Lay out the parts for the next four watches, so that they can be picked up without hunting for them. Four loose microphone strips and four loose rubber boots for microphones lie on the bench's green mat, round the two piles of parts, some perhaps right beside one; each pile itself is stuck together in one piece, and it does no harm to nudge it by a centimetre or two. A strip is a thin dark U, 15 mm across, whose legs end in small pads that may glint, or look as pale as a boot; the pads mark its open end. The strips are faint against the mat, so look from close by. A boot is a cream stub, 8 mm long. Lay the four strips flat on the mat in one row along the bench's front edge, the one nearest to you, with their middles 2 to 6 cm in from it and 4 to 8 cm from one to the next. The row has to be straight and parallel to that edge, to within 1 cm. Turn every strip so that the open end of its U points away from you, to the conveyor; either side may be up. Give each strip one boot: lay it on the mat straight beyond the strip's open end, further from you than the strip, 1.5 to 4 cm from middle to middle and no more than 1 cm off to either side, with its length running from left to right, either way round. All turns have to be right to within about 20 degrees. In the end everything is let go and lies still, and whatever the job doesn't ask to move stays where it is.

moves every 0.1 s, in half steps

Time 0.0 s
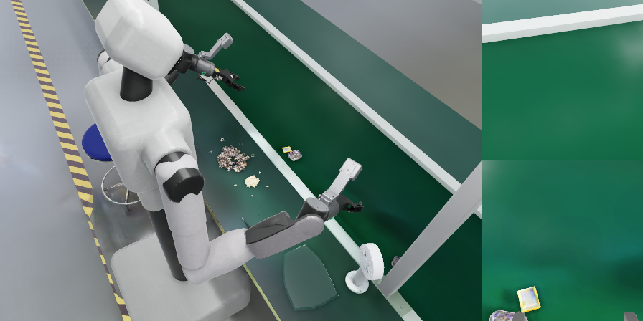C551 R587730400558557558571499430070e477724344 L503734541577560521528496404071e395721476

L497502490502514503460
L493502481507528508460
L483508471514544515466
L480510458516558519485
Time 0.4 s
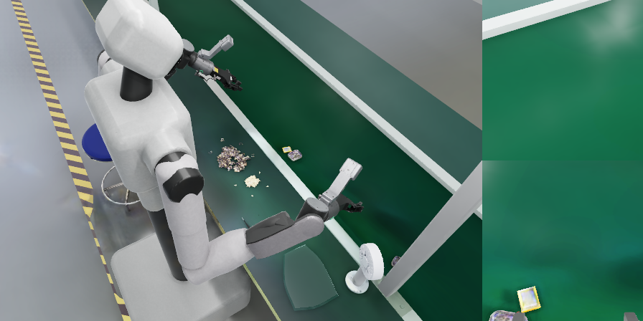C551 R587730400558557558571499430070e477724344 L502734535577564504503503400028e389716485

L475512459517564520495
L474512460517564520500
L475512462517562520500
L479508461517562520500e493408593
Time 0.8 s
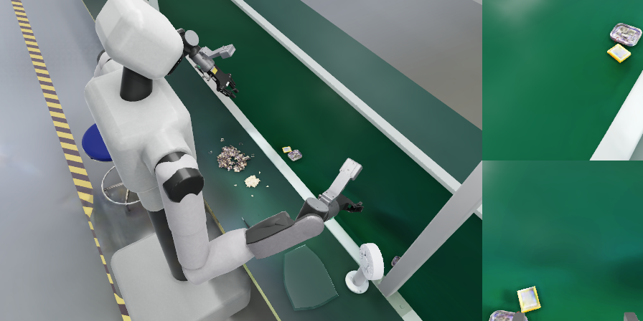C551 R587730400558557558571499430070e477724344 L498736525564574478456511411025e384702502

L479506461517564520500e506404592
L474510464520564521500
L477508462519564519500
L482504462517564518500e546428561
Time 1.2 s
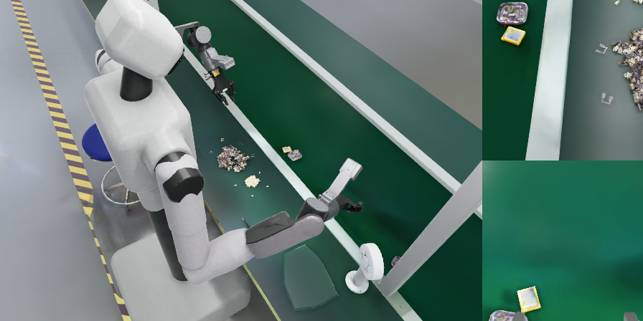C551 R587730400558557558571499430070e477724344 L493738516541584464422512438025e388689515

L485500463516562516500e550400568
L478502471519562519500
L482500474517556518500
L484498477516554516500e567410537
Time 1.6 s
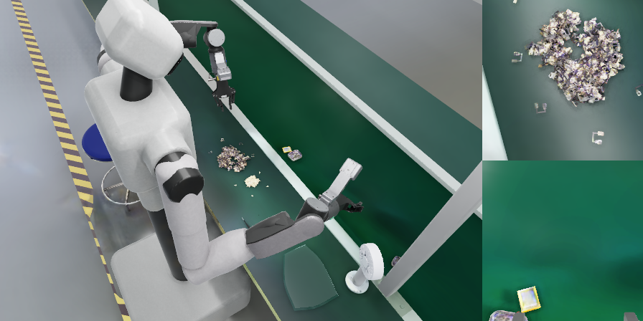C551 R587730400558557558571499430070e477724344 L489740506513591460402505480025e399671527

L486496485513544511500e555426525
L492496491512534509500e547442516
L502496499507516503500
L504496500
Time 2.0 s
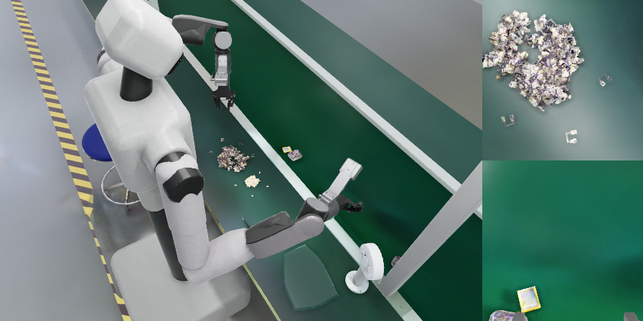C551 R587730400558557558571499430070e477724344 L487739504501593464400501499025e407661530

hold
hold
hold
L509508492511494503500
L517516485521488504500
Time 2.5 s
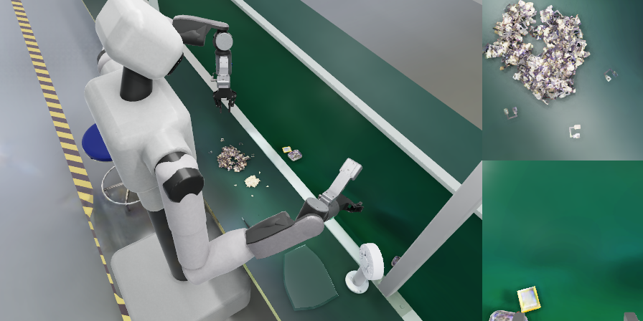C551 R587730400558557558571499430070e477724344 L488741504501595470400499495025e408661530

L526528466524486504500
L531538458524480504500
L528536457524482504500e561494501
L521534462522486506500e564488499
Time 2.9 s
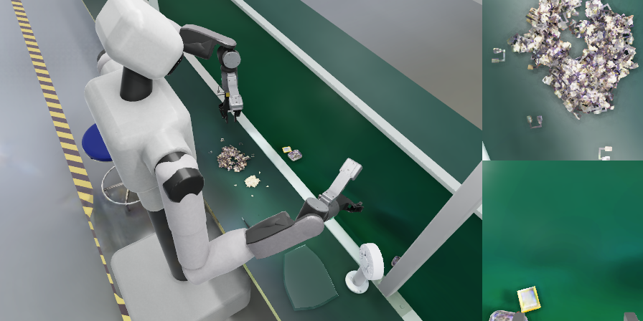C551 R587730400558557558571499430070e477724344 L494748498501599487402498480025e417662530

L518520475524490502500
L513514483524494502500
L506506487513498502500
L502502492e513490499
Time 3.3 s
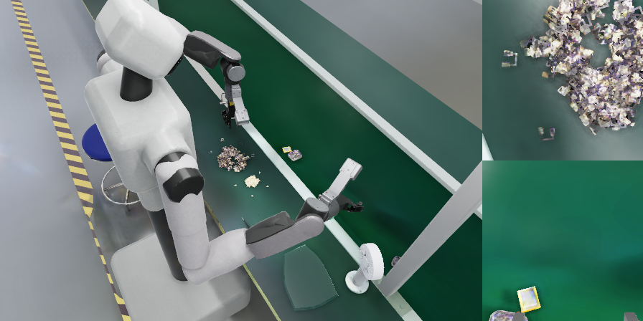C551 R587730400558557558571499430070e477724344 L496750495500600500403500475025e426661530

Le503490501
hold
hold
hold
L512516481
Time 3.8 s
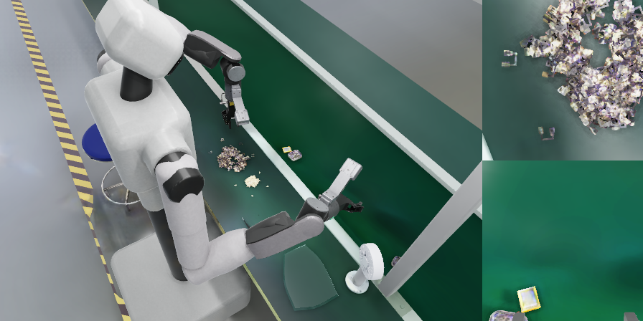C551 R587730400558557558571499430070e477724344 L496750495500600500403500475025e426660530

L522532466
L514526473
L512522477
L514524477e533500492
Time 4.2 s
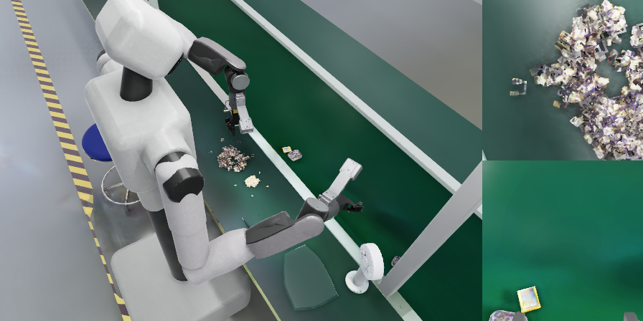C551 R587730400558557558571499430070e477724344 L500756489500600500403500475025e433664528

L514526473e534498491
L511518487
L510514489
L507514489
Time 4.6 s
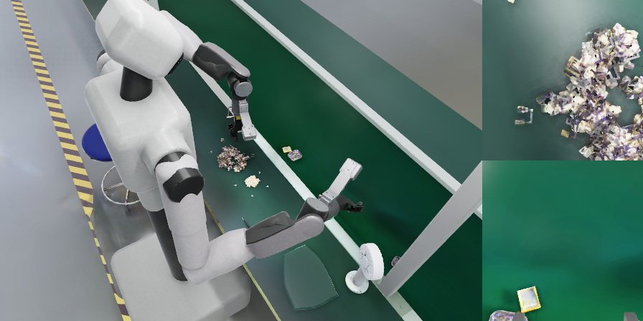C551 R587730400558557558571499430070e477724344 L503759485500600500403500475025e438664526

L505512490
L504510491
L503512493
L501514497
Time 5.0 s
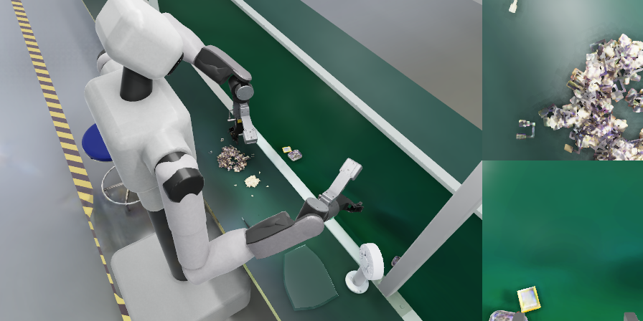C551 R587730400558557558571499430070e477724344 L504761484500600500403500475025e439666526

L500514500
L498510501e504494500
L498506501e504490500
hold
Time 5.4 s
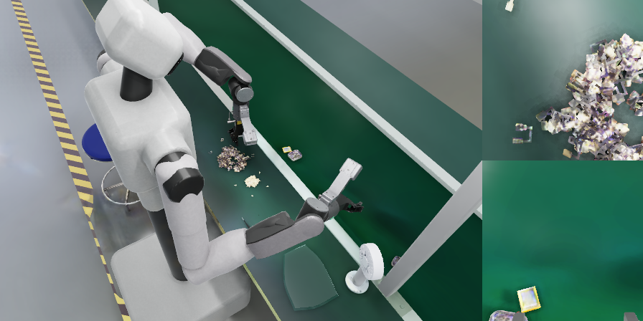C551 R587730400558557558571499430070e477724344 L503763484500600500403500475025e440665525

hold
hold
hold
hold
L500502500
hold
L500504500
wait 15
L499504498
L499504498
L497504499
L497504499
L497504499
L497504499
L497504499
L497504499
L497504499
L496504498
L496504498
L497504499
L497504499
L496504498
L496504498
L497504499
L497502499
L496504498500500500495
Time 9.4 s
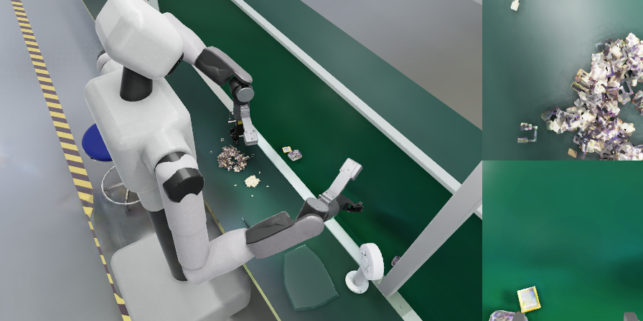C551 R587730400558557558571499430070e477724344 L504763484500600500403500475024e441665525

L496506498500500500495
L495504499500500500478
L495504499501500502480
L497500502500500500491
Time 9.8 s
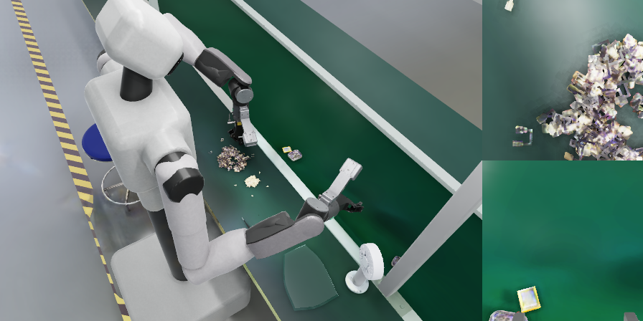C551 R587730400558557558571499430070e477724344 L503764484500600500403500475000e440666525

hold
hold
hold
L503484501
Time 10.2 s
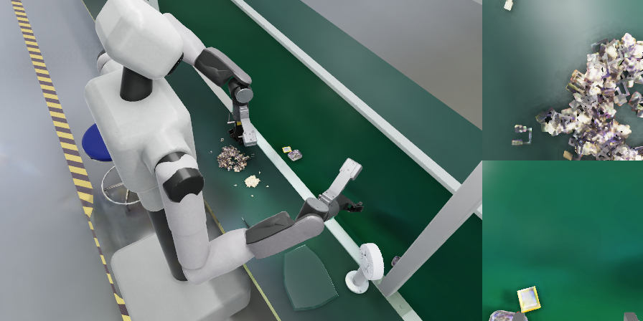C551 R587730400558557558571499430070e477724344 L503764484500600500403500475000e440665525

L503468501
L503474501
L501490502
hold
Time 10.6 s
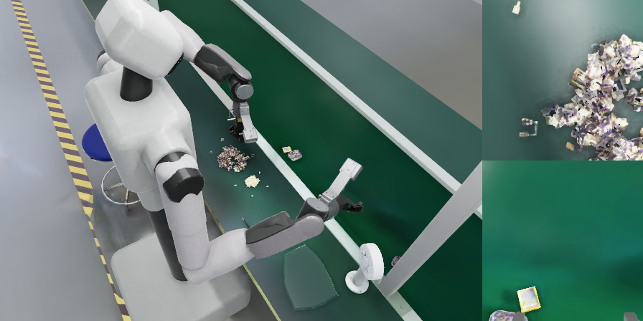C551 R587730400558557558571499430070e477724344 L504760484501600500403501475000e440663526

hold
L498494504501516502522
L497486511501532502522
L502484520500554500517
L503486528500570500500
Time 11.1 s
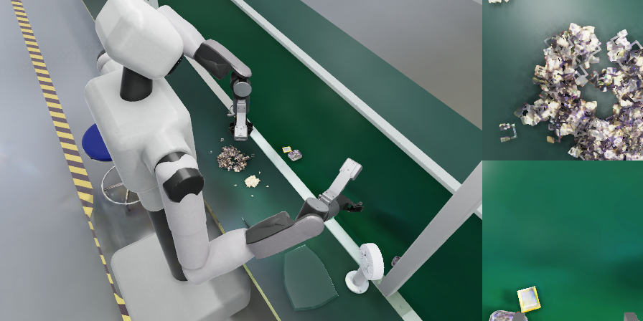C551 R587730400558557558571499430070e477724344 L504758485501600499400501500022e440660526

L503486536503572501500
L504482535503572501500
L505480532502574499500
L503480533502574499500e502462499
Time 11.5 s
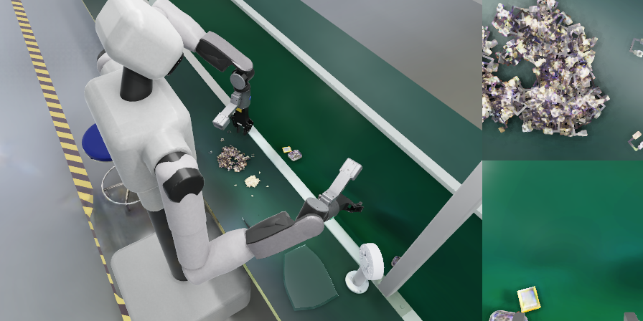C551 R587730400558557558571499430070e477724344 L504754491500600499420501559022e439653527

L503482533500574500500e503464498
L506480534502574499500
L506482526502564499500
L503484521500554500500
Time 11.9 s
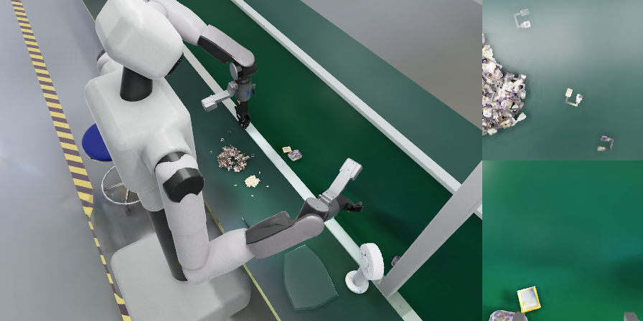C551 R587730400558557558571499430070e477724344 L504751496500600499459501591022e439648527

L505490516500538500500
L504492511500526500500
L503496505500514500500
hold
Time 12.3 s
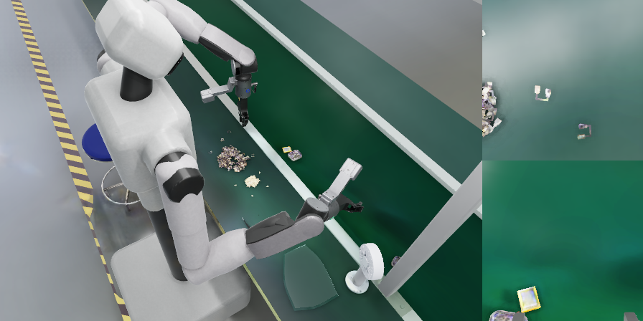C551 R587730400558557558571499430070e477724344 L504750498500600499475501597022e439648527

hold
hold
L480518502
L458536504500502500500
L439548504499502503500
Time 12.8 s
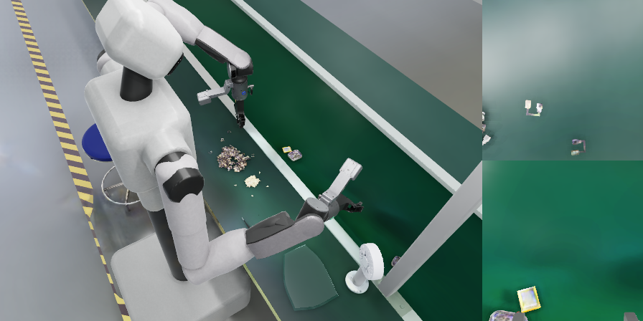C551 R587730400558557558571499430070e477724344 L500754499501600500476500597022e436650528

L443544502499504503500
L460530499
L469524500
L473524502
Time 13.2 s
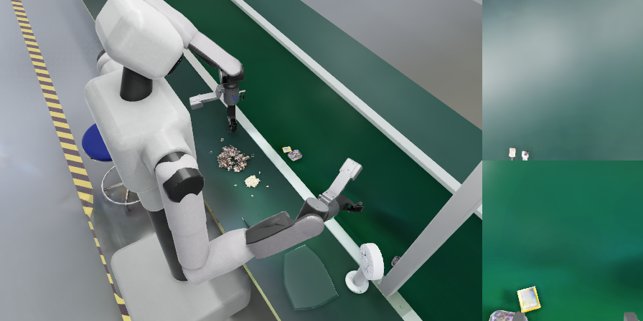C551 R587730400558557558571499430070e477724344 L494759500500600500478500598022e432652529

L479518501
L489514497
L496514498
L497514499
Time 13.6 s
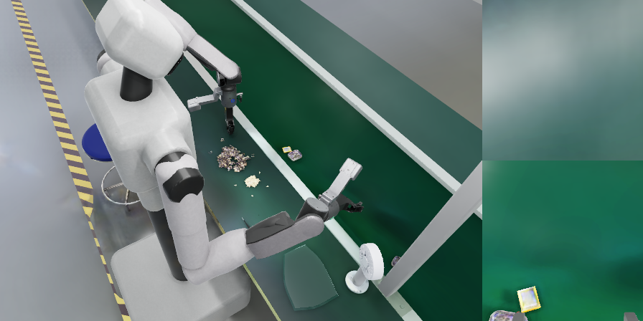C551 R587730400558557558571499430070e477724344 L491762500500600500478500598022e431654529

L497514499
L497510499500500500495
L497506499500500500495
L498504501500500500480
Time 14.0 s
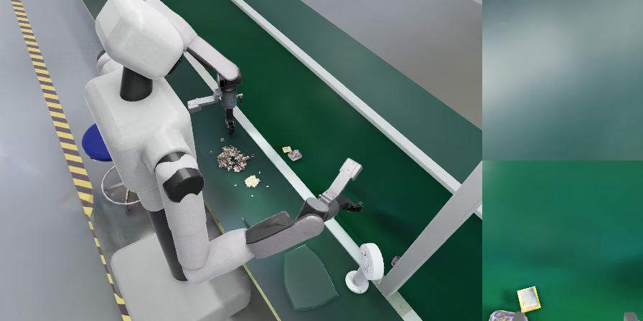C551 R587730400558557558571499430070e477724344 L491764500500600500478500598015e431655529

L497504499500500500483
L497504499500500500490
L497502499500500500490
L497502499500500500490
L497486499
L497470499
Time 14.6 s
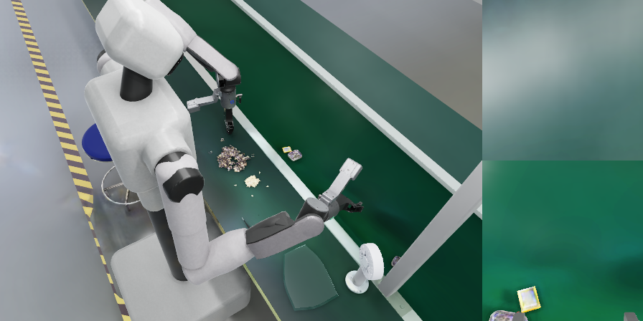C551 R587730400558557558571499430070e477724344 L490762499500600500478500598011e430654529

L502474503
L505488504
L503496501
L503496501
L503496501
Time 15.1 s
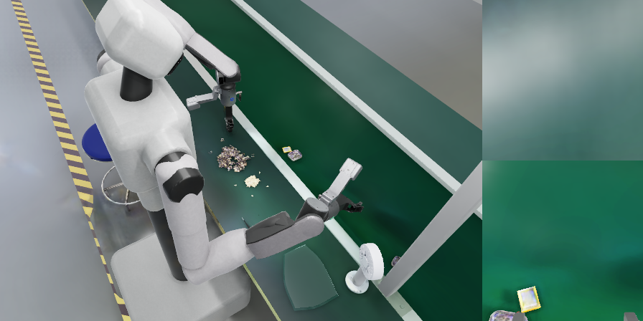C551 R587730400558557558571499430070e477724344 L491760500500600500478500598011e429653529

hold
hold
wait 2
L488494484493482504490
L477490465485464507490
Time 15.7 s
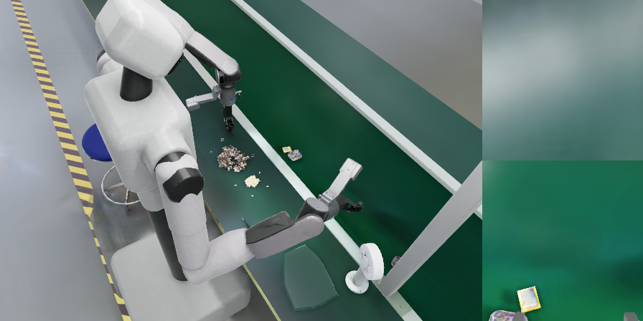C551 R587730400558557558571499430070e477724344 L489759497499600496469504595011e428653530

L464488447485442507490
L454490434487428510490
L450492425489426513490
L451496422492426514490
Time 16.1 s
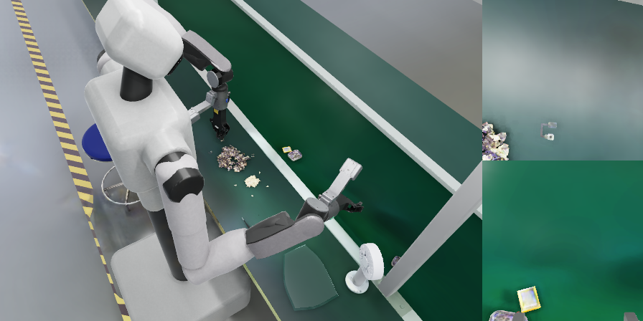C551 R587730400558557558571499430070e477724344 L482757486497599487430507571011e423653530

L453498418496426512490
L455500417497426514490e488530500
L458502414501426513490
L462506413503426512490
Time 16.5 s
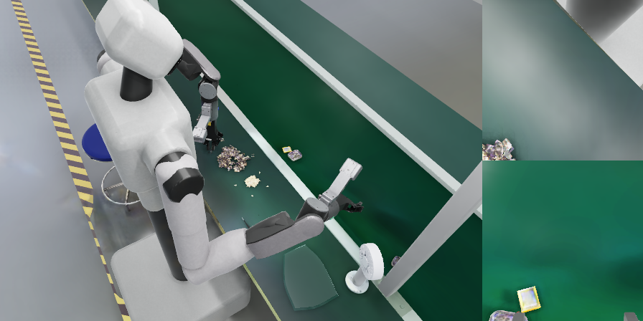C551 R587730400558557558571499430070e477724344 L475757470497599485402500520011e421658531

L463508408506428510490
L464510409511428510490
L469510416510440505490
L474510425511452503490e628484468
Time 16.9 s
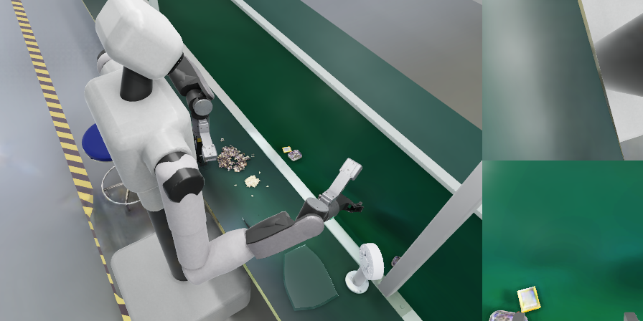C551 R587730400558557558571499430070e477724344 L469758451498599486405494470011e431670527

L485512463525460499490e637468460
L481516481534462498490e635486449
L479524501535472500490e617488453
L478530513532480502490e596486459
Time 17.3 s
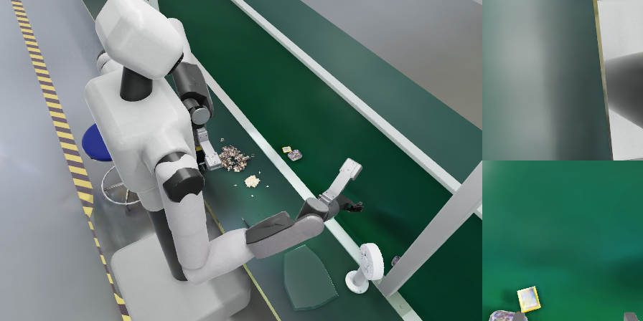C551 R587730400558557558571499430070e477724344 L469759445501599488410496457011e442668524

L483528522527488502490e577480465
L492520519517498501500e553476475
L502508508506502499500
L502502503
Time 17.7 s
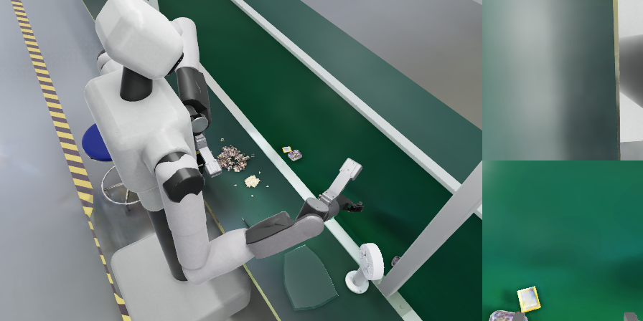C551 R587730400558557558571499430070e477724344 L467763448500600500412500452000e452665520

L500500500
L500500500
hold
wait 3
L500492500
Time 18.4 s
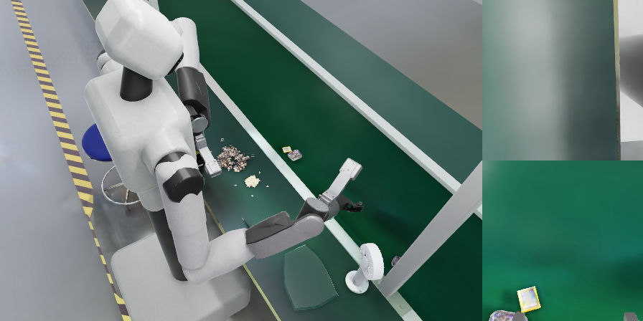C551 R587730400558557558571499430070e477724344 L467763448500600500412500452000e453664520

L500484500
L511476519500508500524e503446505
L522472536500518500524e495420510
L544468574502532496518
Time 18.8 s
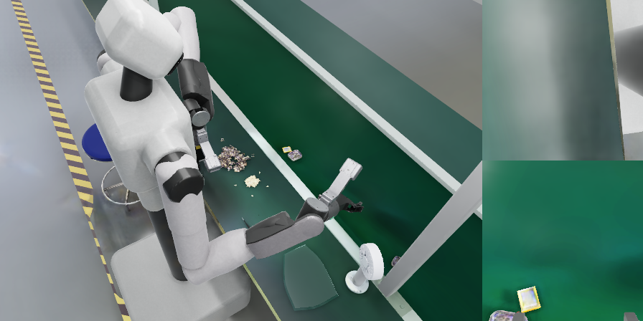C551 R587730400558557558571499430070e477724344 L469759451500600499408500461022e452653520

L551468597502542499500
L553468604503542501500e466362494
L553464608506542499500e461386493
L539470584506526499500e461436500
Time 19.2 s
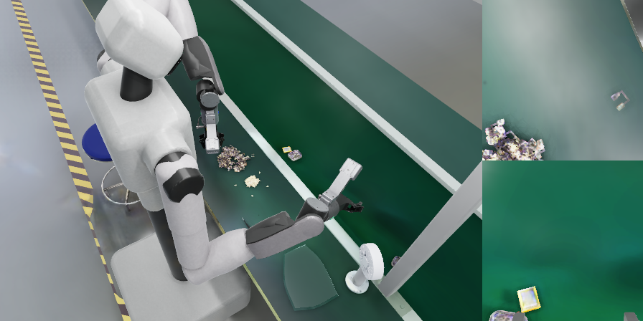C551 R587730400558557558571499430070e477724344 L478753468500600499401500489023e447633520

L524480551503514498500
L512492521500506500500
L506498510e491504505
Le492508507
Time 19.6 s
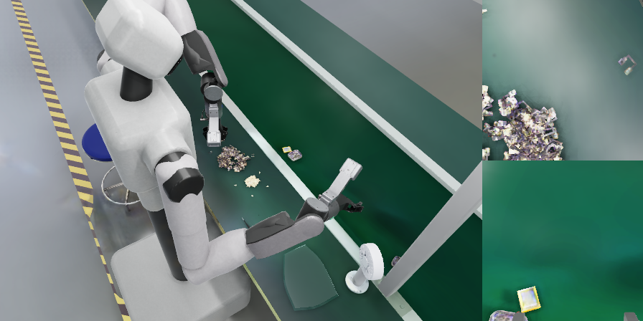C551 R587730400558557558571499430070e477724344 L480751472500600500400500494023e444630521

hold
hold
hold
L490506480499486498500
L482514457499474498500
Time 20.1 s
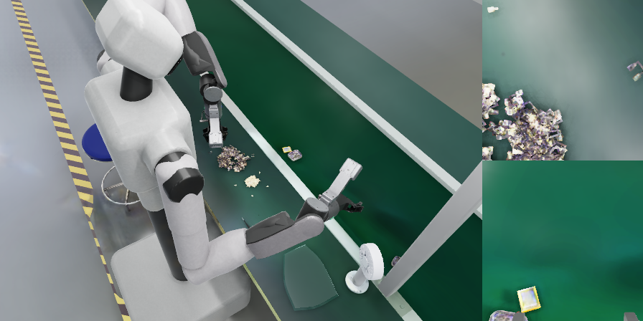C551 R587730400558557558571499430070e477724344 L480752470501600501401501486023e443634522

L472518442498472501500e505586520
L471520440498472501500e503598517
L471520436496470500500
L470520439496472500500
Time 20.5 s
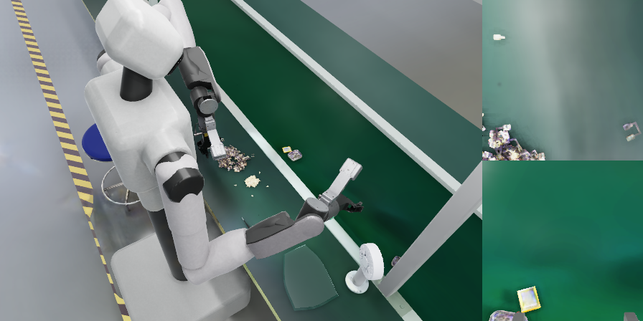C551 R587730400558557558571499430070e477724344 L475756460502600502407502464023e445652524

L472520438496472500500e519576489
L471520440497472502500e528560481
L477516442498472501500
L478512443498472501500
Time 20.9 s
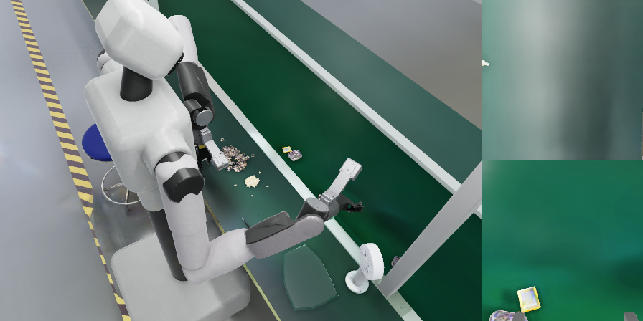C551 R587730400558557558571499430070e477724344 L470759451501600500416501446023e448664522

L486506464500484500500e547488474
L490510476500490500500e546478475
L493514481502488499500
L495510487502494499500
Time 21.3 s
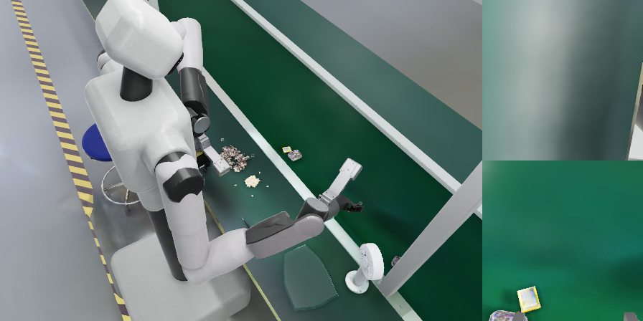C551 R587730400558557558571499430070e477724344 L468761445501600500423501436023e457664517

L494510494
L499512498
L499510498e510490494
L499506498e512486493
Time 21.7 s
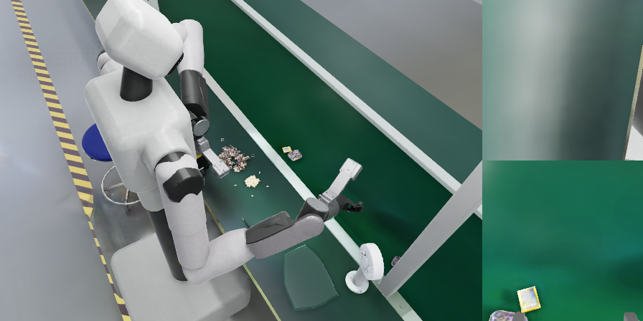C551 R587730400558557558571499430070e477724344 L467763444500600500423500436023e458664516

L503504501
L502504499
L500504500
L500504500
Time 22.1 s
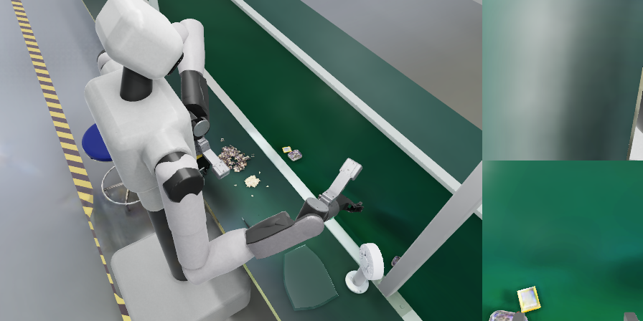C551 R587730400558557558571499430070e477724344 L468763444501600501423501436023e459664515

L499504498500500500493
L499504498500500500493e507492496
L497504499498500501479e507492496
L498504501498500501483
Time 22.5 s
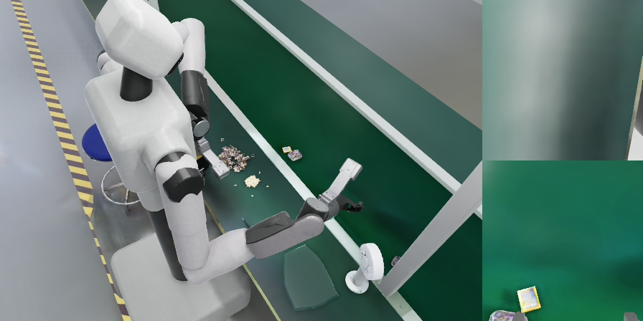C551 R587730400558557558571499430070e477724344 L468764443500600500423500436012e460663515

L501502502500500500490
L501500502502500499490
L501500502502500499490
L499486498
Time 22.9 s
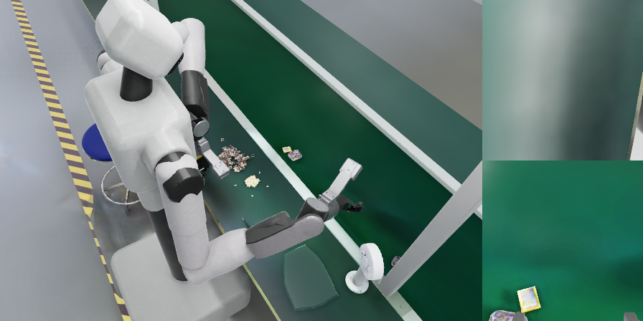C551 R587730400558557558571499430070e477724344 L468764444500600501423501436012e460662515

L499470498
L503474498
L505490501
hold
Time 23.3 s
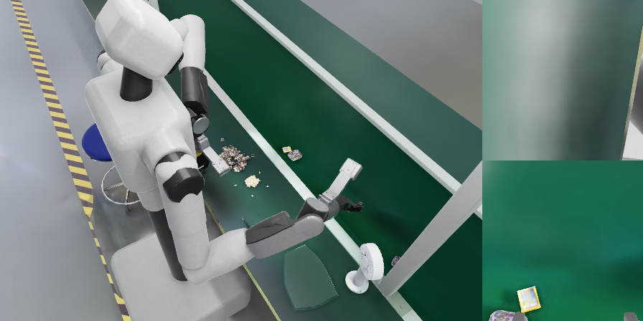C551 R587730400558557558571499430070e477724344 L468760444501600500423501436012e460660515

hold
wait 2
L497494511500514500490
L494492522498528501490
L494498522500526500490
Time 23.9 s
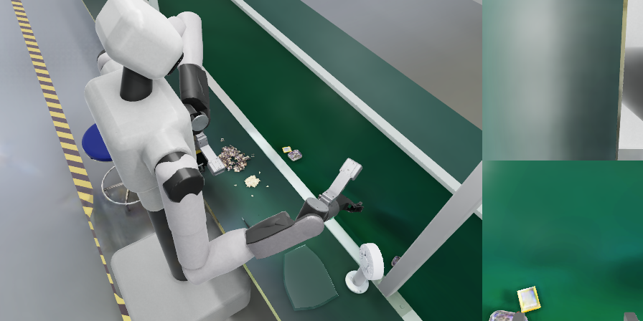C551 R587730400558557558571499430070e477724344 L467760445501600500417500445012e457659517

L495504519501518502490e503468501
L493512509501510502490e515472491
L502518508
L501518502
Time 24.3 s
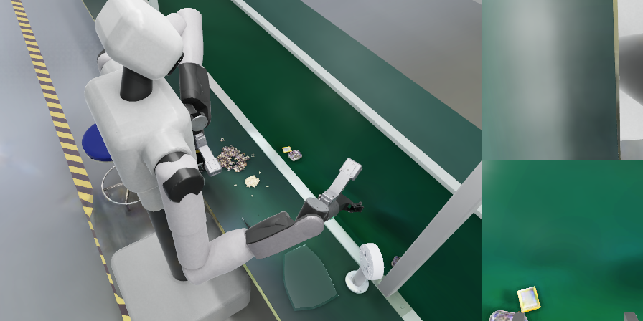C551 R587730400558557558571499430070e477724344 L467762448501600500412501452012e458655517

L499512498
L498506497
Le507492496
Le507490496
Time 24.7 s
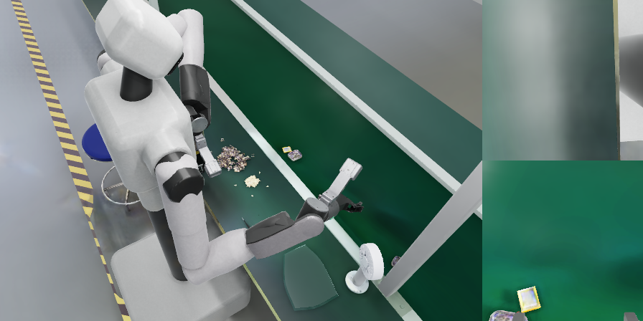C551 R587730400558557558571499430070e477724344 L467763448501600500412500452012e459656516

hold
hold
hold
L500500500498500501514
L500500500498500501508
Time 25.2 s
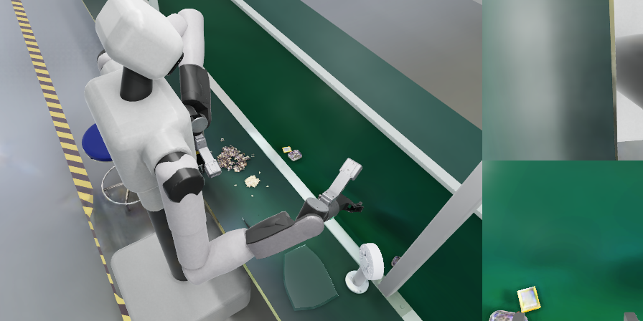C551 R587730400558557558571499430070e477724344 L467763447500600500412500452017e459655516

L504492502500500500505
L501484502
L519474496499508498500
L537468492499514498500
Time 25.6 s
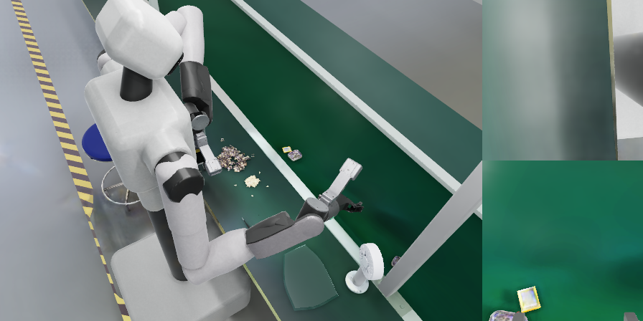C551 R587730400558557558571499430070e477724344 L467760448499600500411499454019e459653516

L566476489501522497500e535446465
L582486486501530497500e547440451
L570490493503524498500
L547488497502514499500
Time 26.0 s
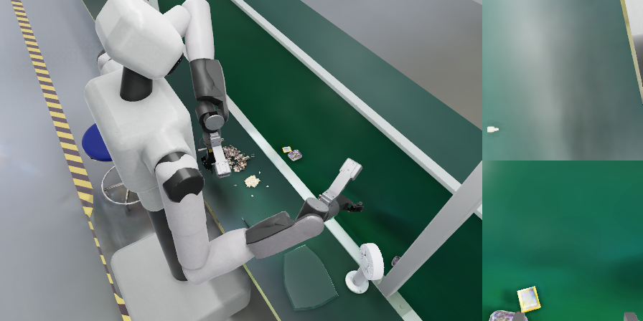C551 R587730400558557558571499430070e477724344 L481757445500600500405500470019e466643508

L522492498500508500500
L509496499e507482489
Le505486490
hold
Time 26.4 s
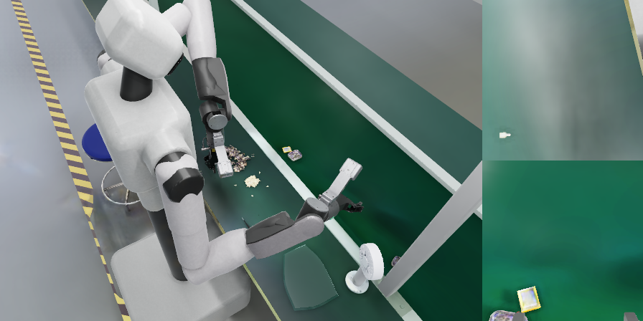C551 R587730400558557558571499430070e477724344 L483756445500600500404500472019e468640506

hold
hold
hold
L525508483
L548516467
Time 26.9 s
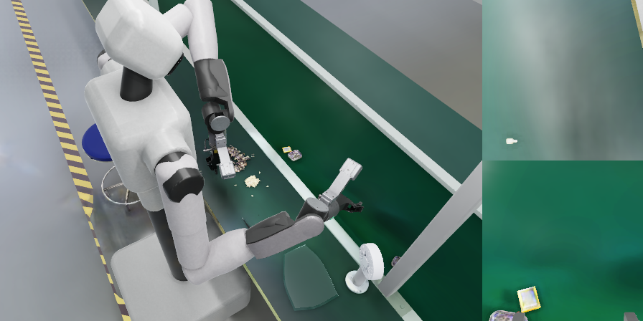C551 R587730400558557558571499430070e477724344 L486757443500600500404500472019e469641504

L536514471
L535510470
L542508465
L541506466
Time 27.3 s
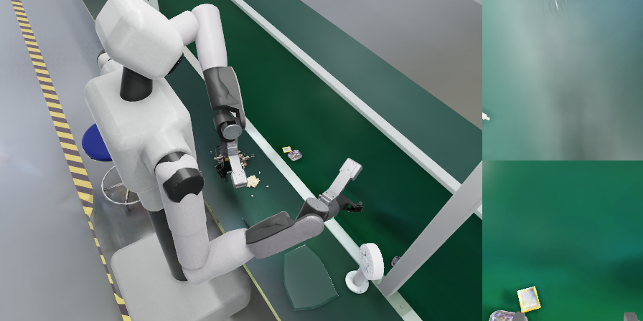C551 R587730400558557558571499430070e477724344 L495759437500600500404500472019e475644498

L528512476
L524518481
L513514487
L503512493
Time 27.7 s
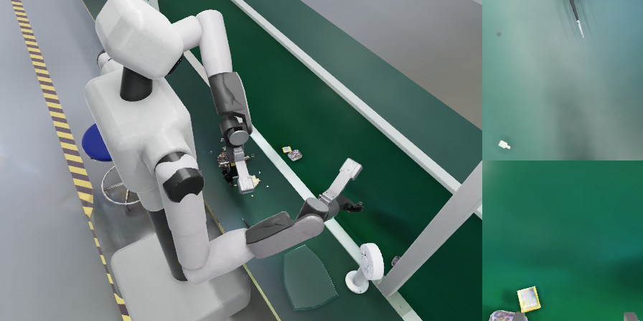C551 R587730400558557558571499430070e477724344 L499761434500600500404500472019e478646494

L498514497
L497512499
L499508498
L499506498
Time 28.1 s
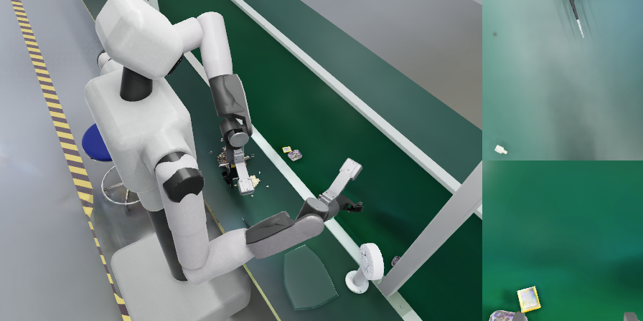C551 R587730400558557558571499430070e477724344 L499763434500600500404500472019e478647494

L499504498
L500504500
L500504500
L499506498500498500493
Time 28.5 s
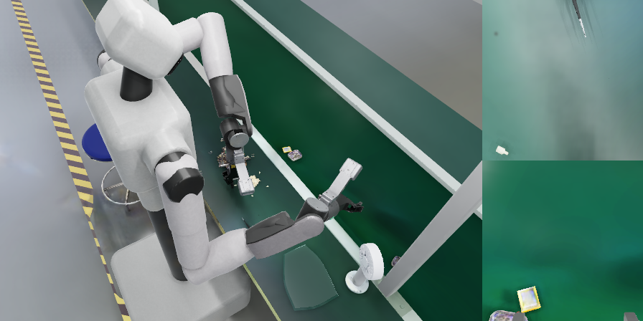C551 R587730400558557558571499430070e477724344 L499764434500600500404500472018e478647494

L496506498500498500493
L495504496500500500484
L493502497498500501487
L495502499498500501494
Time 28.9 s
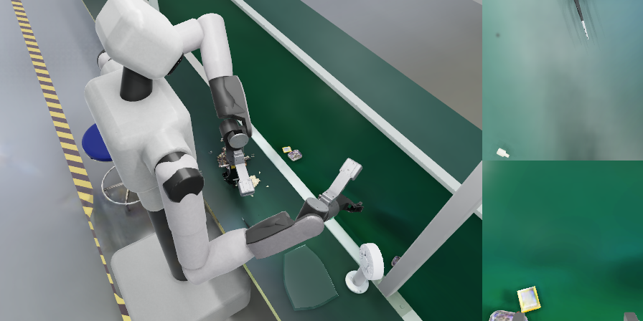C551 R587730400558557558571499430070e477724344 L499764433501600500404501472007e478648494

L496502500500500500494
L496502500501500502494
L497484499
L497470499
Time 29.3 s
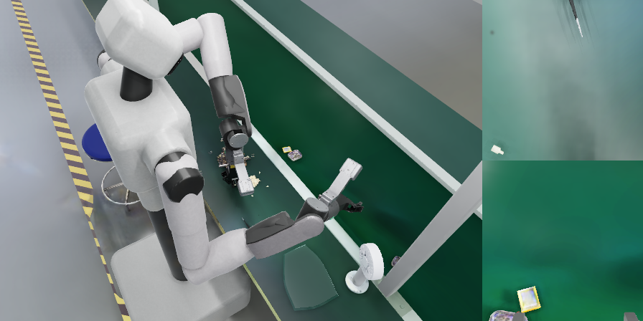C551 R587730400558557558571499430070e477724344 L498763433500600500404500472007e478647494

L503474498
L503490501
hold
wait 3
L491492508499480498494
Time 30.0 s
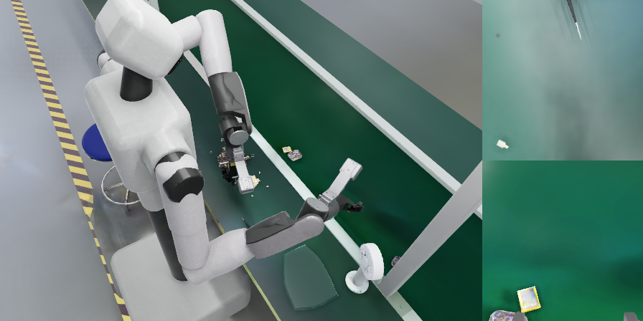C551 R587730400558557558571499430070e477724344 L498760433500600500404500472007e477646494

L481488516498458497494
L464490522495434496494
L453492526495416496494
L449494531495408499494e458512551
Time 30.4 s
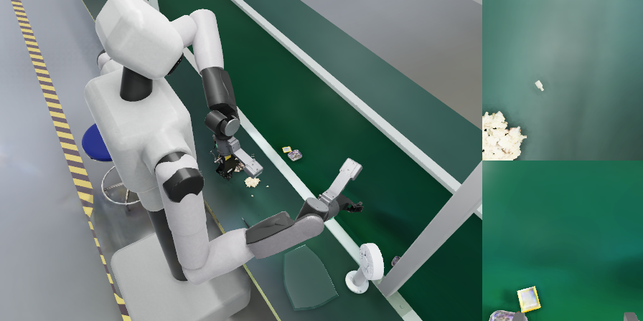C551 R587730400558557558571499430070e477724344 L492758439504600499433502425007e470651506

L449498535491410501494
L451502534487410498494
L448504534486410497494
L444506531488410500494e409572562
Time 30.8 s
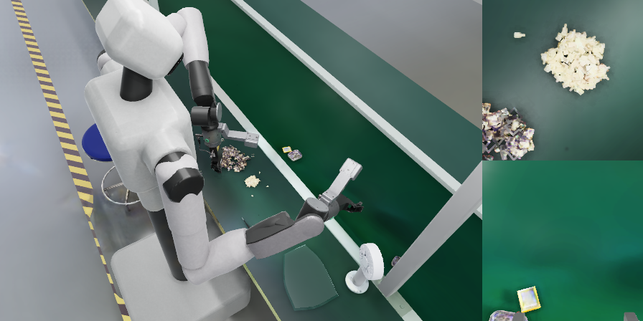C551 R587730400558557558571499430070e477724344 L483757446510599495494496400007e457656517

L441508530490410506494e405582552
L449510519493424504494
L462510518501440502494
L475508508500462500494
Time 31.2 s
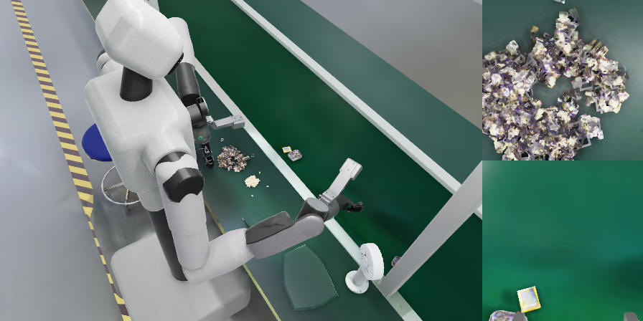C551 R587730400558557558571499430070e477724344 L475759452510599498544494410007e445667523

L483508503498476501494e469532507
L492514502498488501494e476532503
L495522499
L497518499
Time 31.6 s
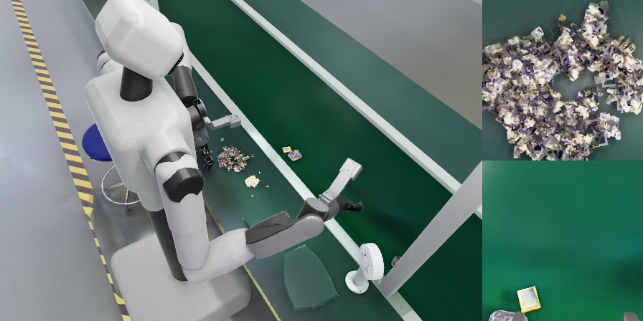C551 R587730400558557558571499430070e477724344 L473761452510599498551493414007e442672523

L497514499
L500508500
hold
hold
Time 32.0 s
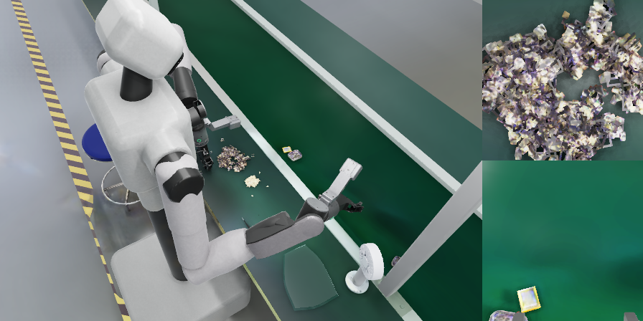C551 R587730400558557558571499430070e477724344 L473763452510599498551493414007e442672523

hold
L501502497500502500514
L499502498500502500508
L499494498500500500506
L500486500
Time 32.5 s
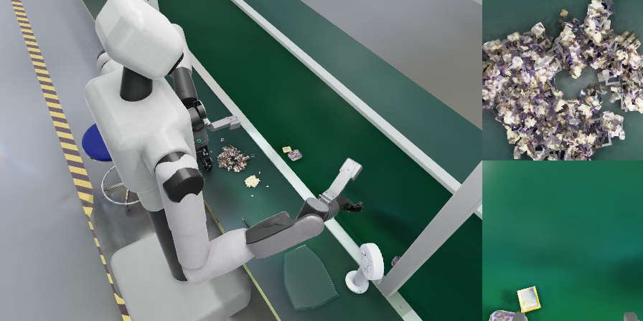C551 R587730400558557558571499430070e477724344 L473763452510599498551493414015e442672523

L505480516503518501507
L510478532504536502507
L516480554507558500505e462454523
L520484572509576499500e452448524
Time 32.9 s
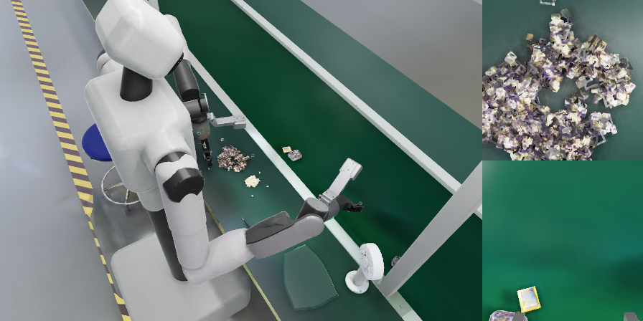C551 R587730400558557558571499430070e477724344 L475759458508600497517496402022e437665526

L520486581509580499500
L522486583509580499500
L520484584508580502500
L519482582508580502500
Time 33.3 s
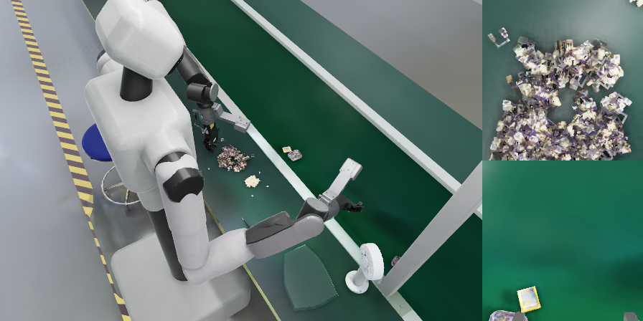C551 R587730400558557558571499430070e477724344 L478756473506600497456500410022e428655530

L519480582508580502500
L517478583508584502500
L515478596509596504500e501388490
L514474613513610506500e501382486
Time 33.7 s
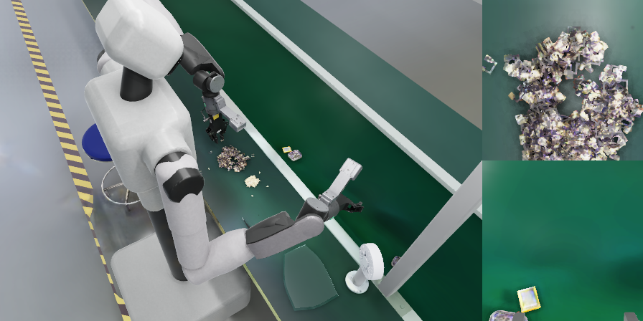C551 R587730400558557558571499430070e477724344 L483754480508600495426502432022e425649530

L505472618515612510500e495400484
L496474621519608512500e488428488
L492478603517580513500e487460494
L497484569511548510500
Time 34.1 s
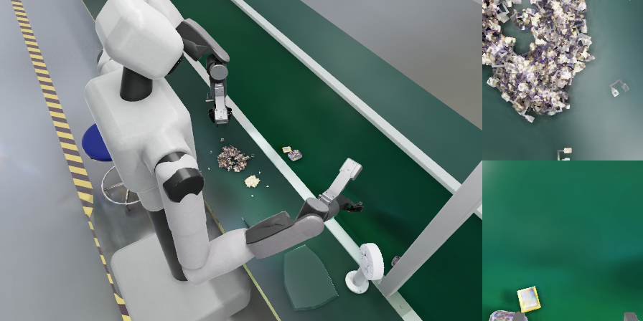C551 R587730400558557558571499430070e477724344 L484750497501600499400500492022e424637528

L505492527503516501500
L502498508e494506501
hold
hold
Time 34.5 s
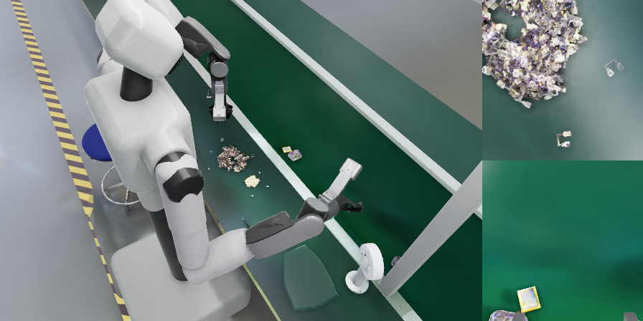C551 R587730400558557558571499430070e477724344 L484750500501600500400501496022e423637528

hold
hold
L501522478
L503544459
L497550448
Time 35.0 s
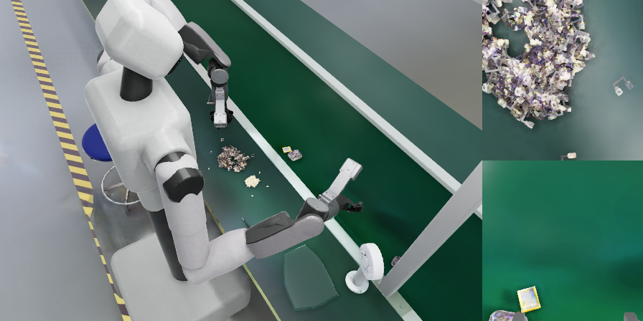C551 R587730400558557558571499430070e477724344 L485755495501600500400501495022e427640528

L498530469e507552508
L498524473e498556508
L500528469
L498526473498498501500
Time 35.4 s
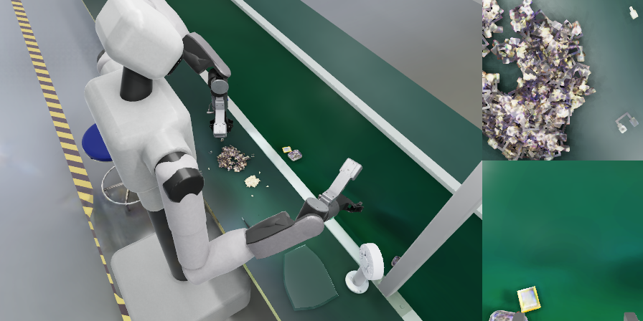C551 R587730400558557558571499430070e477724344 L485760490501600500400501495022e429647529

L501520486
L502516496e498526501
L502514499e492528502
L499512498
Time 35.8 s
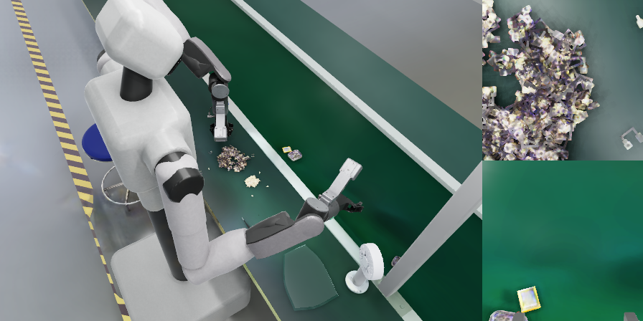C551 R587730400558557558571499430070e477724344 L485763488501600500400501495022e430651529

L500508500500500500495
L499506503500500500495
L499504503500500500480
L497504502501500502483
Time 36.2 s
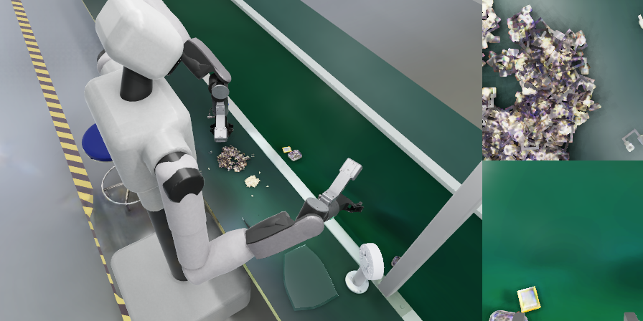C551 R587730400558557558571499430070e477724344 L485764488501600500400501495011e430652529

L498502501501500502490
L500502500500500500490
L500502500500500500490e496508500
L500486500
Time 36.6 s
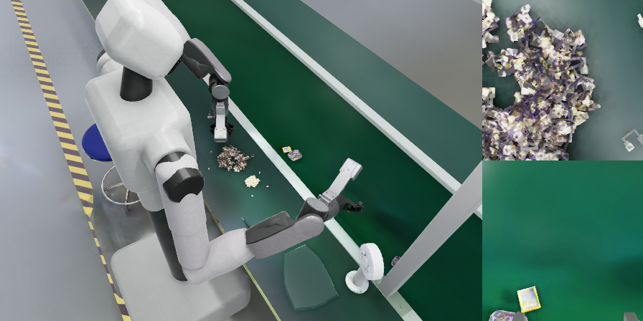C551 R587730400558557558571499430070e477724344 L485764488500600500400500495011e429652529

L498470501
L503474501
L504488500
hold
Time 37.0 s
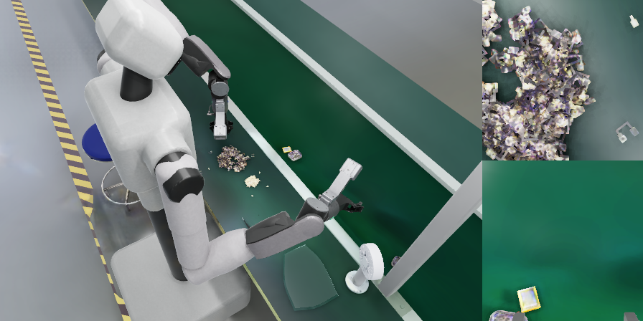C551 R587730400558557558571499430070e477724344 L485760489500600500400500495012e428651530

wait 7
L493496488500520500490
L485492474500540500490
L474492457500566500490
L468492447500582500490e511498498
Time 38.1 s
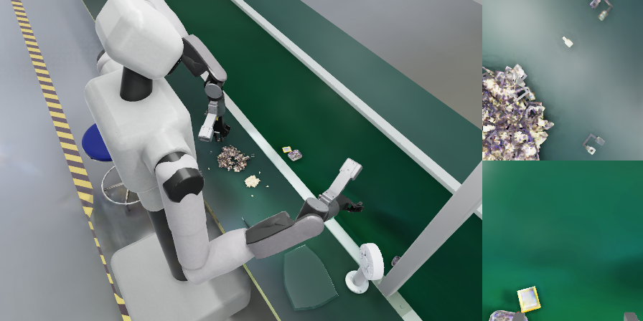C551 R587730400558557558571499430070e477724344 L481759483501600500405501531012e430648529

L465494442501586502490e515506498
L469496437499586503490
L474498437499588503490
L477498439500588500490e544504488
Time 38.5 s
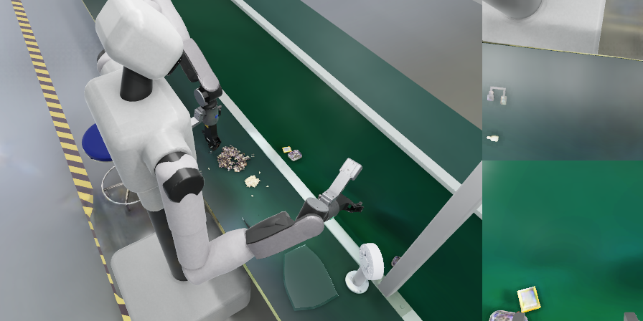C551 R587730400558557558571499430070e477724344 L476758471500600500442500582012e436648527

L480500440500588500490e547510486
L480502435499588503490
L486502434498588501490
L490502433498588501490
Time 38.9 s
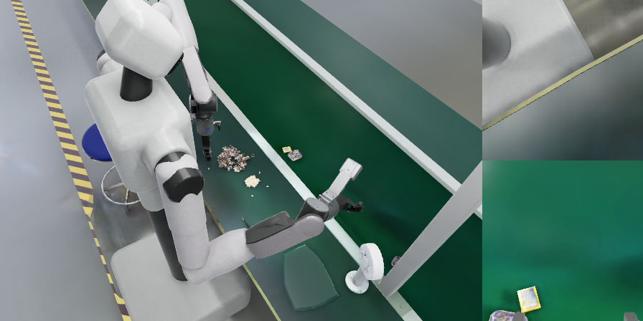C551 R587730400558557558571499430070e477724344 L472758458500600499503501600012e448649523

L493502434500588500490e571518462
L498504434500588500490e568526457
L498508431499586503490
L503508431500588500490
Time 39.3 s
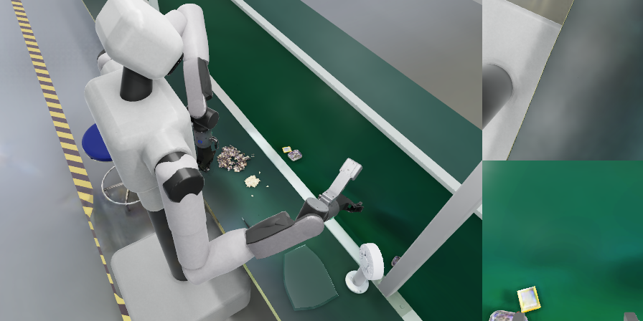C551 R587730400558557558571499430070e477724344 L472758446500600500562500578012e461652514

L505508441500574500490
L501508451499558503490
L502508468500536500490
L501508478500522500490
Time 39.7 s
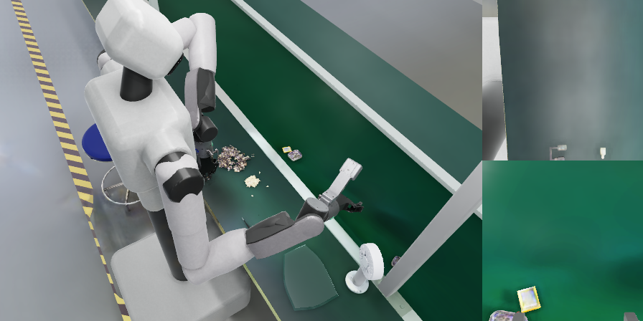C551 R587730400558557558571499430070e477724344 L473759438500600500585500552012e469654506

L498516489501512502490e519492477
L500522496e517492478
L502518503
L501510502
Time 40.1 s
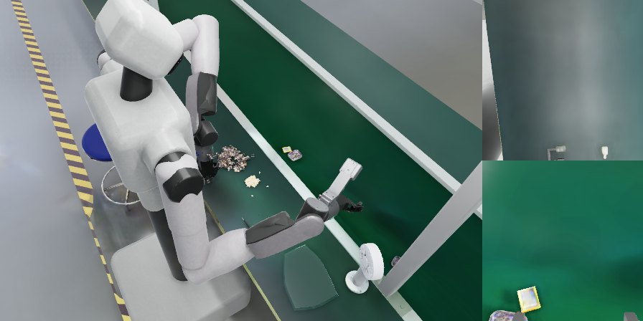C551 R587730400558557558571499430070e477724344 L473763437500600501588500548012e472654503

L497506499
L497504499
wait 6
L500500500500500500514
L500500500500500500508
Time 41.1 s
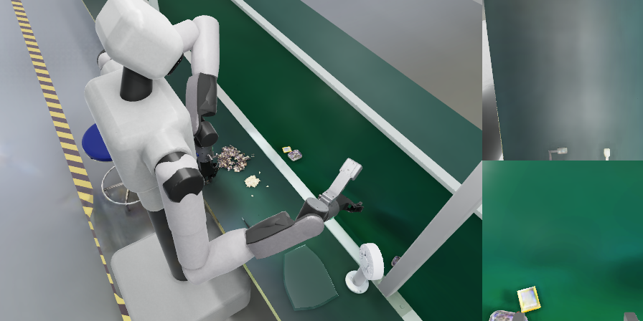C551 R587730400558557558571499430070e477724344 L473763437500600501588500548016e472654503

L500492500500500500505
L500484500
L517476509499506498500
L533474520499512498500e495452503
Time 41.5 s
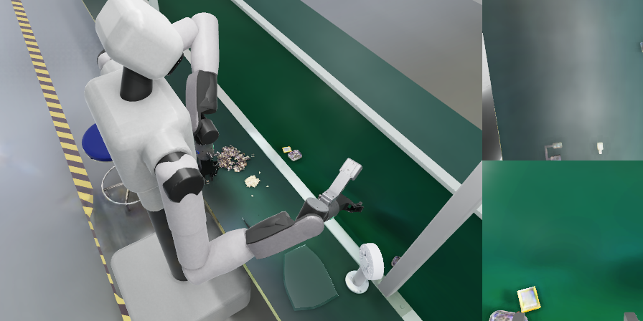C551 R587730400558557558571499430070e477724344 L474760438499600499590501545019e472651503

L562478537500520500500e494442501
L588484554503528498500
L594482560502526496500
L592478559501526497500
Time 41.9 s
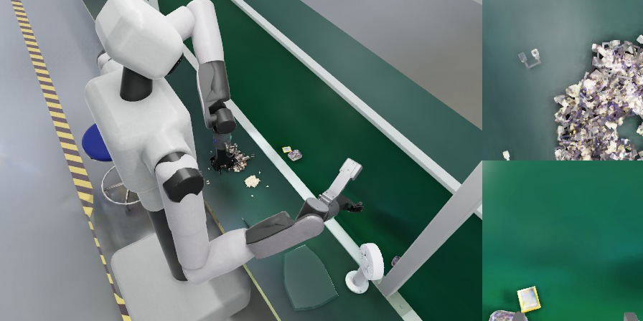C551 R587730400558557558571499430070e477724344 L489757446499600499597502525019e471640503

L583478553503524498500e499442479
L573480547503522498500
L552484532502516499500
L538488529503508498500
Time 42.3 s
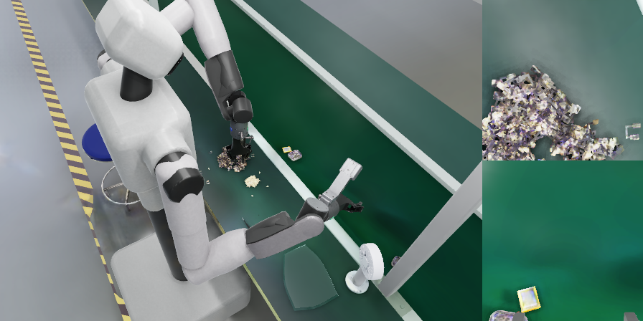C551 R587730400558557558571499430070e477724344 L502754454499600500599501511019e471632499

L519494512e495508510
L508498505e495514515
L500500496
hold
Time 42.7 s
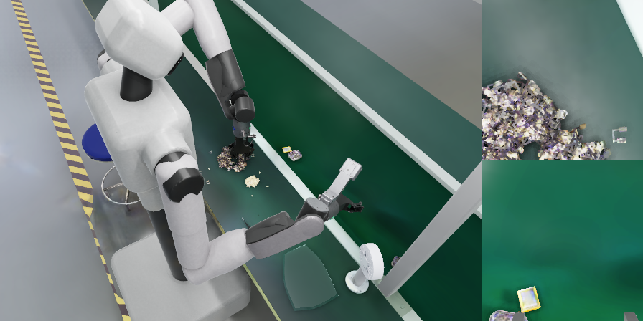C551 R587730400558557558571499430070e477724344 L503753455499600501600501510019e470633500

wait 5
L515510526
L528520551500502500500
L523520549
L521518546e488526526
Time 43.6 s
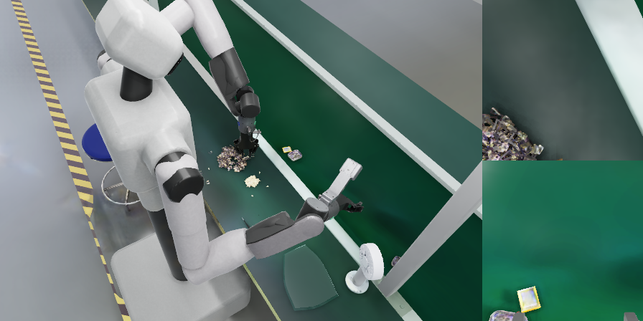C551 R587730400558557558571499430070e477724344 L508756463500600501600500509019e470634502

L525522553e489530528
L522520545498498501500
L518518538
L516520535
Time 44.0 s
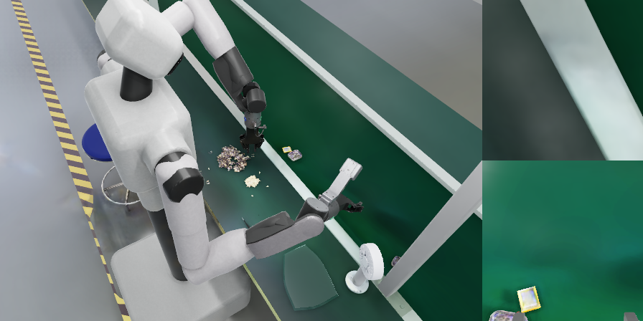C551 R587730400558557558571499430070e477724344 L513759472500600501600500508019e469638505

L508524521
L500524507
L496518498
L496510498
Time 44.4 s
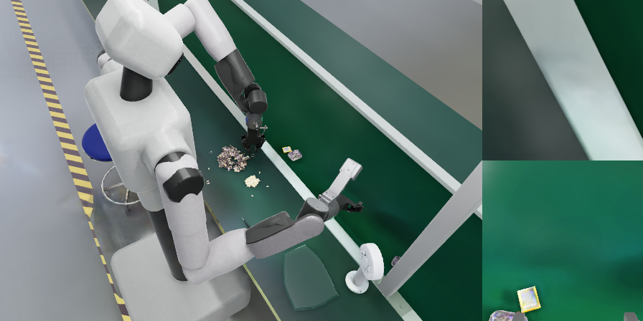C551 R587730400558557558571499430070e477724344 L514763474500600501600500509019e469641505

L498506489
L500504484
L499502479
L499502479e503510501
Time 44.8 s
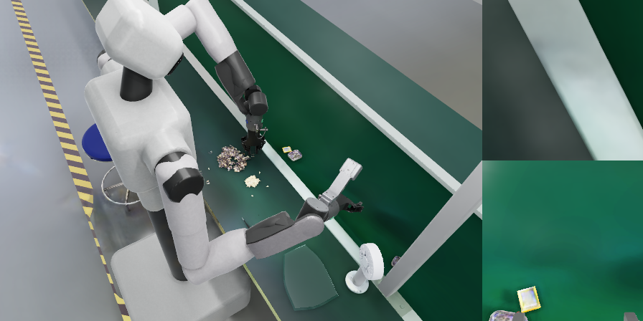C551 R587730400558557558571499430070e477724344 L514763472500600501600500509019e470641504

L498504485e501512502
L495508491
L496506498
L497506499
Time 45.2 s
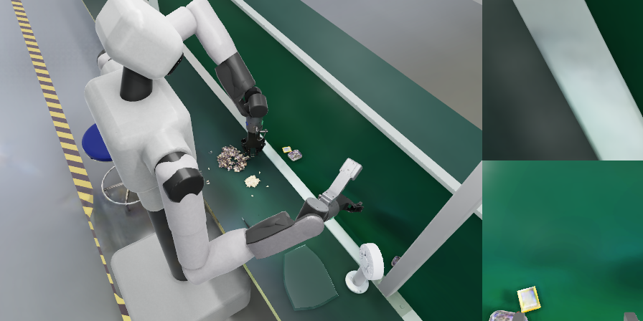C551 R587730400558557558571499430070e477724344 L514764471500600501600500509019e470643504

L497504499498502501481
L497504499498502501481
L497502499500500500490
L497502499500500500490
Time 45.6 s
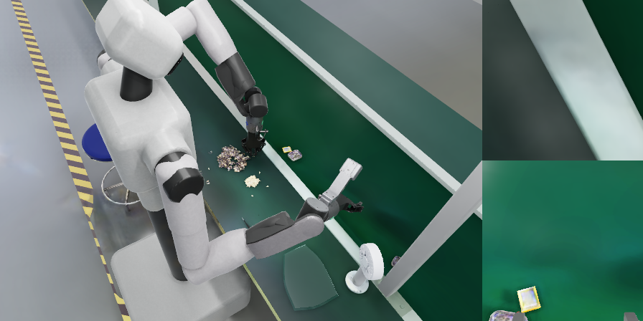C551 R587730400558557558571499430070e477724344 L514764471500600500600500508011e470643504

L496502498500500500490
L496486498
L496470498
L503474501
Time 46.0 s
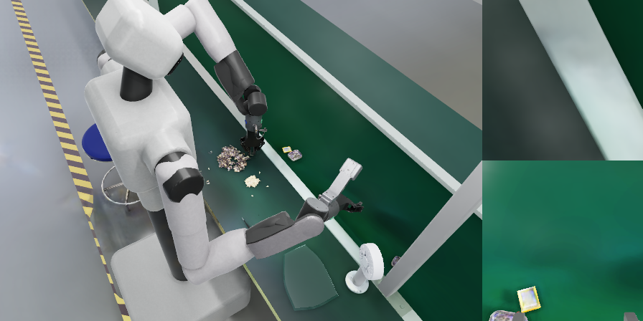C551 R587730400558557558571499430070e477724344 L514761470499600500600500508011e469641505

L505488501
hold
hold
L505492469500496500490
L508488439500492500490
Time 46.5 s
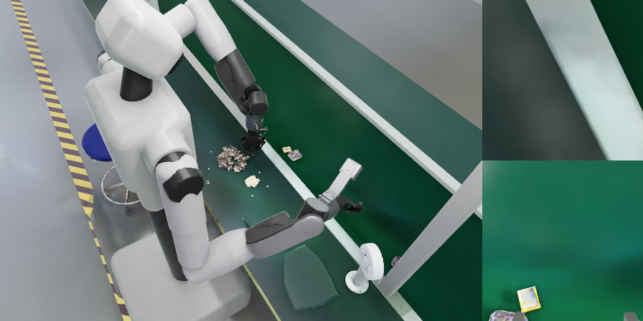C551 R587730400558557558571499430070e477724344 L514759467499600501599501512011e470641504

L488488398497486499490
L465490376497478499490
L426496381498478501490
L402500395498478501490
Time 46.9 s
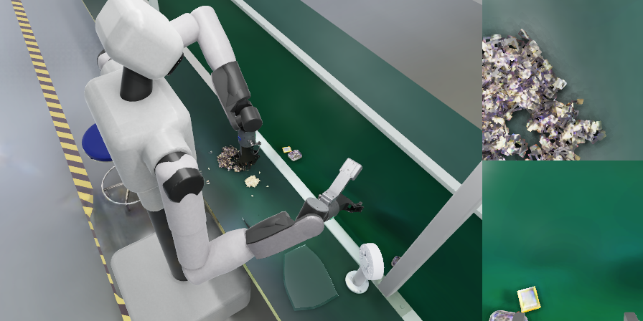C551 R587730400558557558571499430070e477724344 L508757449501600502596499526011e473647501

L381504410497476502490
L375506416495476503490e498558501
L392508432498478501490
L401510436500480500490
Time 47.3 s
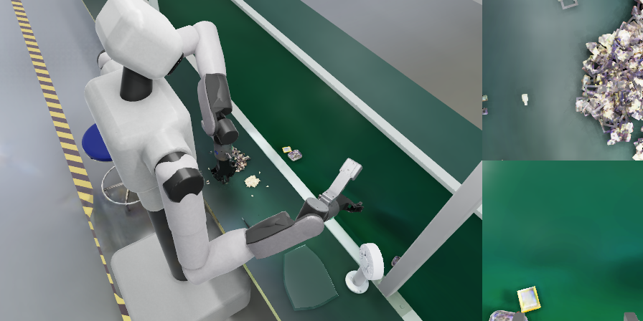C551 R587730400558557558571499430070e477724344 L487759433500600499590500544011e473659502

L426510446501486502490e533480454
L455510468e532468455
L492514495
L497522499
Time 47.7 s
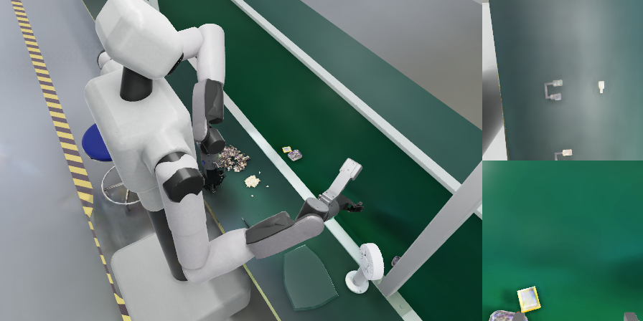C551 R587730400558557558571499430070e477724344 L479761427499600500588500547011e477657496

L500518500
L499512498
L501506497e505492492
Le505490492
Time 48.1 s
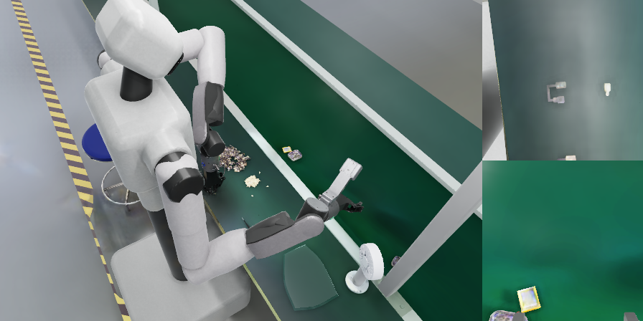C551 R587730400558557558571499430070e477724344 L478763427499600500588501548011e477659496

hold
hold
hold
L503500501500498500514
L501500502500498500508
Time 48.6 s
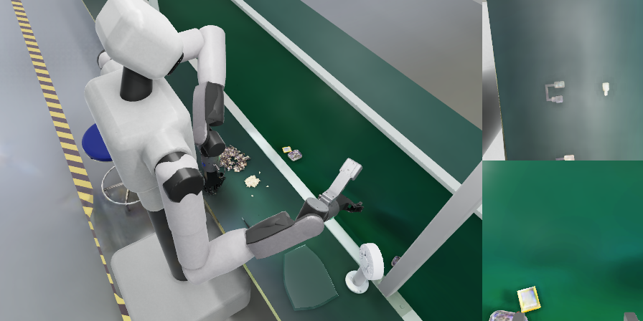C551 R587730400558557558571499430070e477724344 L479763427499600500588501548016e477658495

L501492502499500498506
L501484502
L525476503499482498494
L549474508500466496494
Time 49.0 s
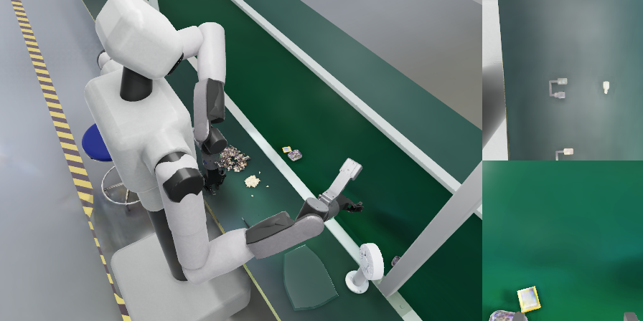C551 R587730400558557558571499430070e477724344 L481760427499600499584501555016e477655496

L595474515498442492500
L619474520496424493500
L635470524498416492500
L633466523496416493500e497506507
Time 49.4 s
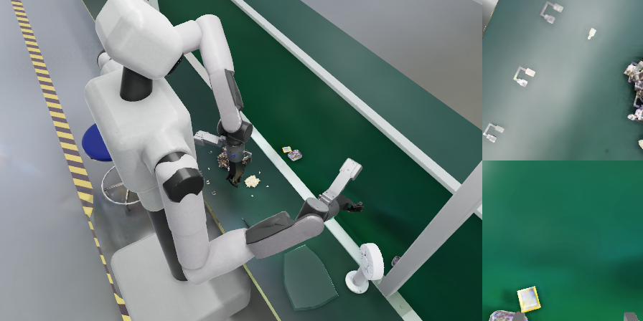C551 R587730400558557558571499430070e477724344 L503754430504600498543500590014e476651497

L633466520496418493500e499516503
L627468517492416495500
L611472515492428495500
L597474514492440495500
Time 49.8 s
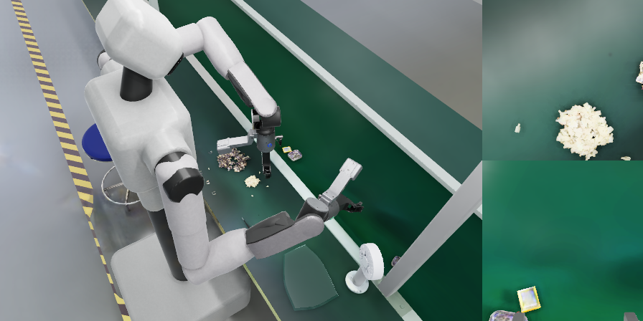C551 R587730400558557558571499430070e477724344 L528748434508600498489503599014e477653496

L568482508494456494500
L547488505496470493500
L519496500496486498500
L504498500
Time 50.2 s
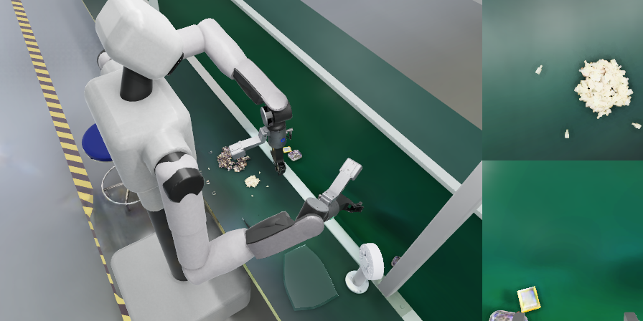C551 R587730400558557558571499430070e477724344 L536746435512599497472506596014e478654495

Le502492496
Le502492496
hold
hold
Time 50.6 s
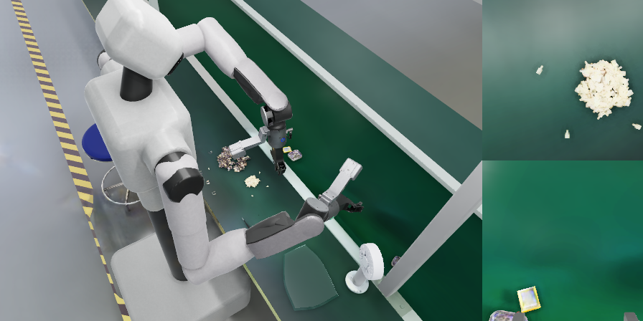C551 R587730400558557558571499430070e477724344 L536746435512599497471507596014e478654495

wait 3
L485526495501502506500
L472550491503504510500
L463564489503504512500
L468558489503504510500
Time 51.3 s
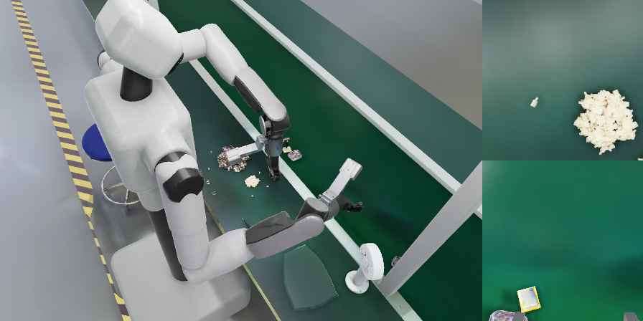C551 R587730400558557558571499430070e477724344 L531755434506600498473503596014e479657492

L477540493501502506500
L483532494502502508500
L487530498503502510500
L489520497501502506500
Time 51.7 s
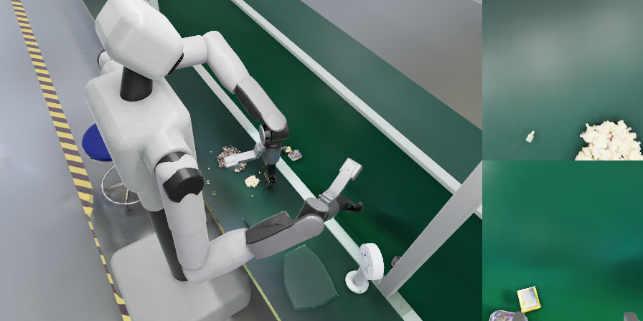C551 R587730400558557558571499430070e477724344 L527761432501600500475500597014e480661489

L496514500
L500512500
L501514502
L500512500
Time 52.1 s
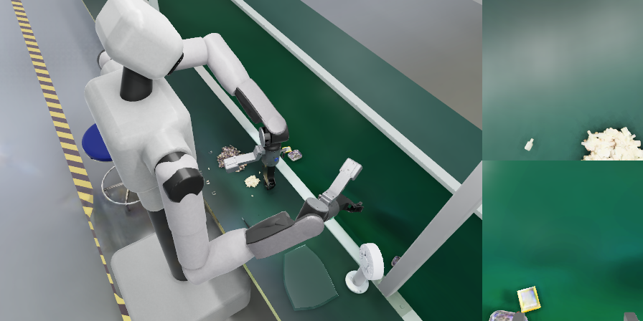C551 R587730400558557558571499430070e477724344 L527764432500600500475500597014e480662489

L500508500500500500495
L500506500500500500495
L499506503500500500489
L499504503501498502491
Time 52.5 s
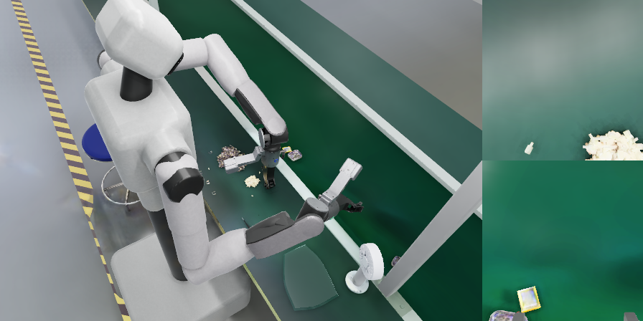C551 R587730400558557558571499430070e477724344 L527764432500600500475500597003e480663489

hold
hold
hold
L501486502
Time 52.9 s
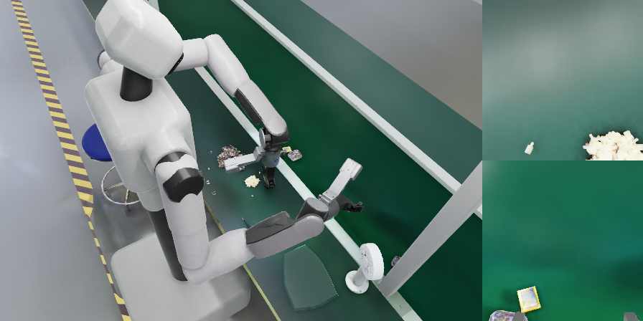C551 R587730400558557558571499430070e477724344 L527764432500600500474500597003e480663488

L501470502
L503474501
L504488502
L499496503
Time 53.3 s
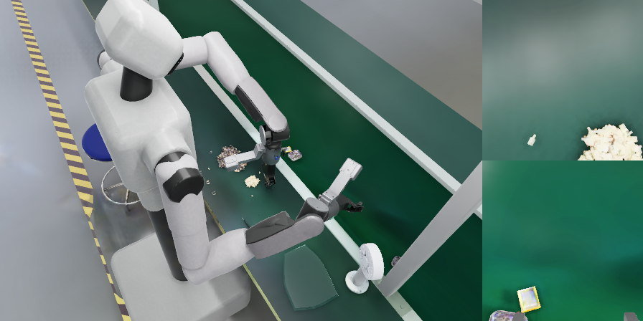C551 R587730400558557558571499430070e477724344 L527761432500600500474500597003e480661489

L501496502
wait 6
L486494492500482500499
L472490484499464498499
L452488475499446498499
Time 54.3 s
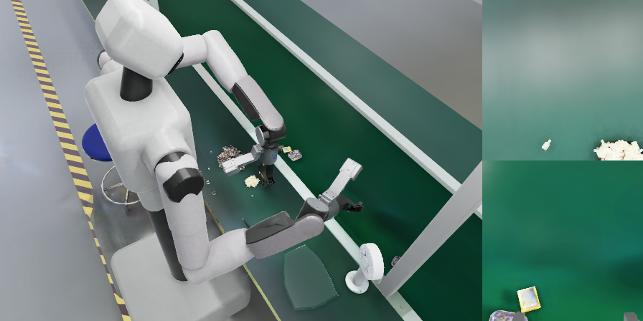C551 R587730400558557558571499430070e477724344 L524759430501600500455500589003e479661491

L439490471498430501499
L431494471497426502499
L430496477498426501499e489510516
L430498484499426503499e489514516
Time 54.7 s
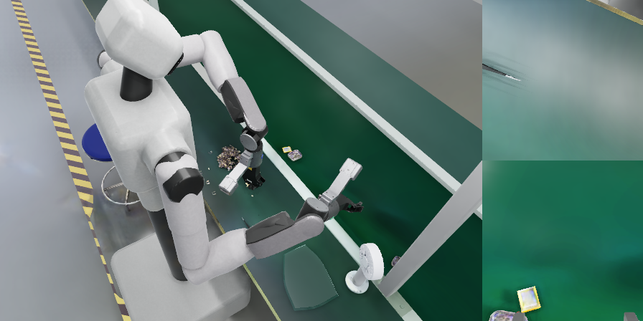C551 R587730400558557558571499430070e477724344 L511758426500600500414500551003e477664495

L434500491500426500499
L433504493498424501499
L427506495497426502499
L428508501497424502499
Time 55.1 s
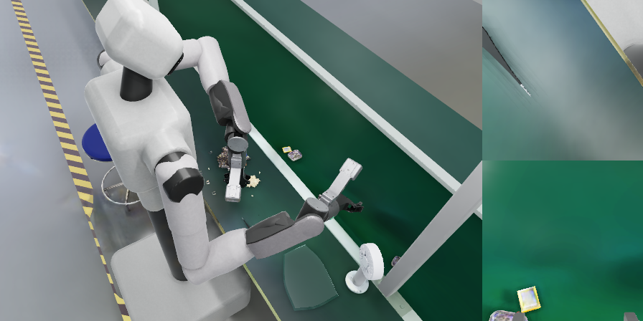C551 R587730400558557558571499430070e477724344 L499758423499600497400499504003e473669498

L431508525506414499499e509438504
L428510539511408498499e497466514
L419514555515402502499e494470517
L422516568519412505499e497462514
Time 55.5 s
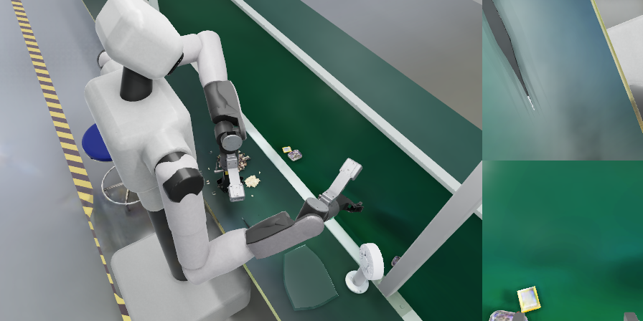C551 R587730400558557558571499430070e477724344 L495759419501600490402499481003e474665499

L429516575522422506499e501458509
L442522574524440504499e504464502
L460528566521460504499e507474496
L480522540514484503499
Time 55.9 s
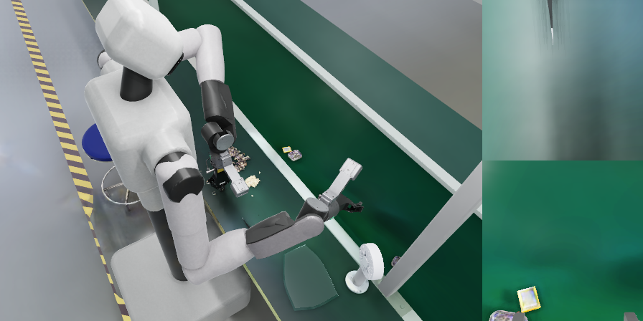C551 R587730400558557558571499430070e477724344 L487762428501600498414499450003e474660499

L493512511
L500504500
Le504494495
Le504494495
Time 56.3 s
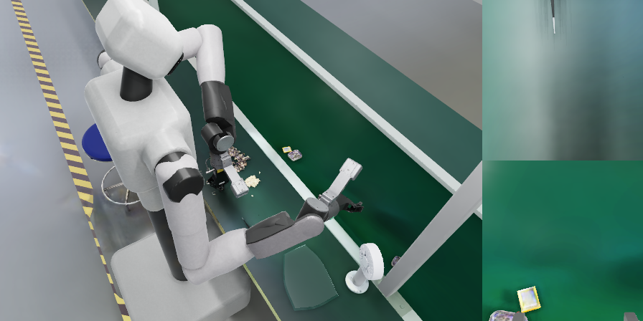C551 R587730400558557558571499430070e477724344 L486763429500600500414499449003e475659499

hold
hold
hold
L498502501502500499514
L498502501502500499508
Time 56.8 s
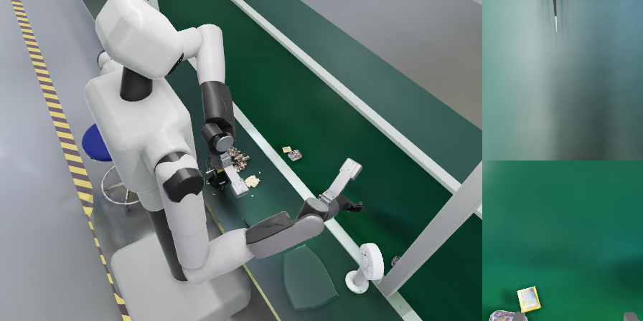C551 R587730400558557558571499430070e477724344 L487764429500600500414500449008e475658498

L497490499500500500505
L499480498
L502474522499518498512e490460515
L500474547499536498512e479446531
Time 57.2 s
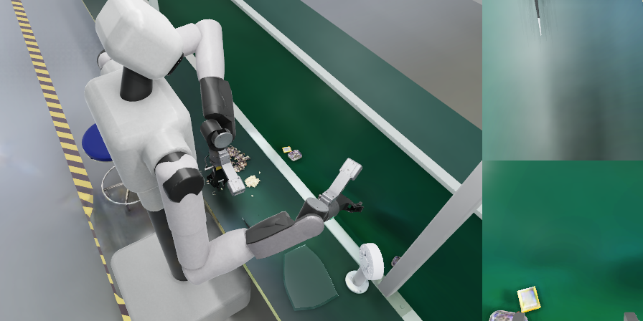C551 R587730400558557558571499430070e477724344 L486761429500600499411500455014e475655499

L495478585502560499508
L494482606503580501500
L490478627504596500500e453352512
L488470647507606500500e437352512
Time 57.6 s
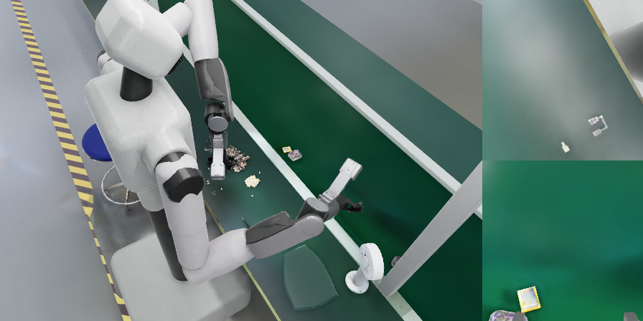C551 R587730400558557558571499430070e477724344 L486757445502600496400502505021e467637505

L483466659510610501500e422376521
L482464660510610501500e405412540
L483468639508594502500e396464564
L487474615505576501500e395502574
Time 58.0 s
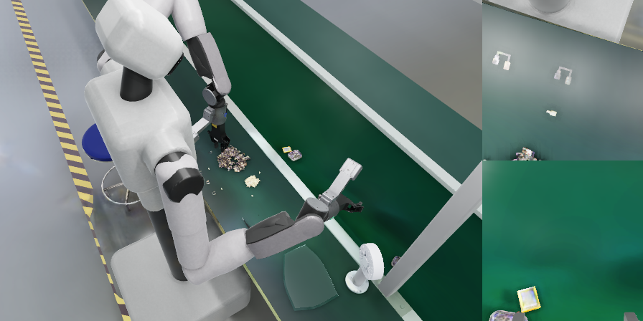C551 R587730400558557558571499430070e477724344 L483752467500600500423500564021e454623511

L496484575500546500500
L500490542497526499500
L501494518499512498500e472510519
L501496506e482512513
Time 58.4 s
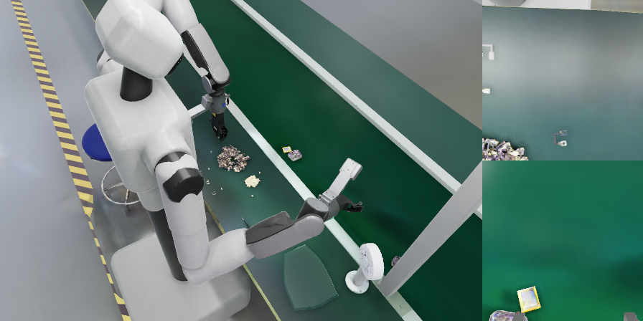C551 R587730400558557558571499430070e477724344 L482750479500600501442499581021e443625519

L501498495
L500500496
L498500497
L498500497
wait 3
L482522485
L466542474
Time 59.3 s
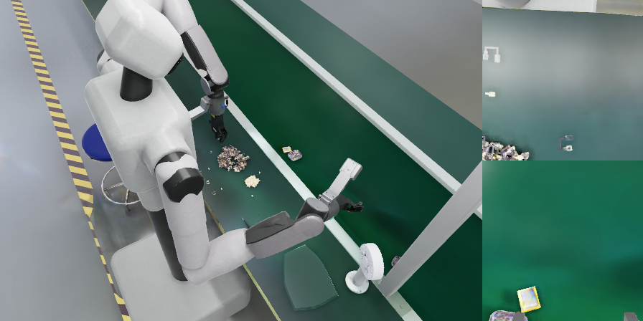C551 R587730400558557558571499430070e477724344 L481752477501600500441501581021e443628520

L455548471499504503500e500562523
L461542474e489570528
L468536475
L478524483
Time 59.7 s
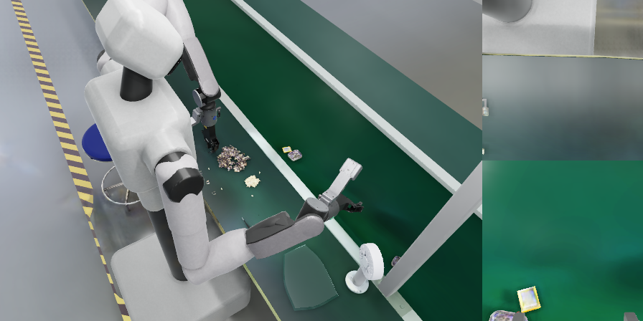C551 R587730400558557558571499430070e477724344 L474760472500600500442500582021e442638524

L490518492e486542515
L498520497e481550519
L498518497
L500514500
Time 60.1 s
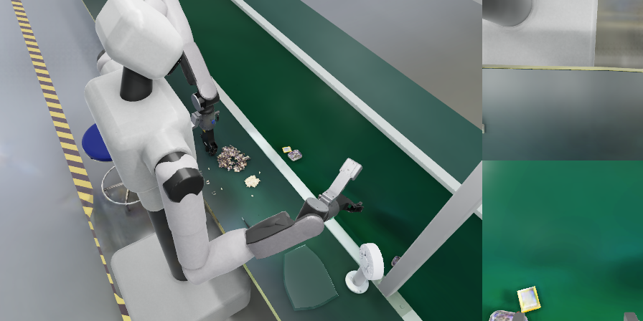C551 R587730400558557558571499430070e477724344 L473763471500600499443500582021e440645526

L502508503500500500495e480532510
L504506502500500500495e473540514
L500504500500498500481
L498504501500498500483
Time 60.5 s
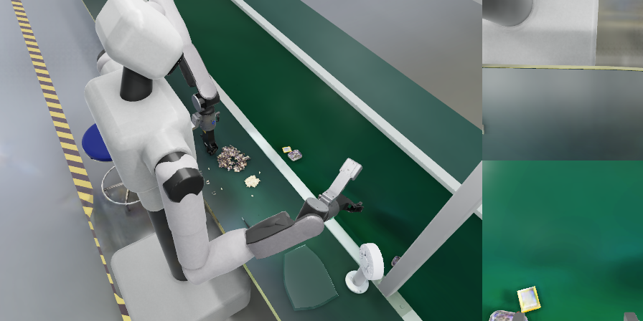C551 R587730400558557558571499430070e477724344 L473764471500600499443501582012e437649527

L499502503500500500490
L499502503500500500490
L499502503500500500490
L499486503
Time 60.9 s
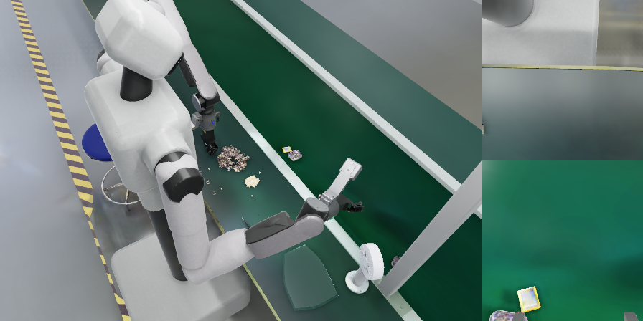C551 R587730400558557558571499430070e477724344 L473764471500600499443501582012e437649527

L499470503
L503476501e478504506
L505490501e487514505
hold
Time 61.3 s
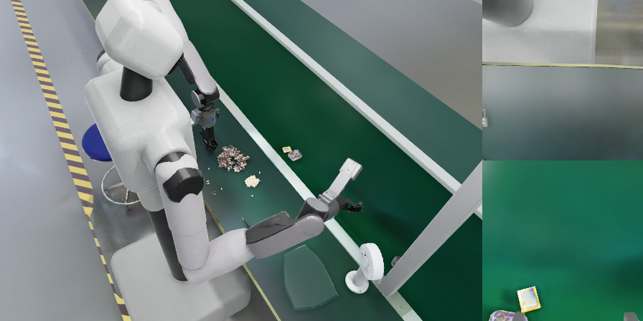C551 R587730400558557558571499430070e477724344 L473760472500600499443501582012e434649528

hold
hold
L507494477502520499490
L511488452502540499490
L519488419500564500490
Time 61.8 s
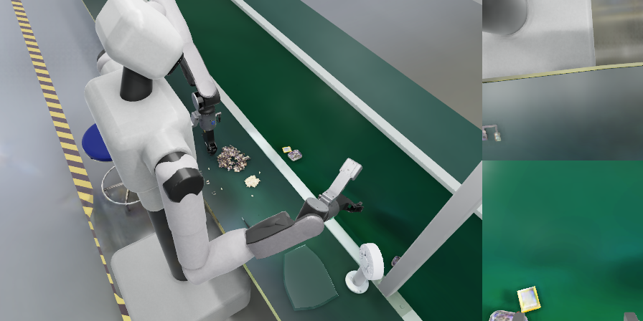C551 R587730400558557558571499430070e477724344 L475759465500600499460501592012e441649525

L523490402500580500490e606510451
L527494393500586500490e612514438
L525496390500586500490
L528498390499586498490
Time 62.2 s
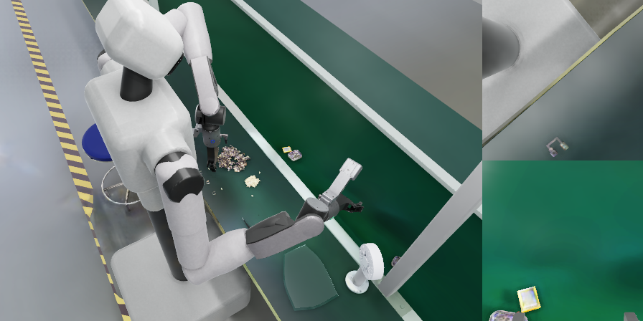C551 R587730400558557558571499430070e477724344 L479758445499600500521500598012e463650512

L527500389499586498490
L525504390500586500490
L525508390500586500490
L522508408499570498490e544554425
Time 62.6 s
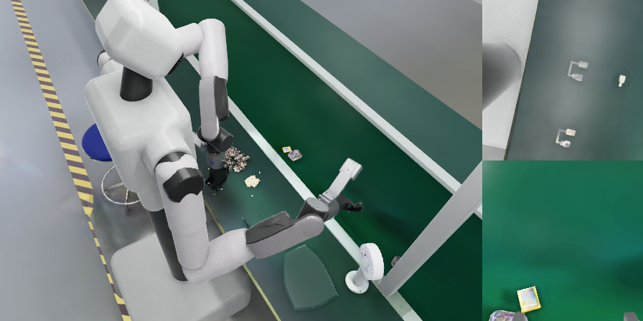C551 R587730400558557558571499430070e477724344 L483758426499600500570500572012e478652495

L515508424500554500490e527558444
L507510445498534501490
L504508460498520501490
L501514483498510501490
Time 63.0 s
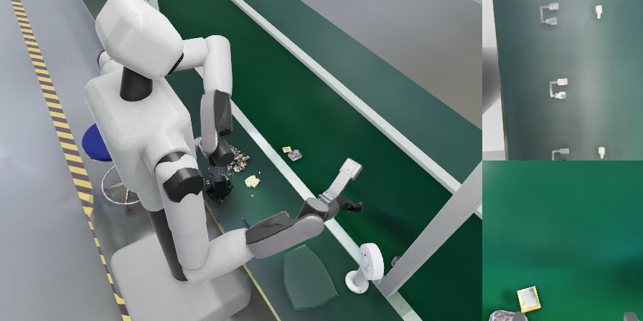C551 R587730400558557558571499430070e477724344 L486761415500600500588500548012e482661486

L501520490
L497516499
L498510501
L500504500e503492493
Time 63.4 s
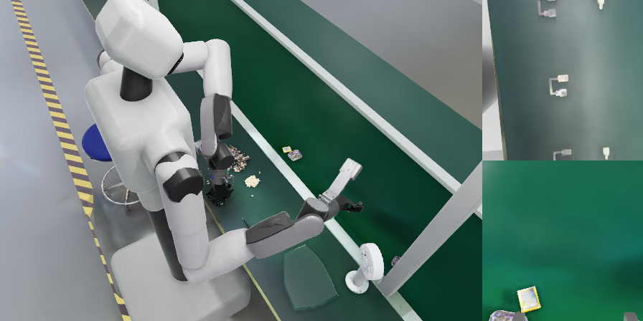C551 R587730400558557558571499430070e477724344 L486763415499600500588501548012e481664485

Le503490493
hold
hold
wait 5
L500500500500500500514
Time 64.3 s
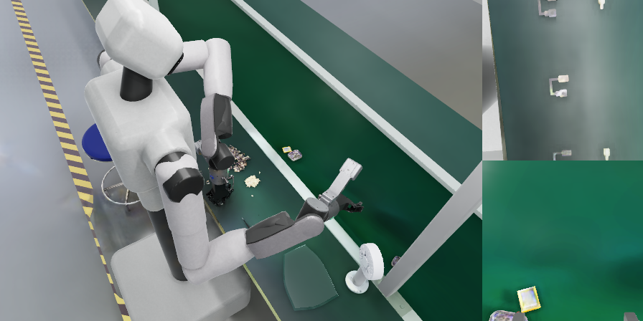C551 R587730400558557558571499430070e477724344 L486763415500600500588500548012e482663485

L500500500500500500508
L500492500500500500505
L500484500
L517476501499488494494
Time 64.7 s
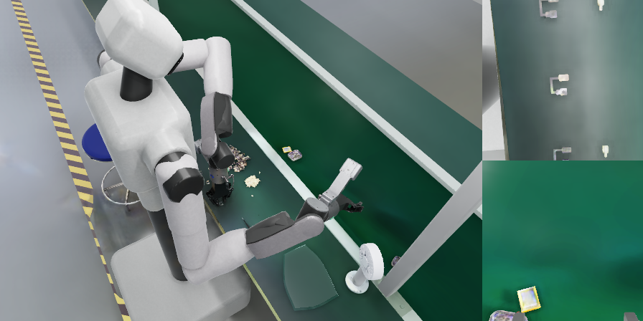C551 R587730400558557558571499430070e477724344 L486762415499600500588501548019e482662485

L535472507497476488494
L563468516495456487500
L582466521493442488500
L599460525493436488500
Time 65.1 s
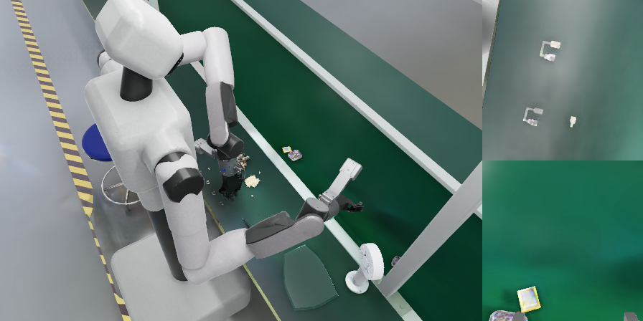C551 R587730400558557558571499430070e477724344 L499755417509600497566496575014e480656490

L596456524491436489500e482506536
L585460521490444487500e481514535
L567468514487452489500
L548478511488466488500
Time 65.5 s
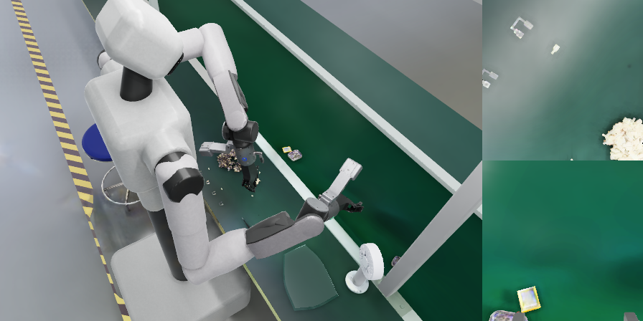C551 R587730400558557558571499430070e477724344 L515748420519598495533498594014e478657495

L534484510491476489500
L512494504495490496500
hold
hold
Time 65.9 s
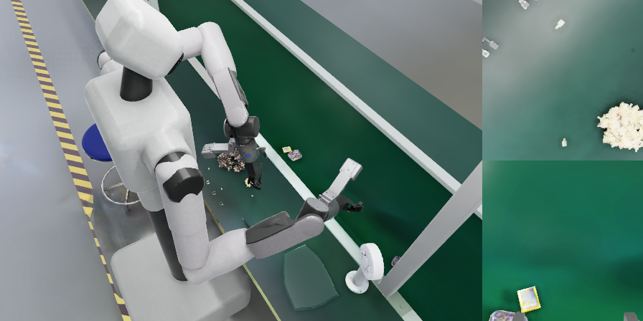C551 R587730400558557558571499430070e477724344 L518746421523597494526500597014e477658496

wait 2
L491524505502500508500
L483548506506500517500
L477564504506500522500
L480560502505500520500
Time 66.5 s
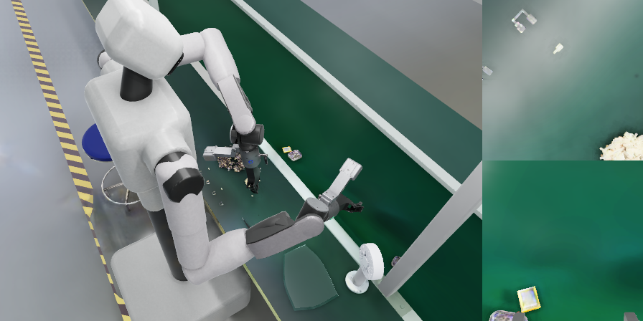C551 R587730400558557558571499430070e477724344 L515755422512599497526500597014e478661493

L485540502504500514500
L488528500504500514500
L487528498504500519500
L493520500503500512500
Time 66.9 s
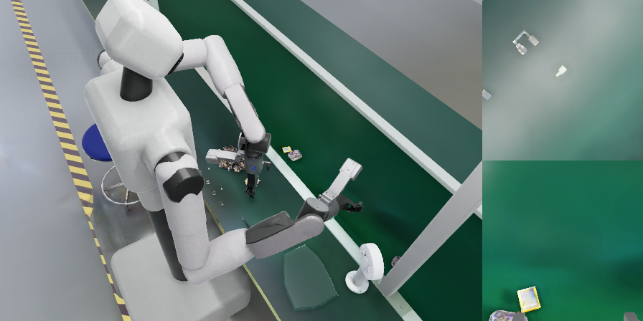C551 R587730400558557558571499430070e477724344 L513761423501600499526501597014e480664489

L498512501
L499512498
L499510498
L496508498
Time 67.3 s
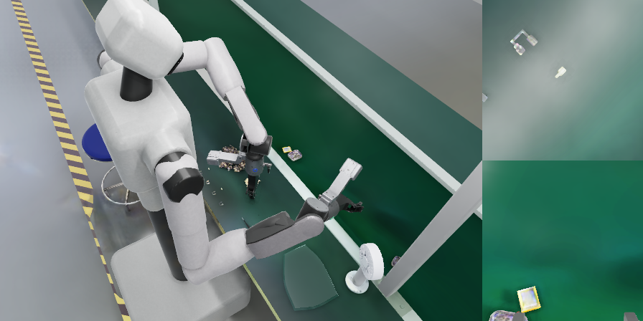C551 R587730400558557558571499430070e477724344 L513763423500600499526501597014e480665488

L497506499
L499506498
L499504498
L499504498
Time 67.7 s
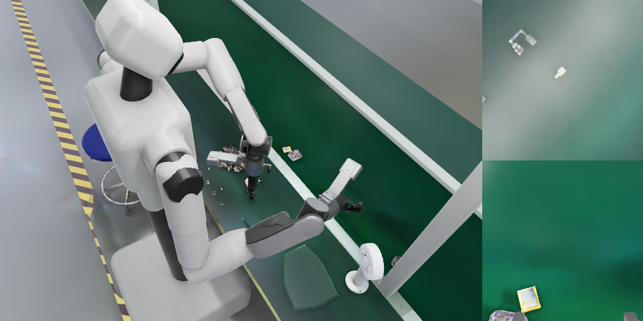C551 R587730400558557558571499430070e477724344 L513764423500600499525501597014e480666488

L497504499500502500495
L497506499500502500495
L497504499501500502489
L497504499501500502492
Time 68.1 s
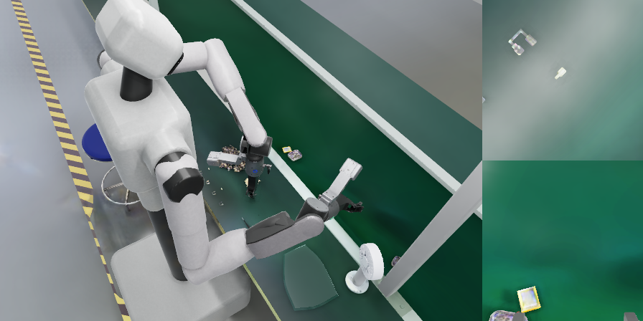C551 R587730400558557558571499430070e477724344 L513764423500600499526501597003e480666488

hold
hold
hold
L497484499
L497470499
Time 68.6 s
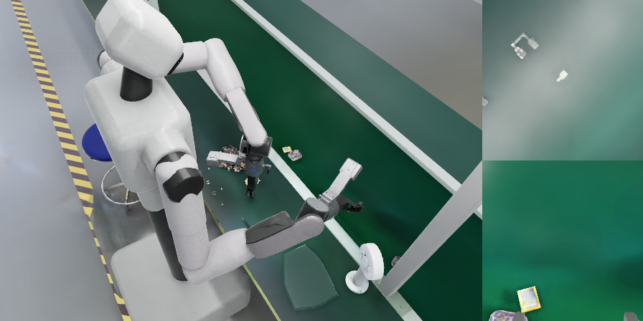C551 R587730400558557558571499430070e477724344 L512763422499600499526501597003e480665488

L503474501
L504490502
hold
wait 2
L482488497502520499499
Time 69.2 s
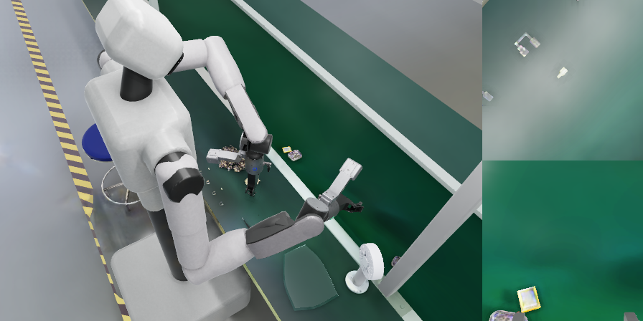C551 R587730400558557558571499430070e477724344 L513761422499600499526501596003e480664488

L464478494502542499499
L438482486500566500499
L421490482498582501499
L424502482498572501499
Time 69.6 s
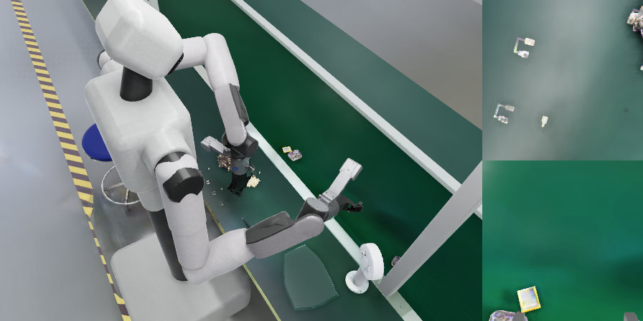C551 R587730400558557558571499430070e477724344 L502758420500600501566499575003e480662489

L437510484498556501499
L456514489499538503499
L469514491499522503499
L485518495498510501499e507490491
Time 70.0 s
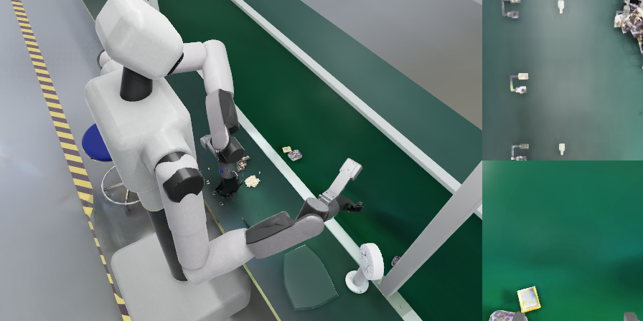C551 R587730400558557558571499430070e477724344 L493760419501600501585499552003e479668490

L492522495e509480488
L502514503
L502510503
L502504499
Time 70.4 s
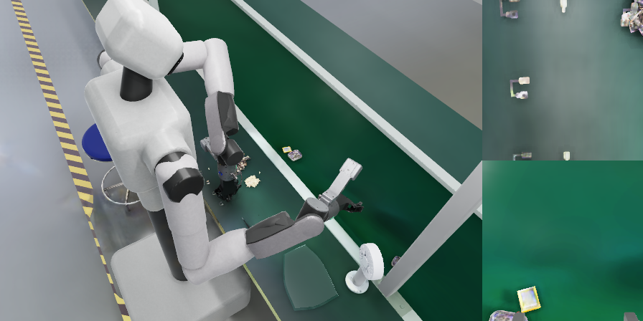C551 R587730400558557558571499430070e477724344 L492763418500600500586500551003e480665488

Le505486492
Le505486492
hold
hold
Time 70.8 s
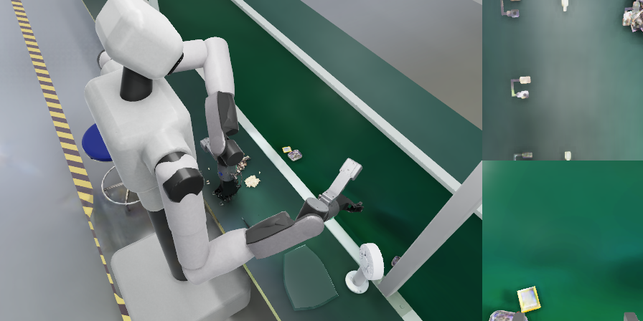C551 R587730400558557558571499430070e477724344 L492763418500600500586500551003e481664488

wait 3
L500500500500500500514
L500502500500500500508
L500492500500500500505
L500480500e508464493
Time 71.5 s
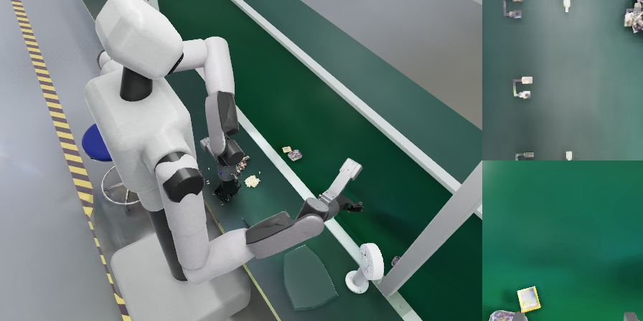C551 R587730400558557558571499430070e477724344 L492762418499600500586501551011e481663488

L515472514500516500500e502460503
L529470534502534499500
L550474556502554499500
L563478570500572500500e501370483
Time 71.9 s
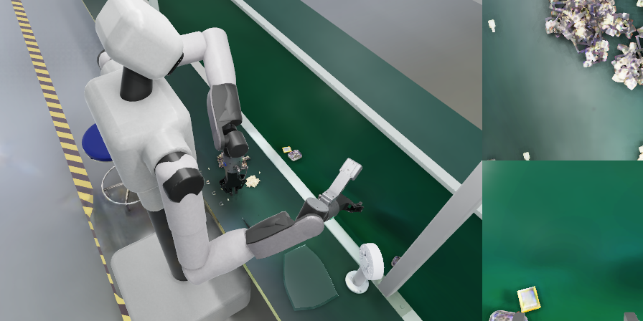C551 R587730400558557558571499430070e477724344 L498758422500600498596501529011e480655489

L566476584503580501500e500350469
L571470602509588499500e494364474
L555470595512570500500e488412488
L539478570511542498500e489456502
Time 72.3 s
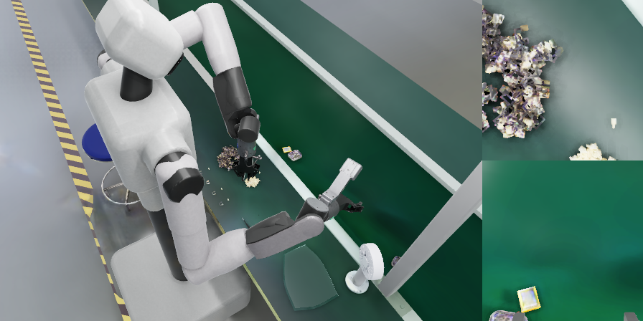C551 R587730400558557558571499430070e477724344 L508754435499600499598500483011e480637487

L518490526503516498500
L505498509
hold
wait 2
L517512520500498500500
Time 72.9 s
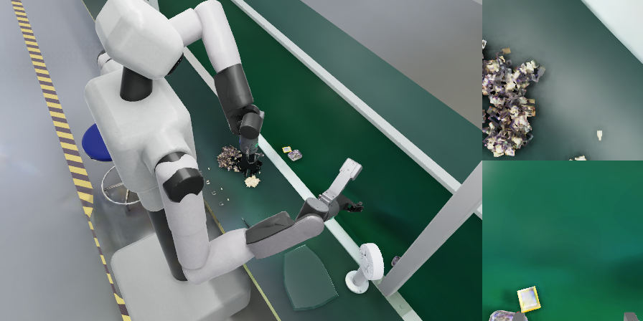C551 R587730400558557558571499430070e477724344 L510753438500600500598500478011e479636487

L533526536500494500500
L542530547500492500500
L539528542500494500500
L526518528
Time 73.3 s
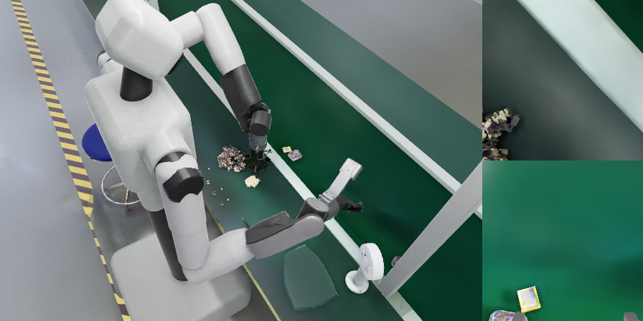C551 R587730400558557558571499430070e477724344 L517758445500600500598500482011e479639488

L517516520501496502500e500524512
L515520517e500528512
L510522508
L501522502
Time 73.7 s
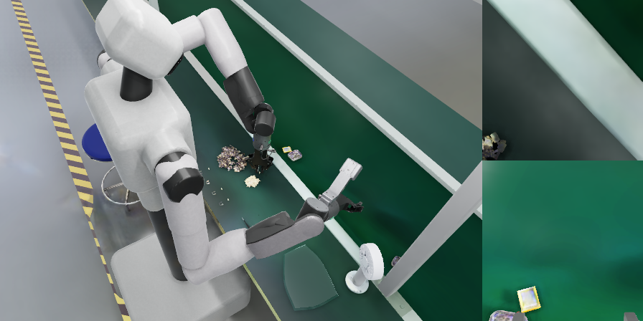C551 R587730400558557558571499430070e477724344 L520762449500600501599500483011e480643489

L500518500
L501516497
L501510497
L499506498
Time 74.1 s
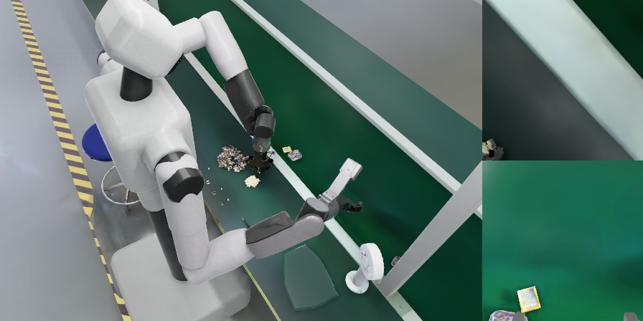C551 R587730400558557558571499430070e477724344 L520764449499600501599501484011e480645489

L499504498500500500490
L499504498500500500490
hold
hold
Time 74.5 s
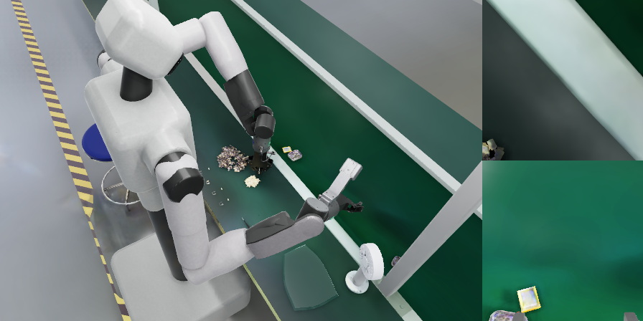C551 R587730400558557558571499430070e477724344 L520764449499600501599501484002e480645489

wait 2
L502486499
L502470499
L502474499
L501488502
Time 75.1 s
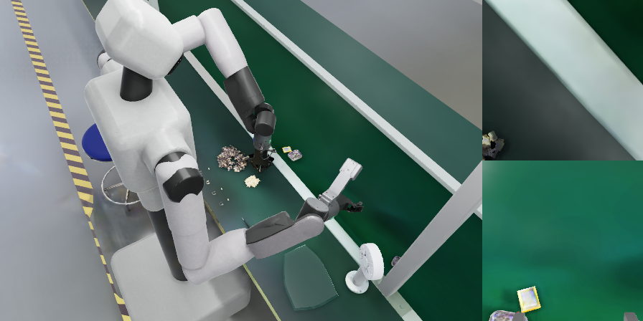C551 R587730400558558558571499430070e477724344 L521761448500600501599500483003e480643489

L497496502
L497496502
hold
hold
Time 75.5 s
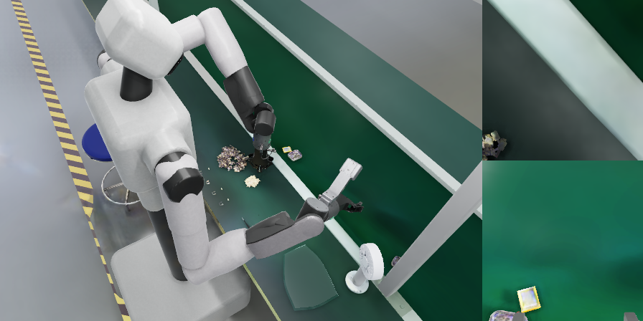C551 R587730400558558558571499430070e477724344 L520761448500600501599501483003e479642490

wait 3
L473492502500486500499
L446486504499474498499
L413486482497460499499
L389488459498448501499
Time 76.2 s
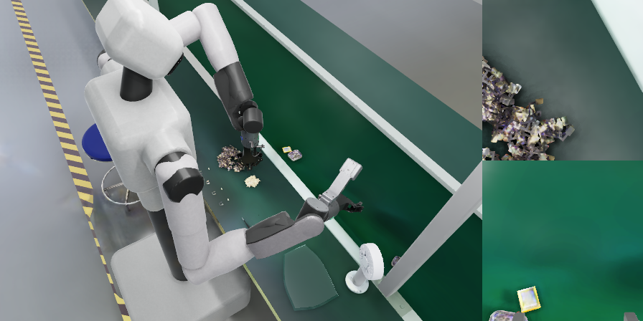C551 R587730400558558558571499430070e477724344 L511758449501600501600499504003e476642496

L375498442497446502499
L375506440495446503499
L389512462493456504499e470564532
L404512492500460500499e475524524
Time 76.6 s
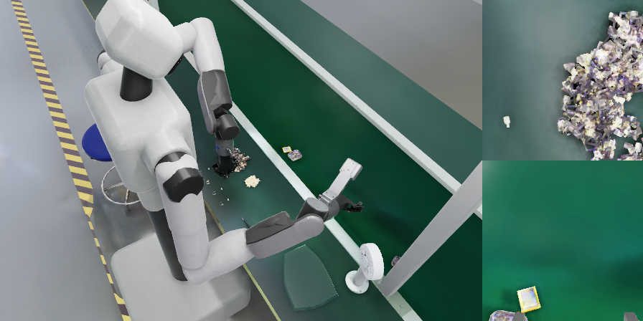C551 R587730400558558558571499430070e477724344 L488759439500600499591500541003e469658506

L424514508501470502499
L445514514501480502499
L477518509500492500499e508476493
L492522502e521470480
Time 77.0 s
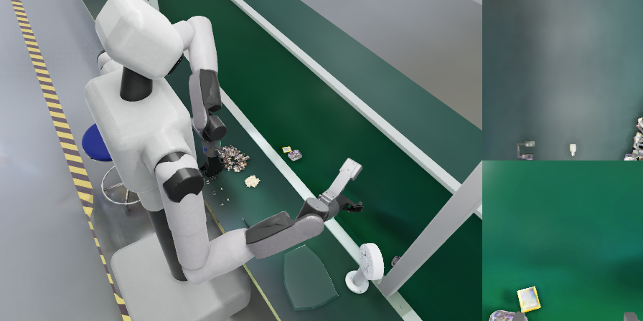C551 R587730400558558558571499430070e477724344 L479762440499600498586501552003e467658509

L502516508
L502512503
L503506501e514482485
Le514480485
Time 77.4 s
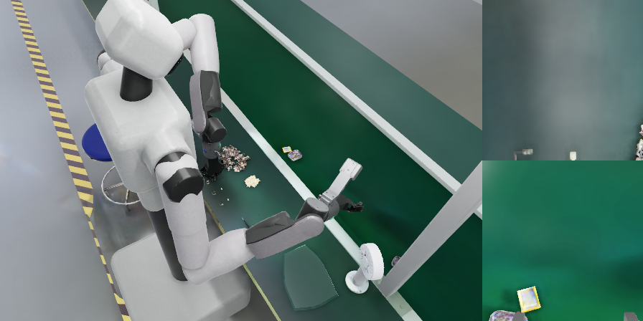C551 R587730400558558558571499430070e477724344 L479763440500600499586501552003e469655506

L505500504
hold
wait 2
L499502498501500502514
L499502498501500502508
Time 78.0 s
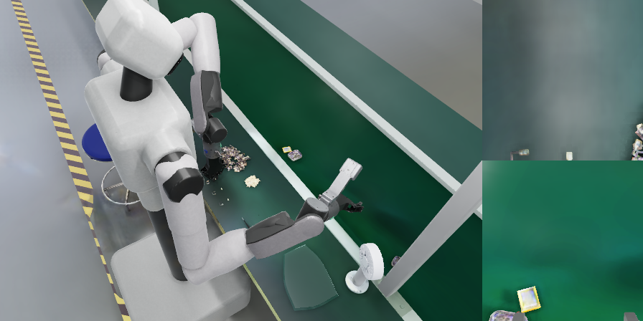C551 R587730400558558558571499430070e477724344 L479764441499600500586501551005e470653505

L500490500500502500505e509472488
L500480500e507460489
L514470501502488499500
L525468495502474499500
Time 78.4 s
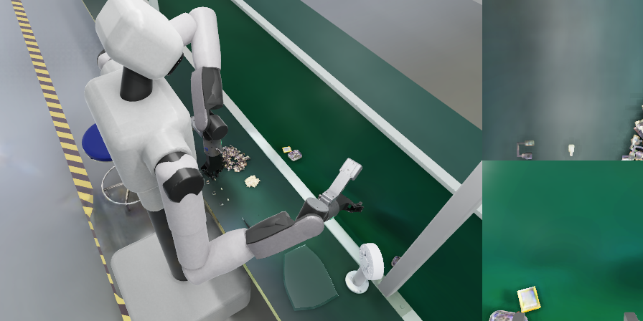C551 R587730400558558558571499430070e477724344 L480760440499600500582501557011e471647504

L550454486501454497540
L565444484501438497540
L577436484501434495540
L575434485501434497529
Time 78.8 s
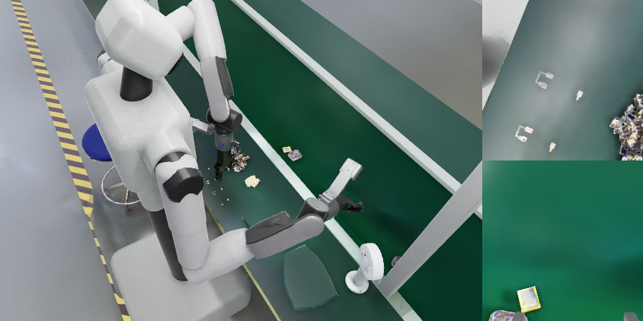C551 R587730400558558558571499430070e477724344 L490749437498600499549501587059e472640501

L567442488501442497517e501472490
L559450490502452496507e500486496
L539464488499466498500
L530474491499476498500
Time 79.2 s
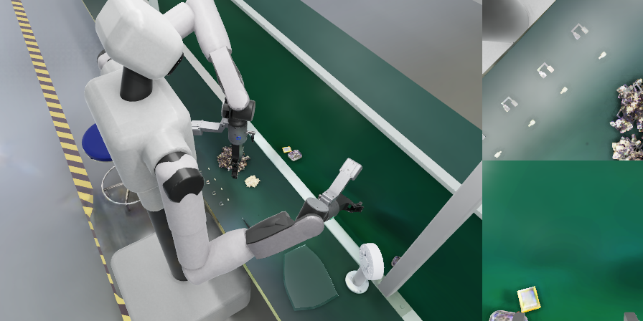C551 R587730400558558558571499430070e477724344 L500740435499600500520501598070e472636500

L514486496501488497500
L508494498
hold
hold
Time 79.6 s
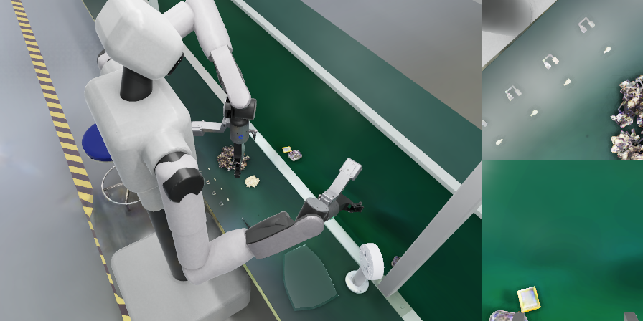C551 R587730400558558558571499430070e477724344 L501739435500600500516500599070e472635499

hold
hold
hold
hold
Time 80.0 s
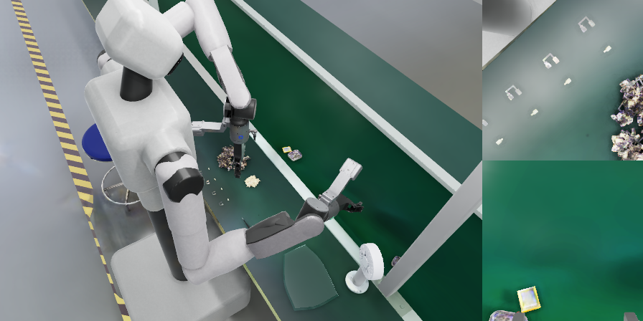C551 R587730400558558558571499430070e477724344 L502739434500600500516500599070e472635499

hold
hold
hold
hold
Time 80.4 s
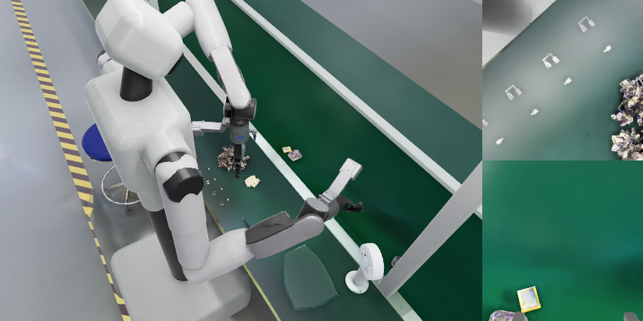C551 R587730400558558558571499430070e477724344 L502739434500600500516500599070e472635499

hold
hold
hold
hold
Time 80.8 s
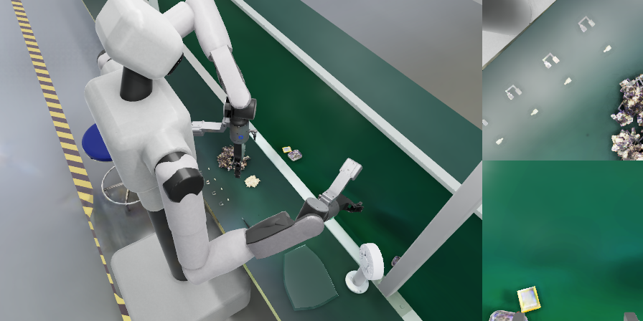C551 R587730400558558558571499430070e477724344 L502739434500600500516500599070e472635499

done
